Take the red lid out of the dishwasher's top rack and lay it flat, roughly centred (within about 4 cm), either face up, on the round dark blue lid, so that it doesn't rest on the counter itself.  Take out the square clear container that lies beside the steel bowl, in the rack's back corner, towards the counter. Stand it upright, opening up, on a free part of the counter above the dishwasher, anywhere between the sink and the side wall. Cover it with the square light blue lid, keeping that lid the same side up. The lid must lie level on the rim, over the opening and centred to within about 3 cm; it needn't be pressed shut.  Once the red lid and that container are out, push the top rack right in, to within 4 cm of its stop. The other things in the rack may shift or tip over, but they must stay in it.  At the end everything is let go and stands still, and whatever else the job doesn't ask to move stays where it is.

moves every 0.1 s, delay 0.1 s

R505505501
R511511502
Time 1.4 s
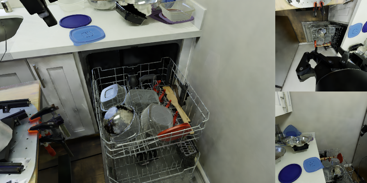C543 R455537360519595526478479595088e326487316

R521521503499500501494
R529529504498499502494
R534534505498499502500
R537536505498498503496
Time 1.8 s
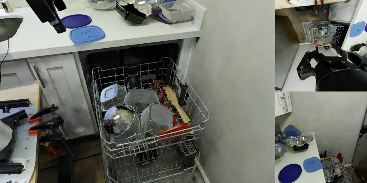C543 R460542361519595525479480596081e330484317

R538536506498498503500
R539536506498498503500
R531526505498498502500
R532524505498498502495
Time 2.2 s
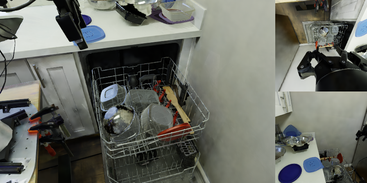C543 R469554362516596522479481596077e342475320

R535524506499498501495
R538527506499498501500
R532522505
R533524506499498502495
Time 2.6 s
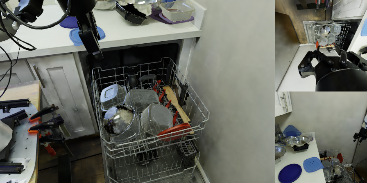C543 R476561363515597520479483596072e352470323

R536525507499498502495
R540528508
R533523508
R535525508500498502500
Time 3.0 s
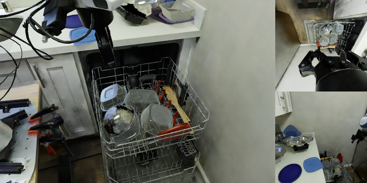C543 R485570364513598518478485596067e366466327

R536527508500498502500
R540529509500498502500
R534524507
R536526507499499502491
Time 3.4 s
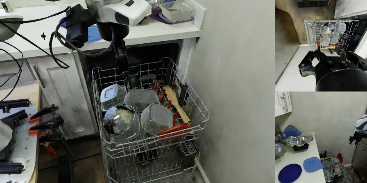C543 R493578365510598517477486596067e380465332

R538527508499499502491
R541530509499499502493
R535525508
R536527507
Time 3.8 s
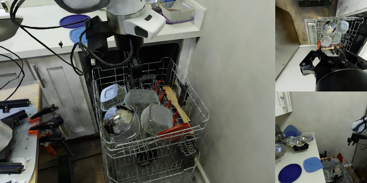C543 R501587366507599515477487596058e393466338

R538528507500499501500
R541531507499499501500
R535525506
R536527507499499501491
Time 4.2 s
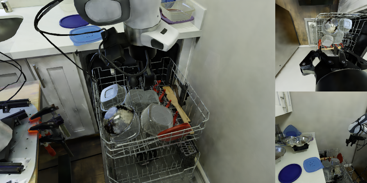C543 R509595367505599513477488597058e405469343

R538529508500499501491
R541531509500499501493
R535526508
R536528507500499501500
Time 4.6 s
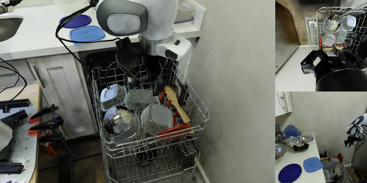C543 R517604368503599511477490597048e416475348

R538529507500498501500
R541532508499498501500
R535526507
R535528507500499502491
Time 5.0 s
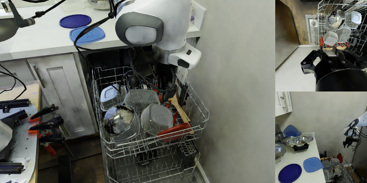C543 R526612369502600509476492597048e426482352

R536530507501499502491
R538532508501499503493
R531525507501499503500
R530528507501499503500
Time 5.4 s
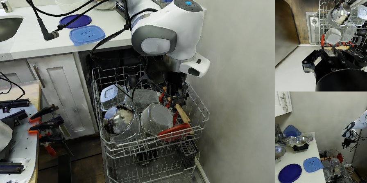C543 R534621370502600507475494597039e434490355

R530531508501500503500
R530534509501500503500
R530539509501500503500
R528543509502500503500
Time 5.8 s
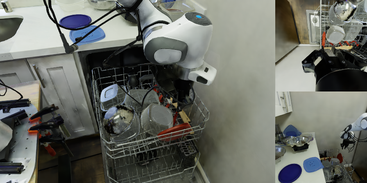C543 R540629371501600506474495596039e441498357

R526541508502501503500
R522537507502501502500
R519530507502501502500
R516524507503501502500
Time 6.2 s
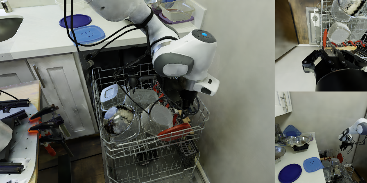C543 R547642372499600505473495596039e449511358

R513518507503502501500
R511514506503502501500
R509511505503502501500
R508509505503502501500
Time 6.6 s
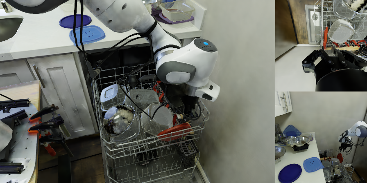C543 R550649373499600505473495596039e452518358

R508509505502502501500
R507508505502501502500
R507509505502501502500
R505506504502502502500
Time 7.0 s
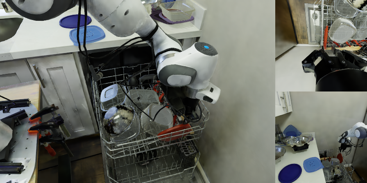C543 R551651373499600505473495596039e453521358

R504504504502502502500
R503501503502502502500
R502499503503502502500
R502498503503502502500
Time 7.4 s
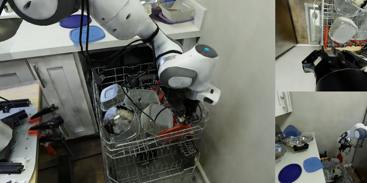C543 R552653374499600505473495596039e453523359

R501498503502502502500
R501498502
R501500502
R500501502
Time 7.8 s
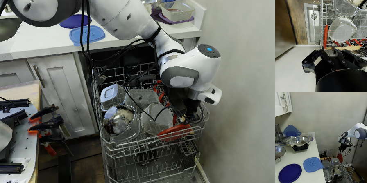C543 R552653374498600506474493596039e454523358

hold
hold
hold
hold
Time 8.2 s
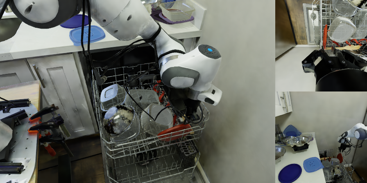C543 R552653375498600507475493597039e454524358

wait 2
R500503500
R501507501
R501515502
R502520503
R503521503
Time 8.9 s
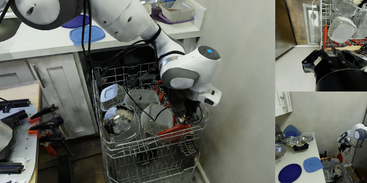C543 R552655375497600507475493597039e454525358

R504520503
R505516502
R506513502
R506511502
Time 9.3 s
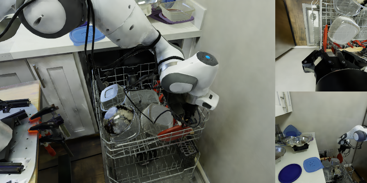C543 R551660375496600506475493597039e455530358

R505510501
R505511501
R505510501
R505508501501500497461
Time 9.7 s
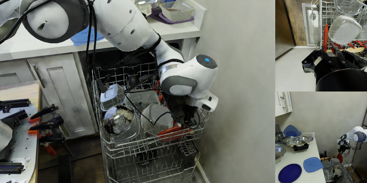C543 R552663376496600506475493597039e456532358

R505505501501500497461
R505503501501500497464
R505502501500500497474
R505502501500500497484
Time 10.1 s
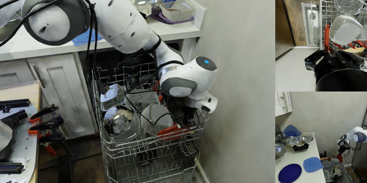C543 R551664376496600507475492597014e456533358

R505502501500500497487
R505502501500500498487
R504502501500500498487
R504502500
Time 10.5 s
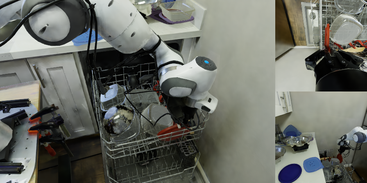C543 R552664376497600507475492597012e456533358

R503501500
R503501500
R503501500
R503501500
R503501500
R503501500
R503501500
R503501500
R503501500
R503501500
R503501500
R503501500
R503501500
R503501500
R503501500
R503501500
R503496500
R503490499
R503474498
R503458497
R501438497
R495424496
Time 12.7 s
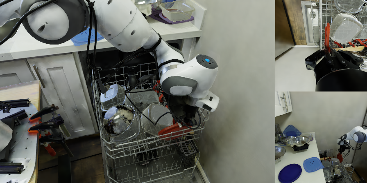C543 R554661376499600507475492597012e455531358

R482416495
R469414495499499504490
R464437494498499506490
R456440498500498508490
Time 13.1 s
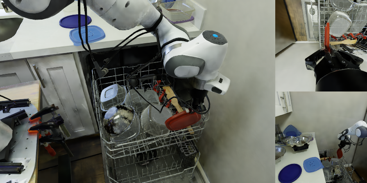C543 R558639378504599510476491597012e452518357

R451441502502498509490
R443439510507497510490
R437436519513496511490
R444451515511496510490
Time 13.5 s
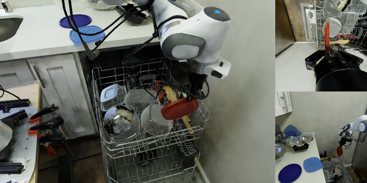C543 R552624381501599515476486596012e446505355

R439454518515496510490
R435456524519495511490
R428452531523495513490
R440461521517495510490
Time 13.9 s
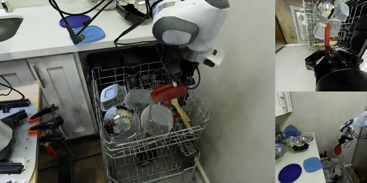C543 R543613388496596528475472593012e440495352

R440457522517495510490
R436455526520494510490
R430450534524494511490
R443460522518495509490
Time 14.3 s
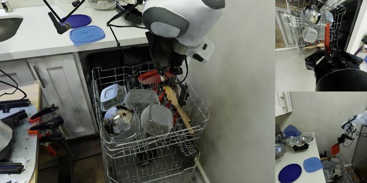C543 R531602398488588546476452585012e434488348

R441459522517495509490
R438456526519494509490
R437458530519494509490
R439461529517495508490
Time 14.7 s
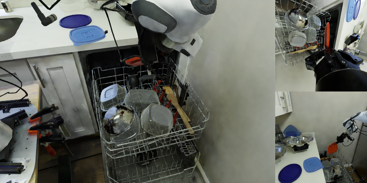C543 R518591409480574564478433571012e428482345

R441466526515495507490
R452474516511496505490
R453477516510496505490
R452477519510496505490
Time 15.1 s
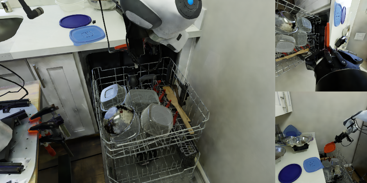C543 R507584418476564573480423561012e423479345

R448476524511496505490
R456480517508496504490
R454482518507496503490
R453483520507497503490
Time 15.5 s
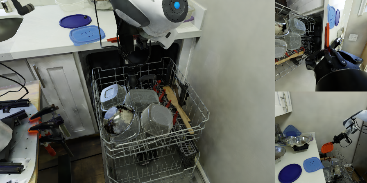C543 R499581426474557578482418554012e420477345

R449483526507497503490
R456486519505497503490
R456488520504497502490
R456490522504498501490
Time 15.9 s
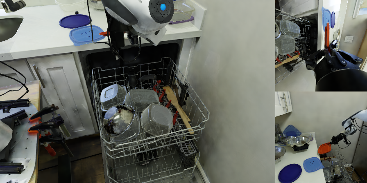C543 R490578434471552581483414549012e417475347

R453492527504498501490
R459494521502498501490
R458495522502498500490
R459494523
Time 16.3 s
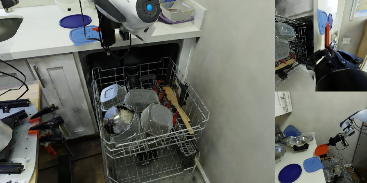C543 R481578442469548582484412546012e414474348

R456494526503499500490
R461493520
R460494520502498500490
R459494521503498500490
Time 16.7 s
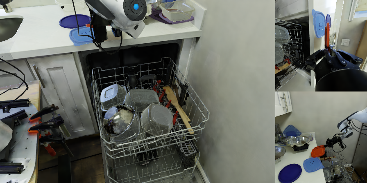C543 R473578451469546583485411544012e412473351

R457494525503499500490
R462494520
R461494521502498500490
R460493522503498500490
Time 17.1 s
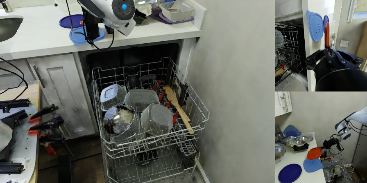C543 R464579460468544584486410541012e410473353

R458493526503499500490
R464494519
R463495520502498500490
R462494522503498500490
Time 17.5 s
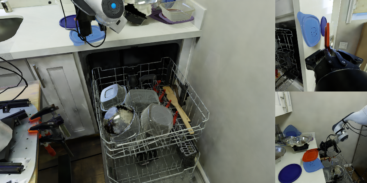C543 R455579468468541585487409539012e408473355

R460494526504498500490
R466496521503498500490
R465497523503498500490
R465498525503498500490
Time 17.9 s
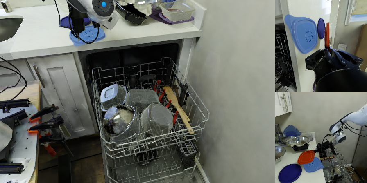C543 R446578476467539586487408537012e407473357

R462499529504498500490
R468498524503498500490
R469499527503498500490
R470499530504499500490
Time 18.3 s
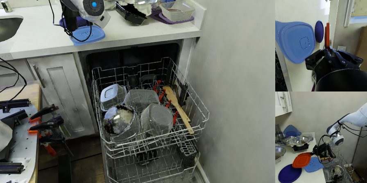C543 R438579483467538587487407535012e406473360

R471500532504499500490
R470504535503498500490
R473506534503498500490
R477506532503499500490
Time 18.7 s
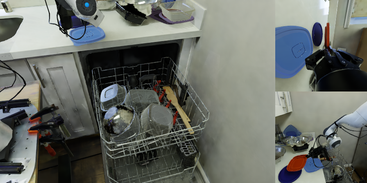C543 R430580491467536587488407534012e407475363

R482506528503499500490
R485505524
R488504521
R490502518
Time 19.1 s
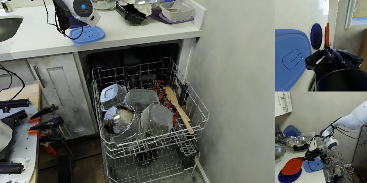C543 R424583499466535587489406533012e410478368

R491500516
R491499513
R491498512
R491498512
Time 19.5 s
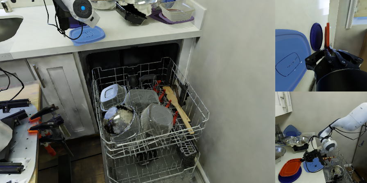C543 R423585502466535587489406533012e412481371

R491498512
R492498510
R493497508
R495496506
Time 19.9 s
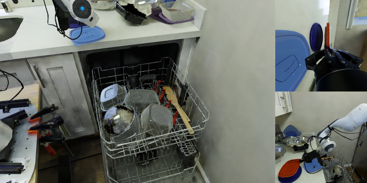C543 R421586504466535587489406533012e412482372

R495495505
R495494504
R495494503
R497496502
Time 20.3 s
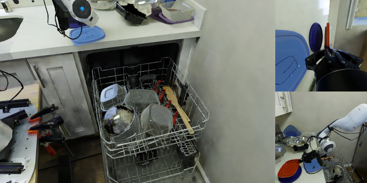C543 R421586506466534588488406532012e412482373

R499497500
R500498499
R501498498
R501498498
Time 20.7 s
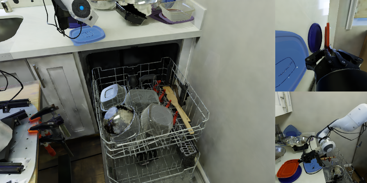C543 R420586506466534588488406532012e412482373

R500498498
R499498499
R498497499
R498497499
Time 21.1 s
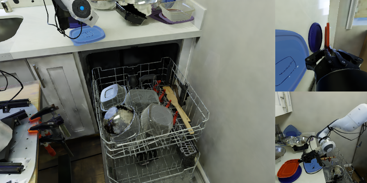C543 R420586506466534588488406532012e412482373

R499498499
R499499498
R499500498
R499501498
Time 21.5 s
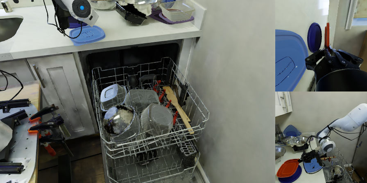C543 R420585506466534588487406531012e412482373

R499501498
R499504499
R498506500
R498512503
R498518506
R498520508
R499522509
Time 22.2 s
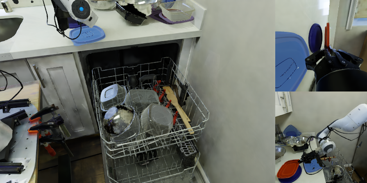C543 R419587506466534588488406532012e412482373

R501517509500500500516
R503511510501500500516
R504507510501500499516
R504505510501500499507
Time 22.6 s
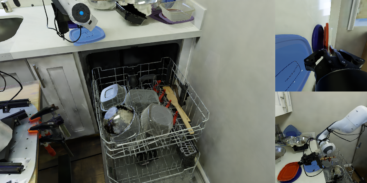C543 R418591506465534587488406532021e413484375

R504505509
R503506508
R503506507
R502506505
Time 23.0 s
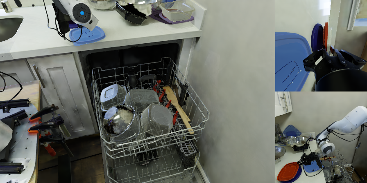C543 R419590507465534588487406531028e414484375

R502504503
R501502501
hold
R500500499496500498500
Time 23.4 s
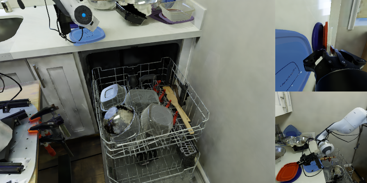C543 R419592508465533588488406530028e415486377

R500501499494500497500
R499503498489500496509
R498503496485500495509
R500500491485499496510
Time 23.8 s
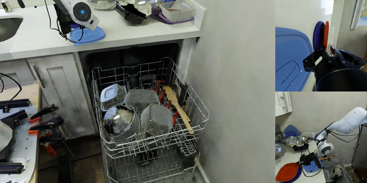C543 R420594509467539586485408536033e414486377

R502495487487499496500
R507491478491500497500
R512490470494500498500
R520490461495498499500
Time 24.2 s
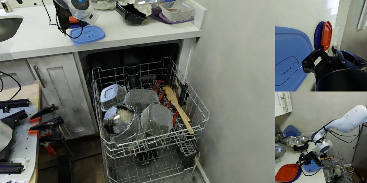C543 R421593508469549582481413545040e412484377

R525489454496496499500
R519489460497495500500
R521488460497494500500
R521488460497492500500
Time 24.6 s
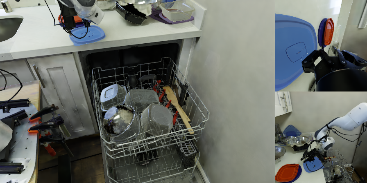C543 R429592501470552580478414547040e411482373

R523488459496492500500
R527488457496491500500
R528489456496491500500
R527489456496491500500
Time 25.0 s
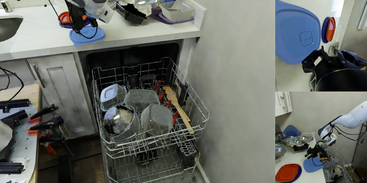C543 R440589493466554577471416546040e411479369

R526491455496491499500
R525492455496490499500
R523493456496490499500
R523495456495490499511
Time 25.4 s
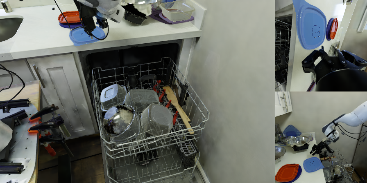C543 R451587482463557573464418545040e413478365

R523497455495489499511
R522498455495489499509
R521501453495488498510
R521503452495488498510
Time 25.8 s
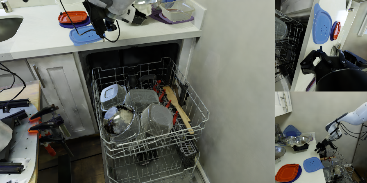C543 R461587471459561568457422544051e415478362

R520505452495487498510
R512504464497490499500
R512506464497489499511
R513509462496488498511
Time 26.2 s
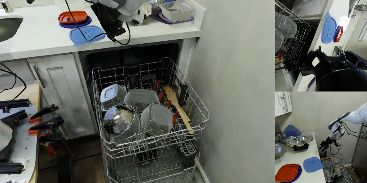C543 R468588460456565562449425543063e417478359

R517510456496487498508
R513507464497490499500
R513507464497490500510
R512507465497489500510
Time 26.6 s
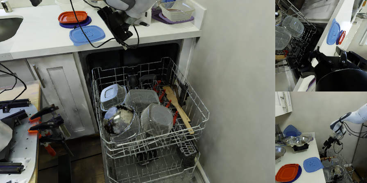C543 R474590451454569557442429540073e420479358

R511507465496489499508
R511506467496490500500
R508505471497492500500
R504504478497494501500
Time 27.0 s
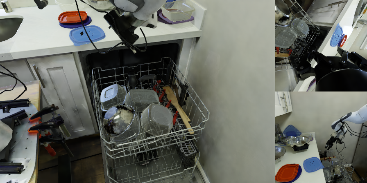C543 R479592444453571552437432537083e422481357

R502503480498494502505
R500503480497494502505
R500503480497494502500
R501503479497495502500
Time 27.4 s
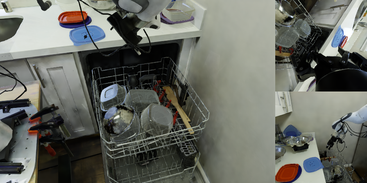C543 R481593441452572550435433535088e423482357

R501502480498495502500
R501502480498495502500
R500502481498495502500
R498502483497496502500
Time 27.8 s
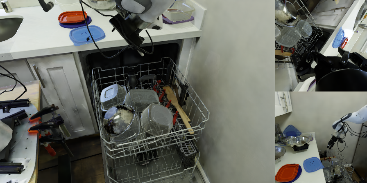C543 R483593438452573548434434534088e424482357

R496501485497496502500
R495501487498496503500
R495500488498497503500
R495500488498497503500
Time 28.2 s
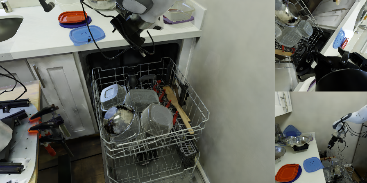C543 R483593437452573548433434534088e424482356

R495500488498497503500
R496500490498498502500
R498500493
R498500497
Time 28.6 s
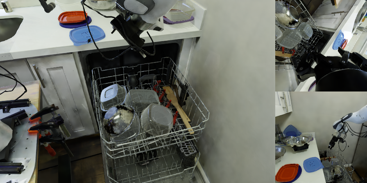C543 R482593435450573546433433533088e425482356

hold
R498500502
R499500502
hold
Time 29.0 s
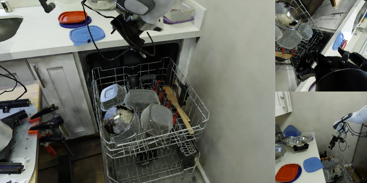C543 R482593434449573545433433533088e425482356

hold
hold
hold
R500504500499500500500e502502501
R498513502497497500500e508507503
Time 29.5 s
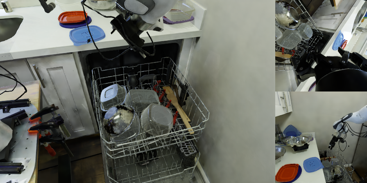C543 R482593434449573545433433533088e425483356

R497528504495493500500e517515507
R495545508492490500500e527526512
R495561513491487500500e537538515
R496574519491484499500e544550518
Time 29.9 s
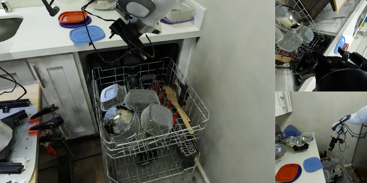C543 R479601434445576536431435532088e429486357

R497583525492483498500e548562518
R499588530494483497500e549571517
R500589535497483496500e548580515
R502588540500485496500e544586512
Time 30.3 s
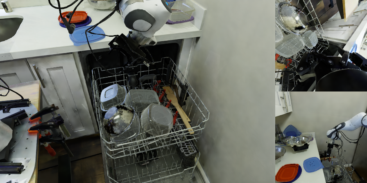C543 R475623438442580516424440524088e441501362

R503585544503488496500e538590509
R506581546506492495500e531592507
R508577546507495495500e524591504
R510571544508498495500e516588502
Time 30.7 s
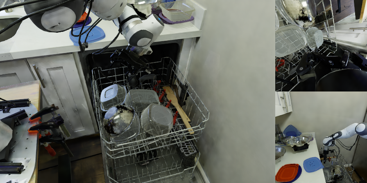C543 R475647448445583507418444513088e451524364

R511564540509501495500e510582501
R511557535508503496500e504573501
R509548529507504497500e500562501
R507539524506504497500e497550502
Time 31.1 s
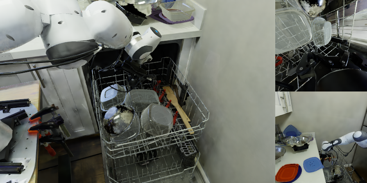C543 R479665457450586511415449508088e455545363

R504527520505503498500e496535503
R500517516504502499500e496521505
R497509513
R495504511
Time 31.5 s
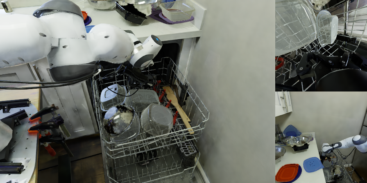C543 R481672460451586516414449510088e455556362

R494503509
R493503509
R492504508
R492504507
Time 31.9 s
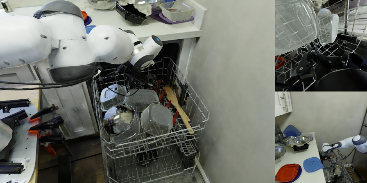C543 R482672461451586518415449510088e455556362

R493504505
R496503501
R499502498
R501501496
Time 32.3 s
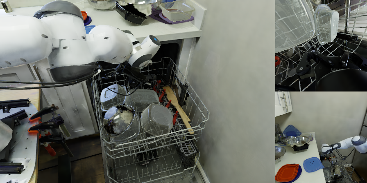C543 R480673463451586518414449509088e455557364

R502500496
R501499497
R501498498
R500497499
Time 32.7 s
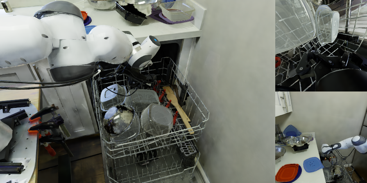C543 R480674462452586518414450509088e454557364

R500497499
R500497499
R500498499
R500498499
R499499498
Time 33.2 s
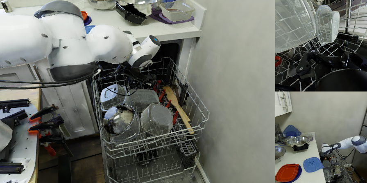C543 R480673462452586518414450509088e455557364

R498499499
R498499499
hold
hold
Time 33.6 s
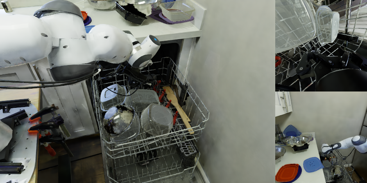C543 R480673462452586517414450509088e455557363

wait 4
R496505501
R492509502
R489514504
R487518507
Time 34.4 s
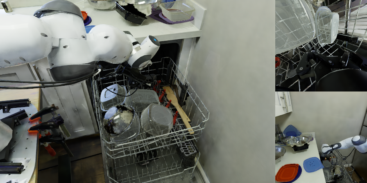C543 R479674461452586517414450508088e455557363

R488520509e493507514
R489522511e492509517
R490522511
R493519510
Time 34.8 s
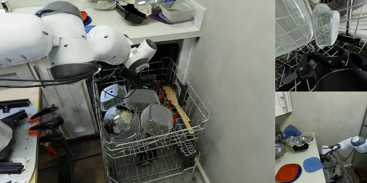C543 R475679462451586517414449509088e454557365

R497514509
R497513509
R496513509e493506514
R494514509e492505515
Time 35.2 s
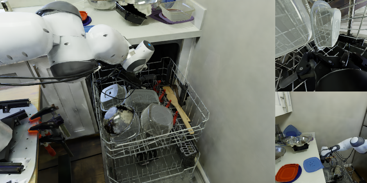C543 R473681463452586516414450509088e453558367

R500500500500500500500
hold
R504497498
R504498499
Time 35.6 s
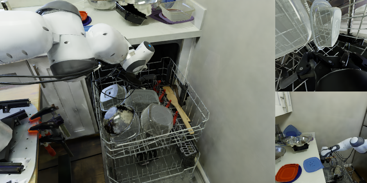C543 R473681463451585517415449510088e453557367

R503498499
hold
hold
hold
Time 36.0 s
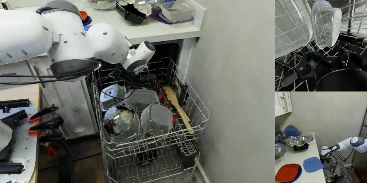C543 R474680463451586518414449510088e453557367

hold
R499500501
R500500502
R502500503
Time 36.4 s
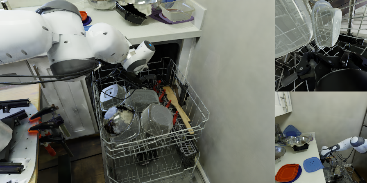C543 R474680463452586517414450509088e453557367

R504500505
R506500505
R507501506500500499500e494501512
R506502506e494501512
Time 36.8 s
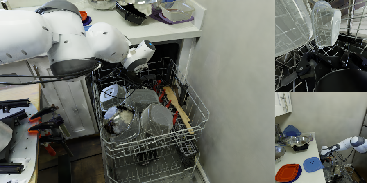C543 R474680463452586517414450509088e453557367

R504503505
R503502506
R504501505
R504500504
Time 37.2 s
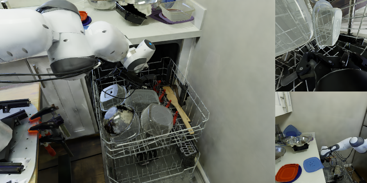C543 R475680463452586516414450509088e453557368

R503500503
R501500501
hold
hold
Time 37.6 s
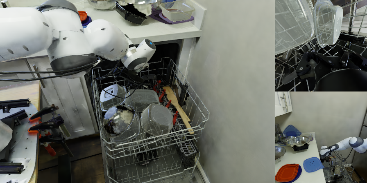C543 R476680464452586516413451509088e452557370

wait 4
R498502501
R497504502501500501500
R495507503502500501500
R493510503503500501500
R491512503
R490512504e497503504
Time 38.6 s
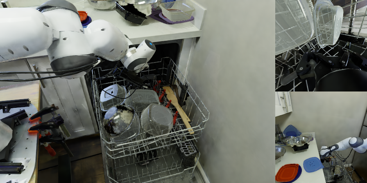C543 R475681464452586517414450508088e452557370

R490511504e497501505
R491510503
R491507503
R493504502
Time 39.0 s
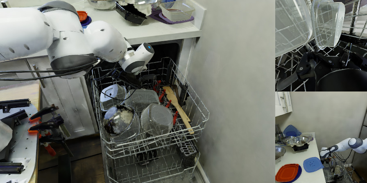C543 R472684465451585518414449507088e451558371

R495502501
R497501501
R498501500
R498500500
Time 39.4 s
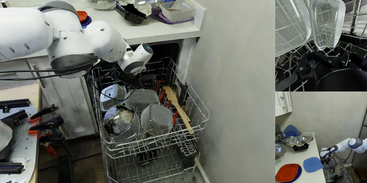C543 R471685465451585518414449507088e451558371

R498500501
R498500500
hold
hold
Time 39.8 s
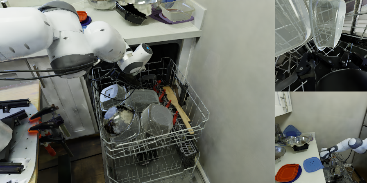C543 R471685465452586519414450507088e451558371

hold
hold
hold
hold
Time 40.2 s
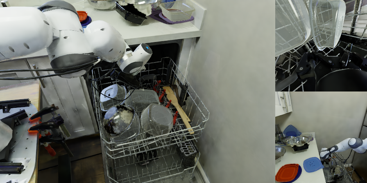C543 R471685465452586519414450507088e451558371

hold
hold
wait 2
R495497501
R491494501
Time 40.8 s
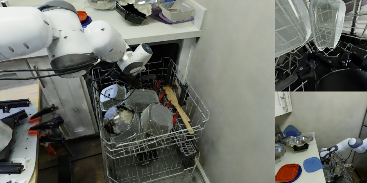C543 R471685465452586519414450507088e451557371

R489489499
R488484497
R490481493
R491479490
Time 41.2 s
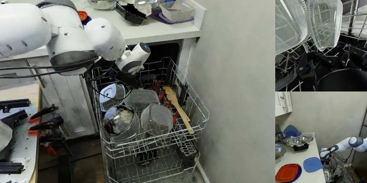C543 R468683465452586519414450506088e452554370

R493479487
R494480483
R495482481
R495482482
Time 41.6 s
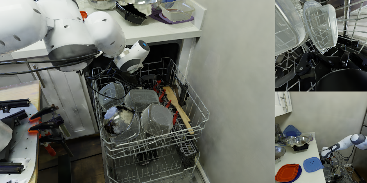C543 R467678461452586519414450507088e454548366

R494482483
R493481485
R493482488
R494482490
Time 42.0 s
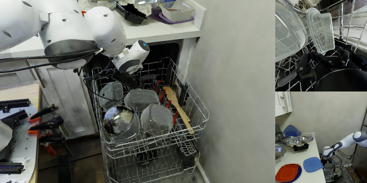C543 R466674455451585518414449507088e456543361

R496486495
R497489500
R499492504
R500494506
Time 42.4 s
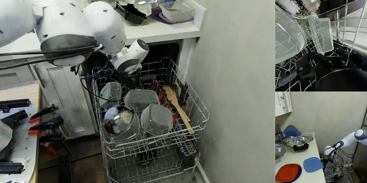C543 R465672451451585518414449507088e457539358

R501495507
R501495507
R502496506
R502498504
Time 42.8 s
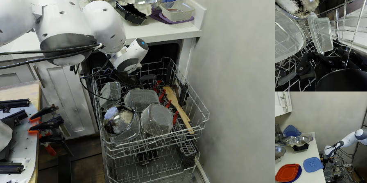C543 R464671452451585519414449507088e457538358

R502500501
R502501499
R502502499
hold
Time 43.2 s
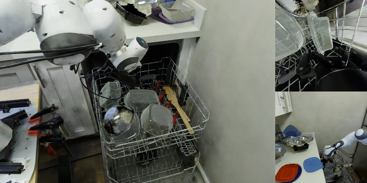C543 R465670453451585519414450507088e456538358

hold
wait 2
R500499498501496502500
R501497494501492503500
R502494490502486505500
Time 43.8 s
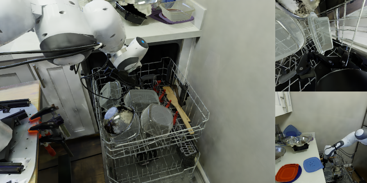C543 R465670452452586518414450507088e457538358

R504492487503482507500
R507493487503482508492
R509495489503482508492
R509499492503484508489
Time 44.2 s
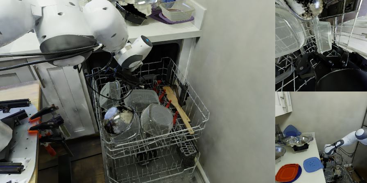C543 R466667448446583511416446494082e457538357

R509501495504485507494
R509503499503489506485
R509505502502492504489
R510506505501495503479
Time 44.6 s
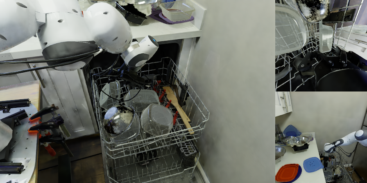C543 R469666446441581507420443483067e457542358

R510507506501496503487
R510507505501497503476
R509508505501497503486
R506507504501497503487
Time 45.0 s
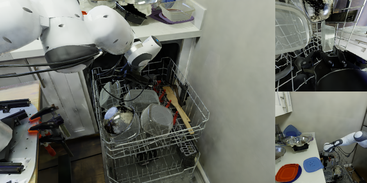C543 R472667446441580506420443482045e457544360

R506508503501497502483
R505509503501497502487
R504508502501497502490
R504508502500497502492
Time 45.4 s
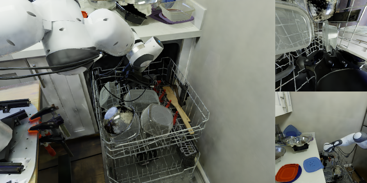C543 R474668447441580507420443482023e456547361

R503509502500497502492
R502508501500496502477
R501507500500496502485
R501506499500496502486
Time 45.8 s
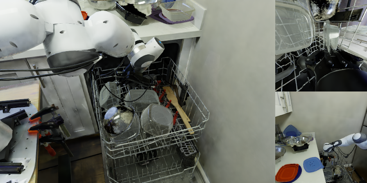C543 R475669448441580507420443482012e456549362

R500505499500497502488
R500505499500497502488
R500504499500497502488
R499504499
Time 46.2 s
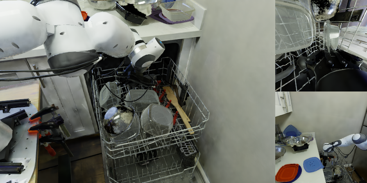C543 R475669448440580506421442480011e455550363

R499503499
R499503498
R498502498
R497501498
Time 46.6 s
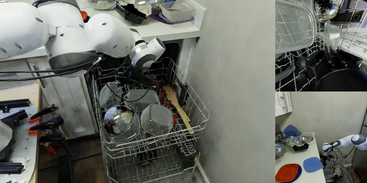C543 R476670448440580505422442479011e455552364

R496500498
R496500499
R496500499
R496500499
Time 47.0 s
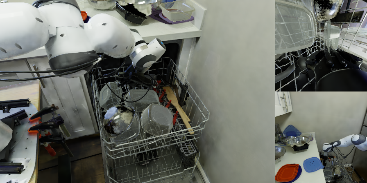C543 R476670448439579505422441479011e455551364

R496500499
R496500499
R496500499
R496500499
R496500499
R496500499
R496500499
R496500499
R497496500
R499492500
R502480500
R506467500
R509450497
R513435494
R515423489500503500490
R515417482499505499490
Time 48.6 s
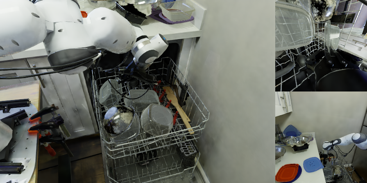C543 R478662447438578504423440478011e455547363

R511414474497508500490
R507414468494510500490
R503417467492513501490
R500421468490515502490
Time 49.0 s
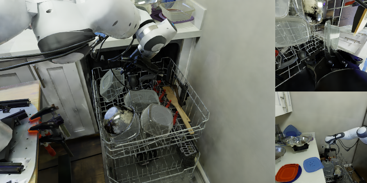C543 R482641441437577507423438484011e457533355

R496427473488517503490
R494433478487519503490
R492438484485521504490
R491442487484523504490
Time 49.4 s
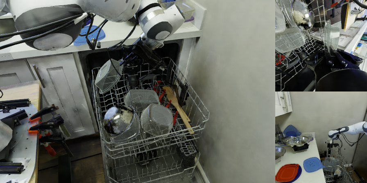C543 R483622434433574510426433503011e455520347

R491444488483523504490
R492444488483524505490
R492444488483524505490
R492444487483524505490
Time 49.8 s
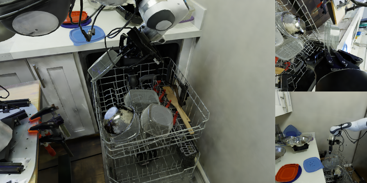C543 R481608431430570515435430528011e452511343

R491446487483524505490
R490449488482524505490
R487454489482523506490
R484459491482522507490
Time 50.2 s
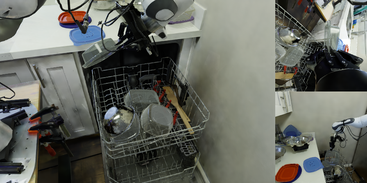C543 R480595429429567521450430552011e447503340

R480466492482522508490
R478471494481522510490
R475477494481521511490
R474480495481521511490
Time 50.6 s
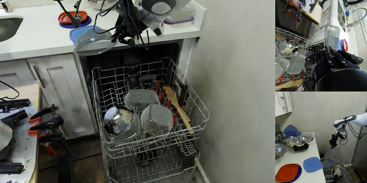C543 R475587428426562526471435570011e443496338

R474482495481521512490
R474483495481521512490
R475484494481521511490
R475485494481521511490
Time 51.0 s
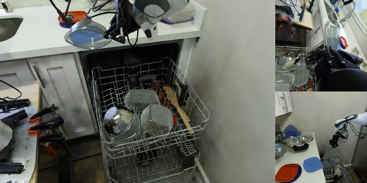C543 R468583429422554532495444582011e440493337

R475485495480521511490
R475486495480521511490
R474488496480521511490
R473491497479521510490
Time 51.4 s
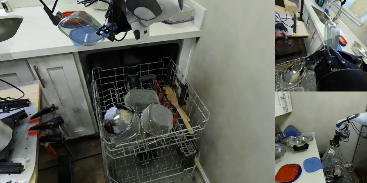C543 R462578429420546539518457589011e435488336

R471494498479520511490
R469496498478519511490
R466499499478518513490
R464502499477517513490
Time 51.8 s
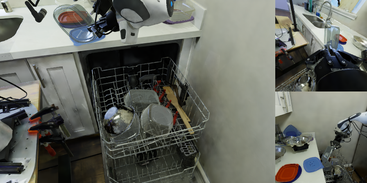C543 R453575429420539545538476589011e430483336

R462504500477516514490
R461505500477516515490
R461506501477515516490
R460506501477515516490
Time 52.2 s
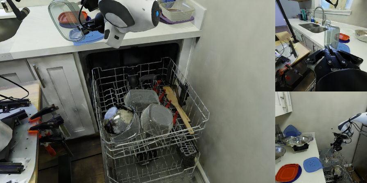C543 R443575431419532550552499585011e425479337

R460507501477515516490
R460507501477514516490
R459508501477514515490
R458508502477513515490
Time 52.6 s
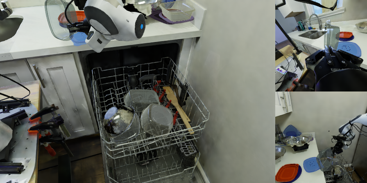C543 R432575432420523555560524577011e420476339

R458509502476513516490
R458509502476512516490
R460510503475511517490
R461511504475510517490
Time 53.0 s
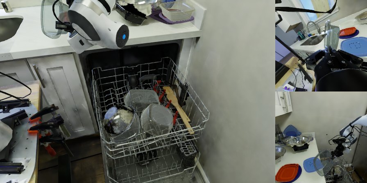C543 R421574434423515561560547564011e414473341

R462511507475509517490
R463511509475507518490
R464512511475506519490
R465512512476505519490
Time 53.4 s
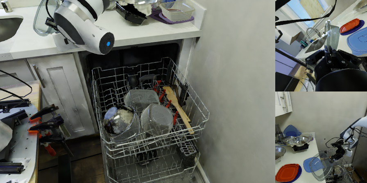C543 R411575438425510566553569549011e410472344

R466511513476504520490
R466511514477504520490
R466510515477504521490
R465510515477504521490
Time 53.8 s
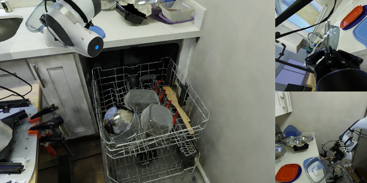C543 R403575442427505568538586534011e410472346

R465511515478504522490
R465511515478503522490e504502504
R466512514479503522490
R469512513480503520490
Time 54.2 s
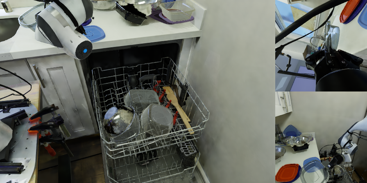C543 R395576448430501571518597517011e410472347

R476511509484502515490
R482515505488500510490
R486518503491499506490
R489519503492499504490
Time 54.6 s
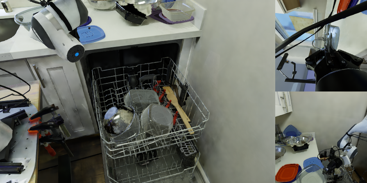C543 R389577451432498573504600506011e414474348

R491518503493499504490
R492516504494499503490
R494514504495498501490
R494514504496498500490
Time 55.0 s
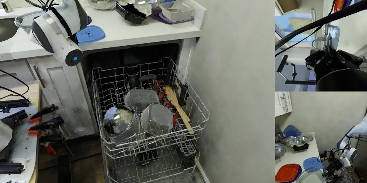C543 R388581451433498574500600503011e419477348

R494514503497498499490
R493512502497497499490
R493509501497497499490
R494507500498497499490
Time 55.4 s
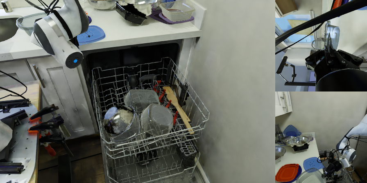C543 R388584452433498575499600502011e423479348

R494506499498497498490
R494505499497496498490
R493505499497496498490
R493504499498496498490
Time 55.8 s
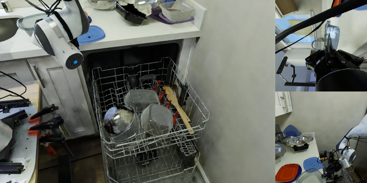C543 R388585453434498575499600502011e424480348

R494502499498497499490
R496500499
hold
hold
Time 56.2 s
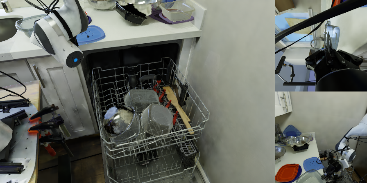C543 R386585453432500573501600500011e424480348

R501500499
R502500499
R502499499
R502499499
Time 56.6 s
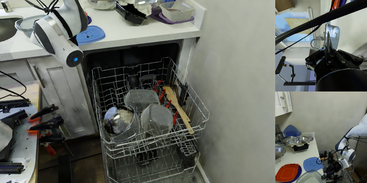C543 R386586453431501573500600499011e424480349

R501499499
hold
hold
hold
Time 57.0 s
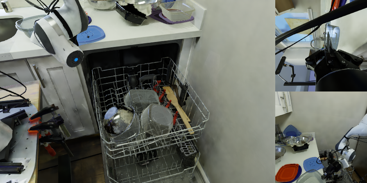C543 R386585452431501573500600500011e424480348

hold
R499503499
R500506499
R500512499
R500518499
R500520500
R500520502
R499515504502500500529
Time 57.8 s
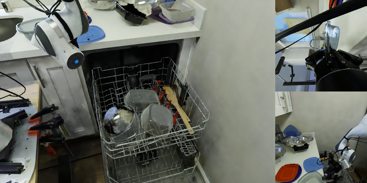C543 R387589451431502573500600498011e426481348

R499511504502500500529
R499507504502500499528
R499507504502500499519
R499506503501500498509
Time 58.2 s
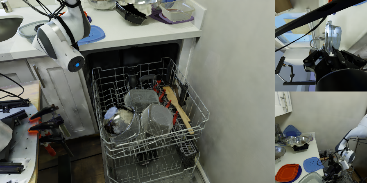C543 R387590451431500573499600498035e430484348

R499507503
R499506502
R499504502
R500502501
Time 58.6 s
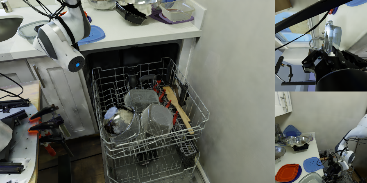C543 R386592452431501572501600499040e430485349

hold
hold
hold
R504499496
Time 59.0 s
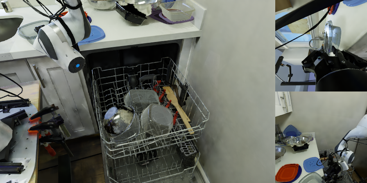C543 R386592452431501573501600499040e431485349

R508499492
R516498484
R522497476
R530493475498501499500
R535488476496503499500
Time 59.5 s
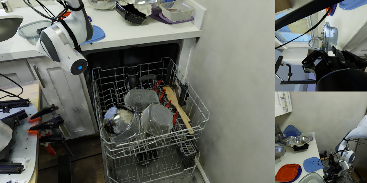C543 R390594449432502573502600499040e431485347

R540483482491505496500
R541480487486507493500
R527482489487505493500
R526482495485506492500
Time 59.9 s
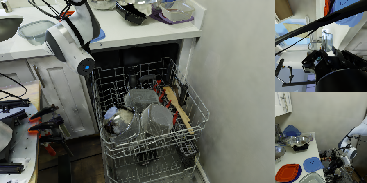C543 R402593446437507577505600495040e427481344

R527484498483508491500
R533487505482510491500
R537491510481511490500
R536497519481511490500
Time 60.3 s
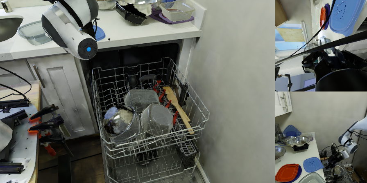C543 R414588448443524579513597480040e409472347

R534500527483511491500
R523501523488509494500
R520502527490508496500
R521504529491508497500
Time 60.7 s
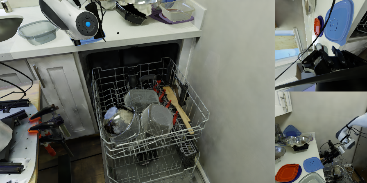C543 R423588454453542578521591464040e400469350

R519504527492508498500
R517504528494507499500
R515505525494506500500
R514505523495505500500
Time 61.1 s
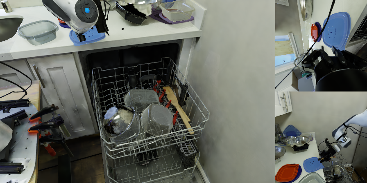C543 R429589462461550577524586456040e403470352

R512505520495504501500
R510504517496504501500
R507503511497503501500
R506503509497503501500
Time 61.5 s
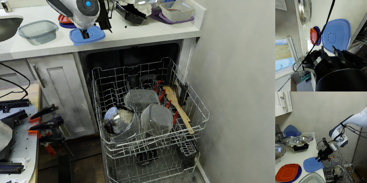C543 R433590468465554576524584452040e407472352

R505503507497502501500
R506503508496502501500
R506503508496502501500
R506503509496502501500
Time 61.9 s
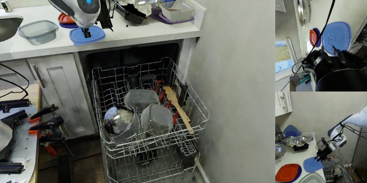C543 R434591470466556576525583450040e409473353

R504502506497502501500
R503502503498502502500
R502502501498502502500
R502502500498502502500
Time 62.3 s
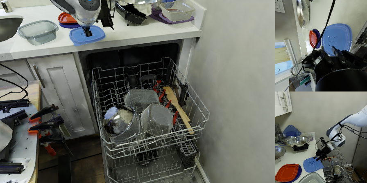C543 R435591472467557575525582449040e411474354

R501502500
hold
hold
hold
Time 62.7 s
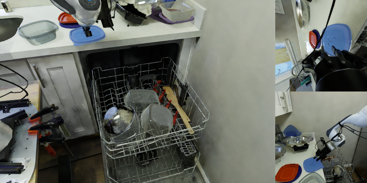C543 R435591472467557575523582448040e411474354

hold
hold
hold
hold
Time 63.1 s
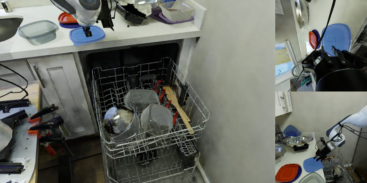C543 R435592472467558575522582447040e412474354

R500503502
R500507504
R500511506
R500512506
R500512506
R501509505
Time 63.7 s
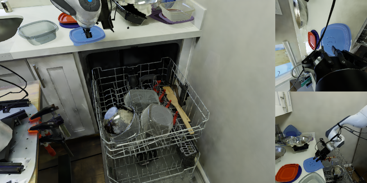C543 R435594473468558574522581446040e414475355

R501509503
R501509502
R501507501
R500507501
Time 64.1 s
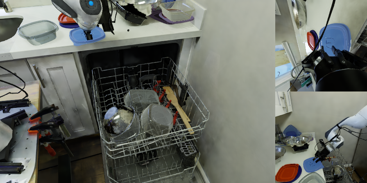C543 R435597474467558574521581446040e417477355

R500507501
R500505501
R500503501
R500503500
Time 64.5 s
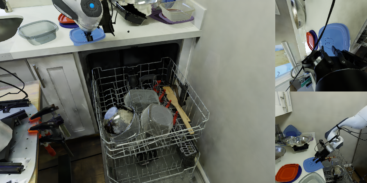C543 R435598474467558575521581446040e419478355

R500503500
R500503500
R500503499
R500503499
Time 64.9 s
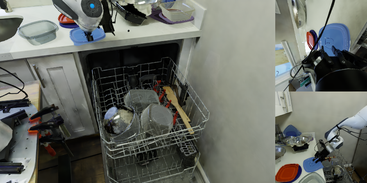C543 R435598474467558575523582447040e420479355

R500502499
R500502499
R500502499
R500502499
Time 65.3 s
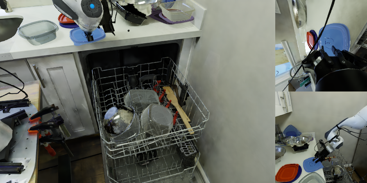C543 R435598474467558575523582447040e420479355

R500502499
R500502499
R501502495
R503501491
R504501483
R504501477
R504501475
R503501472
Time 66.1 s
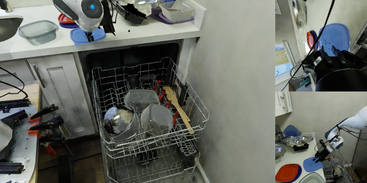C543 R437598474468557576523582448040e420479355

R500501471
R498501471
R497501471
R496502473
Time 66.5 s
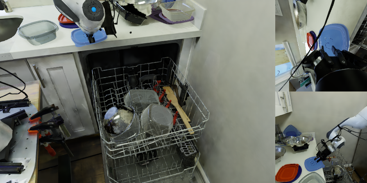C543 R438598470468556576522583448040e419478354

R495502474
R494502474
R494502474
R494501476
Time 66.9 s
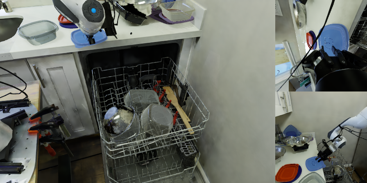C543 R439598468468557576522582448040e418477353

R493501479
R493501481
R493501483
R493501484
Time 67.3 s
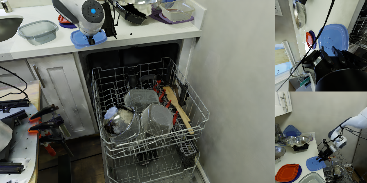C543 R439598466469557576523582448040e417476352

R493501484
R493501484
R493501484
R493501484
R493501484
R493501484
R493501484
R493501484
R493501484
R495494487
R496487491
R501481489501498502500
R505474487503498503500
R511474475507498505500
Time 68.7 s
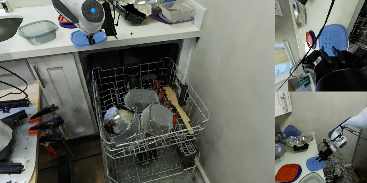C543 R440597466469556576523583448040e416476352

R515477463510498506500
R512483461509497506500
R512488457511497506500
R511489456513496507500
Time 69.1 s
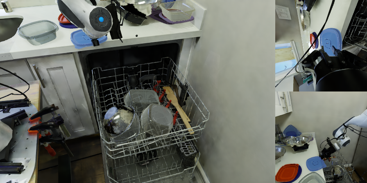C543 R446593458467548582518588456040e415475348

R506490464511495506500
R504497470514495507500
R502504476517495509500
R497516485521494511505
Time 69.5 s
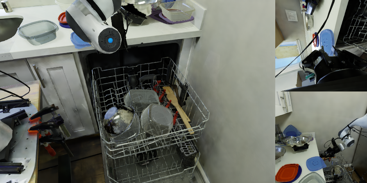C543 R451594448465537586515593466040e421477342

R497525493524495512505
R497525504524496512500
R497522512523496511500
R496509518517497508500
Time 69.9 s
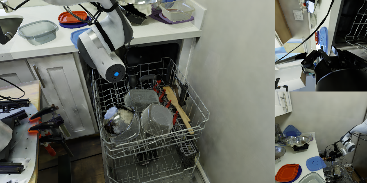C543 R450604445461519590507598482045e437489336

R495497522512496505500
R496487518508496502500
R495481516505495500500
R495478514503496500500
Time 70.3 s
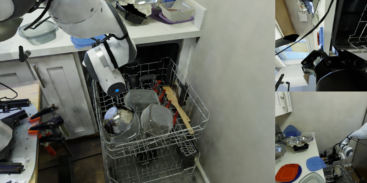C543 R448610449460508591502600493045e447503334

R495478513503496500500
R496480511502497500500
R497481510
R498482510
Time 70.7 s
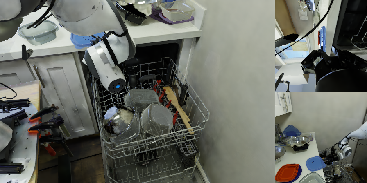C543 R446609453458507590503600494045e448503336

R499483511
R499484511
R500485509501500501460
R501485507501500501460
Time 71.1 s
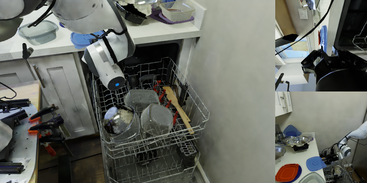C543 R445608455457506590503600494043e448503337

R502485505501500501460
R503486503501500501468
R503490500500500500478
R503495497499500500487
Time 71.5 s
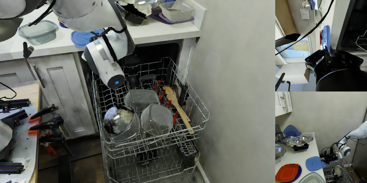C543 R445605457457504590502600496013e448503337

R503495497499500500487
R503495497499500500487
R503495497
R502495498
R501495498
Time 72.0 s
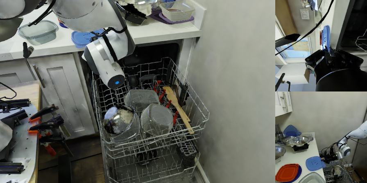C543 R446605456458504591502600496012e447503337

R499496499
R497496500
R496496500
R496496500
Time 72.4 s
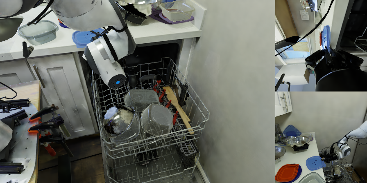C543 R447605456458505591502600495013e447502337

R496496500
R497497500
R498498500
R499498500
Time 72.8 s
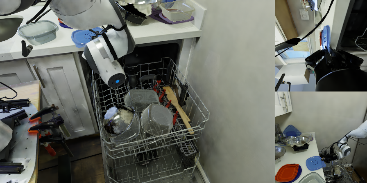C543 R446605456458506590502600495013e447501337

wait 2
R500491499
R500483499
R498468499500499500490
R495455499
R485444499499496500490
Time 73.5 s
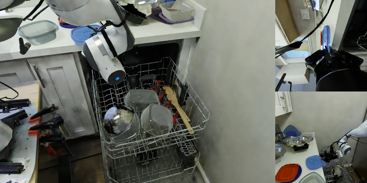C543 R446600457457505590502600495013e444498336

R477439499498495499490
R467448499497494498490
R460459498497494498490
R464473497498496498490
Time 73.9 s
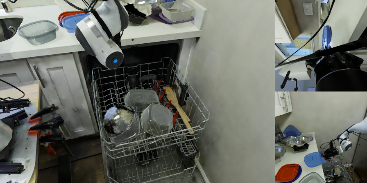C543 R439585457451507587503600494013e434487337

R463483496499497499490
R462489497500498500490
R464491498501498500490
R462491499501498500490
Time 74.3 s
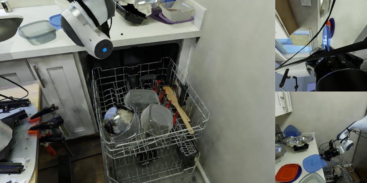C543 R426582456446511583505599490013e424479340

R461491500502498499490
R464490501502498498490
R462490501503498497490
R460490501503498497490e469486510
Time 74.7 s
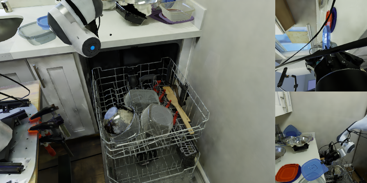C543 R413582456442513581505599488013e418475343

R463490502503498497490e469487510
R467490502503498498490
R473490503503499498490
R479489504504499498490
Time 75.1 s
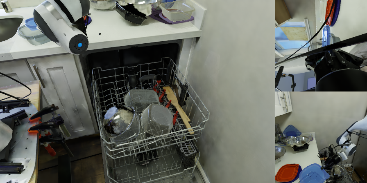C543 R401582455439515578506599486013e412472345

R484489505505500498490
R488488506505500498490
R491487507505500498490
R493487508506500499490
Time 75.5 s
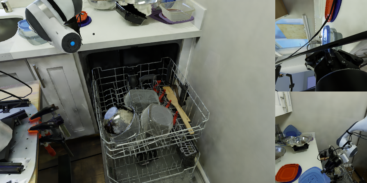C543 R393583454437517576507599485013e405470348

R494487508506500499490
R494486509506501499490e487497505
R494486509506501499490e486497506
R495486509506501499490
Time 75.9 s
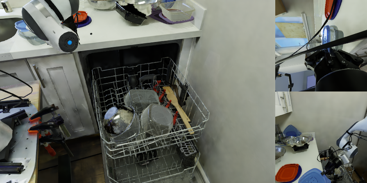C543 R390583453437517575508598484013e403470349

R499486509506501499490
R502486509506501499490
R503485510506501500490
R504485510507501500490
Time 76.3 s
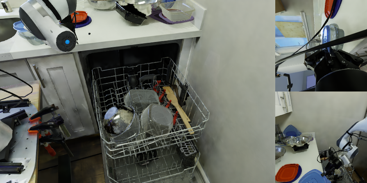C543 R388584453436518575509598484013e400469350

R503485511507501500490
R504487510506501500490e498500501
R503490508504501500490e498500501
R502494506
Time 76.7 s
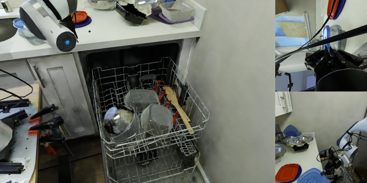C543 R389581455437514576509599488013e400469350

R500498503
hold
hold
hold
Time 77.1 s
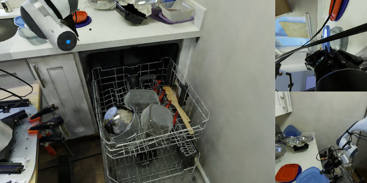C543 R390579456437513577509599490013e400469350

hold
hold
hold
hold
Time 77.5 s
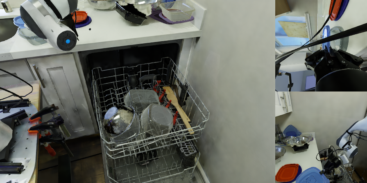C543 R389580456437514577509599490013e400469350

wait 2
R501502499
R501504499
R500509499
R500514499
R500515500
R500514500
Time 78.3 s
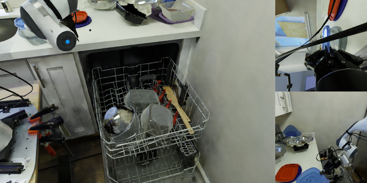C543 R389581456438515577510599489013e401469350

R500510500501499501515
R501507500501499501515
R500505500501498500515
R500505500500498500507
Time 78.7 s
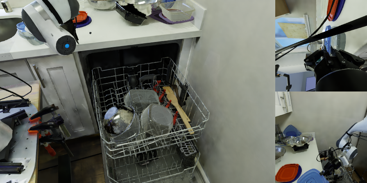C543 R389583456439513578508599489024e407471349

R500505499
R500505499
R500504499
R500502500
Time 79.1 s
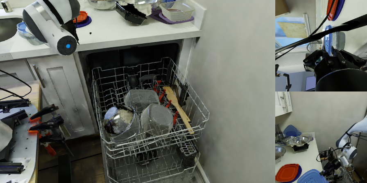C543 R389584456438514577509599489028e409472348

hold
hold
hold
R500500499498500497500
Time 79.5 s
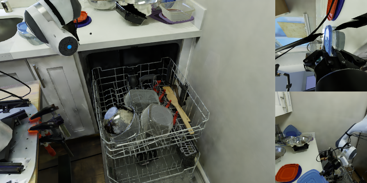C543 R389584456437513577508599489028e412473347

R500500499495500495500
R500500499489500490500
R501500499483500486500
R501501497479500483500e322492546
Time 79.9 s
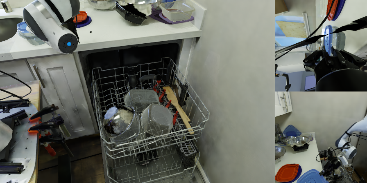C543 R389583457437516576510599488028e406471349

R502507492475500480500e317504539
R511510484478501478500
R522505479484502478500
R523500480491503483500
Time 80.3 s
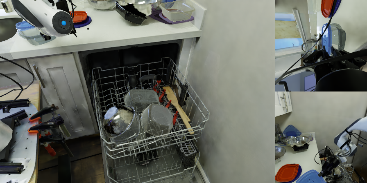C543 R387583457437534570519594472028e378468356

R519497479495503491500
R513498479497503497500
R510498480498503500500
R508498482498502502500
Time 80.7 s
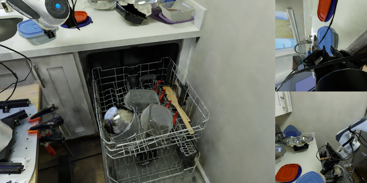C543 R393582453443545569531589467028e358471358

R506498484498501502500e491502499
R504498485498501502500
R503497486499501503500
R502497486499501503500
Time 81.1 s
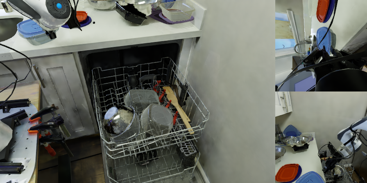C543 R396581450444546569531589466028e358471358

R500498488499501503500
R499499490
R497500492
R497500493
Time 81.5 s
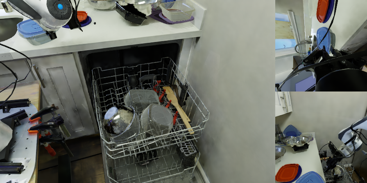C543 R397581449444545569530589466028e358471357

R497500493
R497500493
R498500493
R500500495
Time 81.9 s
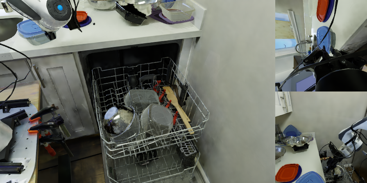C543 R396581448443545569529589466028e357471358

R502500498
R502500500
R502500501
hold
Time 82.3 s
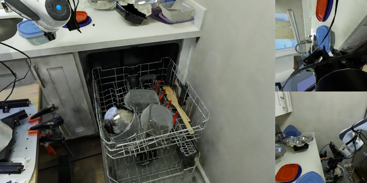C543 R396581446443545569529589465028e355471358

hold
hold
R499500502
R499500502
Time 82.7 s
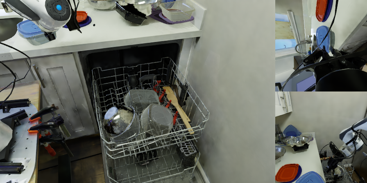C543 R397581446444545569529589465028e355472358

R499500502
hold
R500499502
R501499502
R501499502
R512500497500501500500
R522502492499502499500
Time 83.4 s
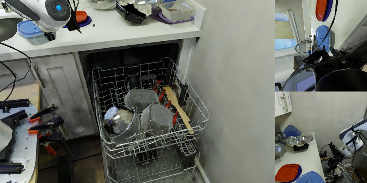C543 R396581446443545569529589465028e355472358

R534503486498503499500
R541505481497503498500
R545505479497502498500
R535503484498501498500
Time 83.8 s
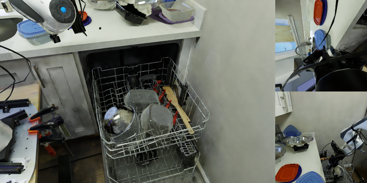C543 R405582443447547571527588461028e359471360

R536504484498501498500
R538505483497501497500
R543507480497501496500
R536506484497501496500e536492487
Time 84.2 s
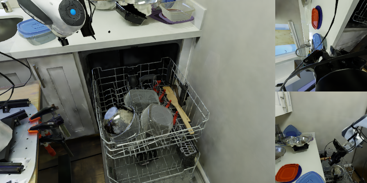C543 R416583438450549572525587458028e366470360

R537506483498501497500e539492484
R539507482497501497500
R544508480497501497500
R537507484497501497500
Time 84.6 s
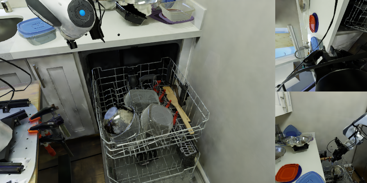C543 R427584433454551572525586455028e374468358

R537508483498501497500
R538510481497501497500
R543512478496501497500
R535510482497501498500
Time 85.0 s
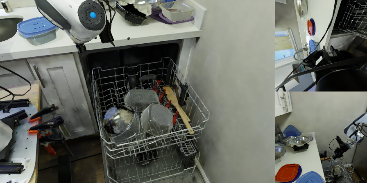C543 R437586428457554572525584452028e383467354

R535511481497501498500
R536514479497502499500
R540517476496502498500
R532514481497502499500
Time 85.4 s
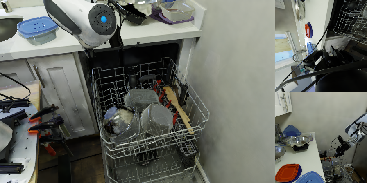C543 R447588422460556572525583450028e392467349

R532516480497502499500
R532519477497501499500
R536522473496502498500
R529518479497501499500
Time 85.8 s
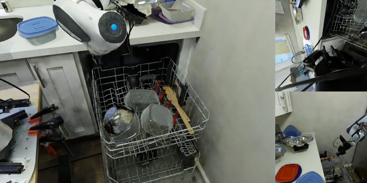C543 R456592415463558572525581447028e400468343

R528521478497501499494
R528525476497501499494
R531529471496502499495
R526524477497501499500
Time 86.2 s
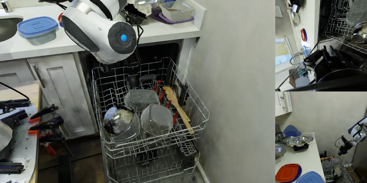C543 R464596408465560572524580445021e408470336

R527526476497501499500
R528528474497501499500
R530531470496502498500
R525527476497501499500
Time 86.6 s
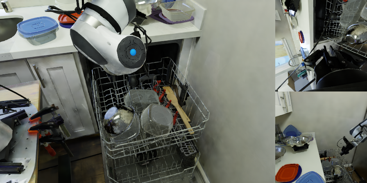C543 R470601402467561573523580444021e414473330

R525528475497501499494
R526530473496501499494
R529533470495501498500
R524529475496501498500
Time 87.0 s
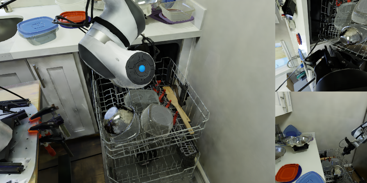C543 R478608393470562573521579442015e421478324

R525530475496501499500
R526532474496501499500
R529535470495501498500
R524531476495500499500
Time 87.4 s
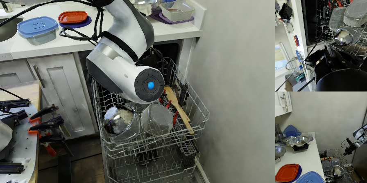C543 R485613385473563573520578440015e426482319

R524533476495500499494
R525534475495500499494
R528537472494501498500
R523533477495500499500
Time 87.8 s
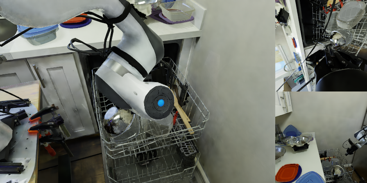C543 R492619378475564572519577439009e431487314

R524534475495500499500
R525536474495500499500
R528538470494500499500
R522534476494500499500
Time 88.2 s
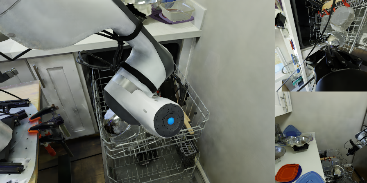C543 R499625370478566572518575437009e435493311

R523535475494500499495
R524537474494500499495
R527540471494500499500
R522535477494500500500
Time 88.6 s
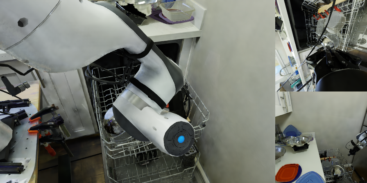C543 R504631364480567572518574435003e438498308

R521539477495500500500
R520543477495500500500
R519543478495499500490
R517550479495499500496
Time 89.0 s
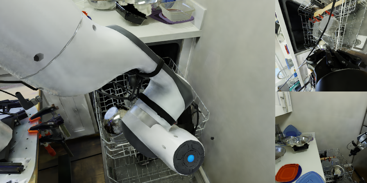C543 R512638356484568571516573434003e442505305

R516555482495499500496
R512550486495498500500
R508555491495497500500
R505556494495497499500
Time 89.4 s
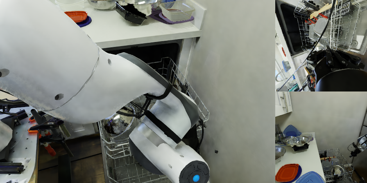C543 R516648351485569571514573433000e446514303

R503553496495496499500
R501551497495496499500
R500547497495496498500
R499542497495496498500
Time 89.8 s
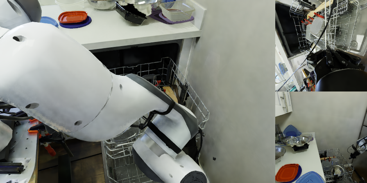C543 R517659351485568571513573433000e450523303

R498538497495495498500
R498534496495495498500
R498530496495495498500
R497529496495495498500
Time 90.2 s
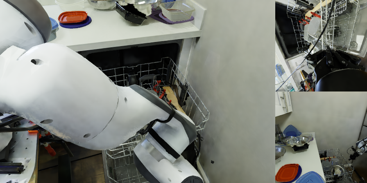C543 R518665351485568571513573433000e451528303

R496528496494495499500
R496528496494495499500
R495528496494495499500
R495525496495496499500
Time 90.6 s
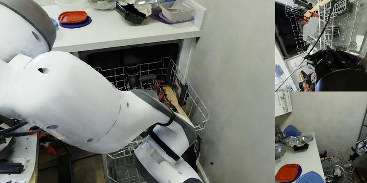C543 R518668351485568571513573433000e452531303

R495522496495496498500
R495520496495496498500
R495518496495495498500
R495517496495495499500
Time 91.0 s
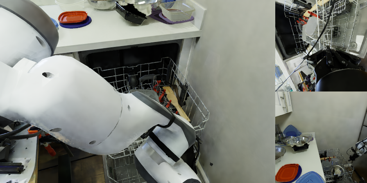C543 R518670351485569571513573433000e452532304

R495517496495495499500
R496515497495496499500
R497511499497498499500
R498506499
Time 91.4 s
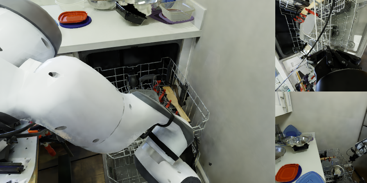C543 R517673350484571568516570431000e453533305

R499501499
R500499498
R501498498
R500498499
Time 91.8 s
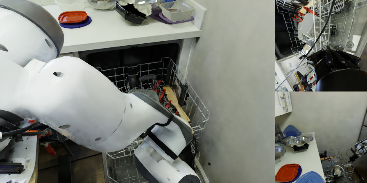C543 R517674350483572567517569430000e454534306

R499498500
R499498501
R499498501
R499498501
R499498501
R499498501
R497498506
R496498512
R493498523501499501500
R491498532
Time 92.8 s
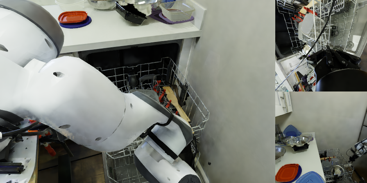C543 R517674351483572567517569430000e454534306

R490499539501500501500
R489500543
R488500547500501501500
R487500551
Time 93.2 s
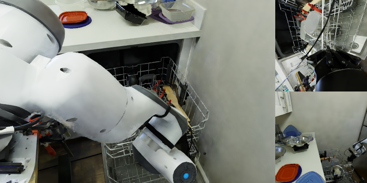C543 R515674361482570569519571432000e454534308

R487501550501502501500
R486501552
R485501553501501502500
R485501552
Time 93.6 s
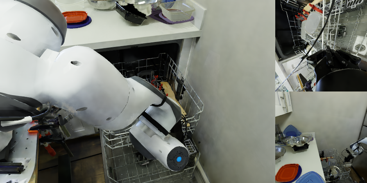C543 R512674373481569570519572434000e455533311

R485501554
R485502555501502502500
R485502555501502502500
R485503555501502502500
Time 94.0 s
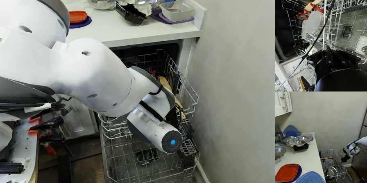C543 R509673387480568570520573435000e457533316

R485503555501502502500
R485503554502502502500
R485503555502502502500
R485503556502502503500
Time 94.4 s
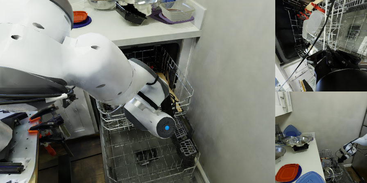C543 R505673401479567571520574436000e458534322

R485503555501502503500
R485503555501502503500
R485503557501501502500
R485503556502501502500
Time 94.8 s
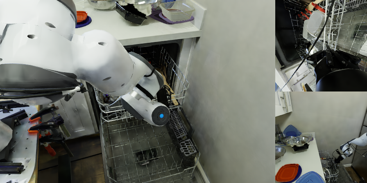C543 R502673414479566572520575437000e459536327

R485503557502501503500
R485503558502501503500
R486502556502502503500
R486502557502502503500
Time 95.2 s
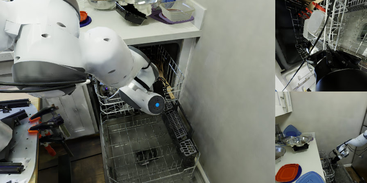C543 R498673428477565573521576439000e460539334

R486502558502502503500
R486502557502502503500
R486502558503502503500
R486502559503501503500
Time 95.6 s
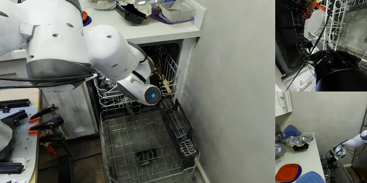C543 R495673441476563574520577440000e460542341

R487502558503501503500
R487502558502502503500
R487502559502502502500
R487502558502502502500
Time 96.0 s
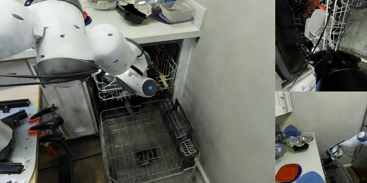C543 R491673455475562575521579442000e459546349

R487502559502502502500
R487502560502502503500
R489502553502502503500
R489502551502502503500
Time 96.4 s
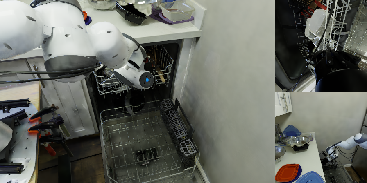C543 R488673469474561575521580443000e457550357

R490502549502503503500
R491502544502503503500
R492502540502503502500
R493502536502503502500
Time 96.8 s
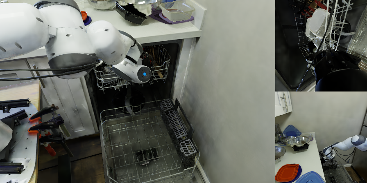C543 R485673480473560576521580444000e455553365

R494502533502503502500
R496501526502503503500
R497501521501503502500
R500498508501502502500e496499509
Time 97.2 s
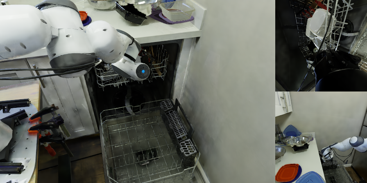C543 R484673486473559576521581445000e453555368

R504495495501502502500
R507490481501502502514
R509486467
R508481456500500502523
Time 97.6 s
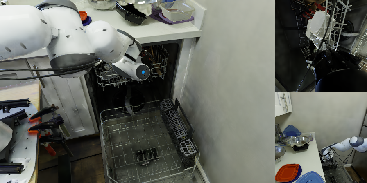C543 R486673485475558578519582445007e453555367

R506475452500499502513
R500476458500499502511
R498474458499499502531
R495474458499498502528
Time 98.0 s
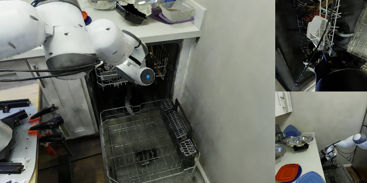C543 R491669474476557578519582446025e457550359

R494475461499498502525
R495476463499498502540
R495479467499499502531
R494482471499499502522
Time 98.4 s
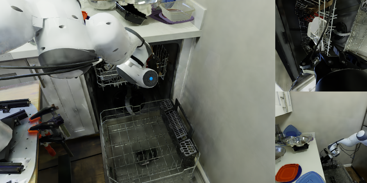C543 R493663463475557578519582446061e459541351

R493485476499499502513
R492487480
R493488483
R493489485500499501509
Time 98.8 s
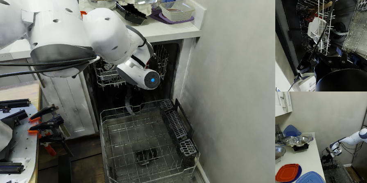C543 R494660457475557578518582446079e459537347

R494490486500499501509
R494490486500499501506
R495490487
R495491489
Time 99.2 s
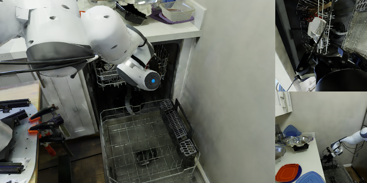C543 R494658454475558578519582446088e459535344

R494492492
R494493494
R493494495
R494495496
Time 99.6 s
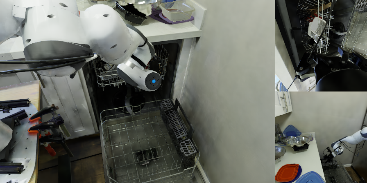C543 R494657452475557578519582446087e459534343

R494495496
R495496496
R497497497
R498498499
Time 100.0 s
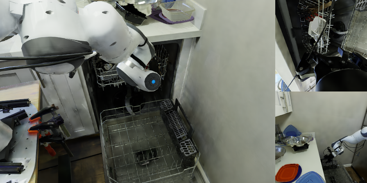C543 R493656452474557578518582446087e459533343

hold
R499501501
R500502502
R500502501
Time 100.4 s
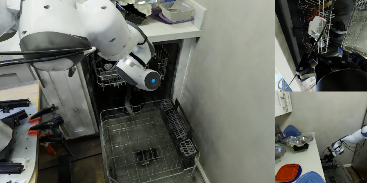C543 R493655451474557578518582446087e458531344

R501502501
R502501501
R502501501
R502501501
R502501501
R502501501
R502501501
R502501501
R502501501
R502501501
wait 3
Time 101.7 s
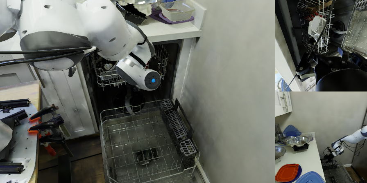C543 R493656451474557578519582446087e458531344

hold
hold
hold
hold
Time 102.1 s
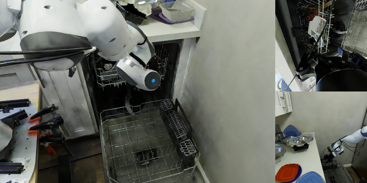C543 R493656451474557578518582446087e458531344

done
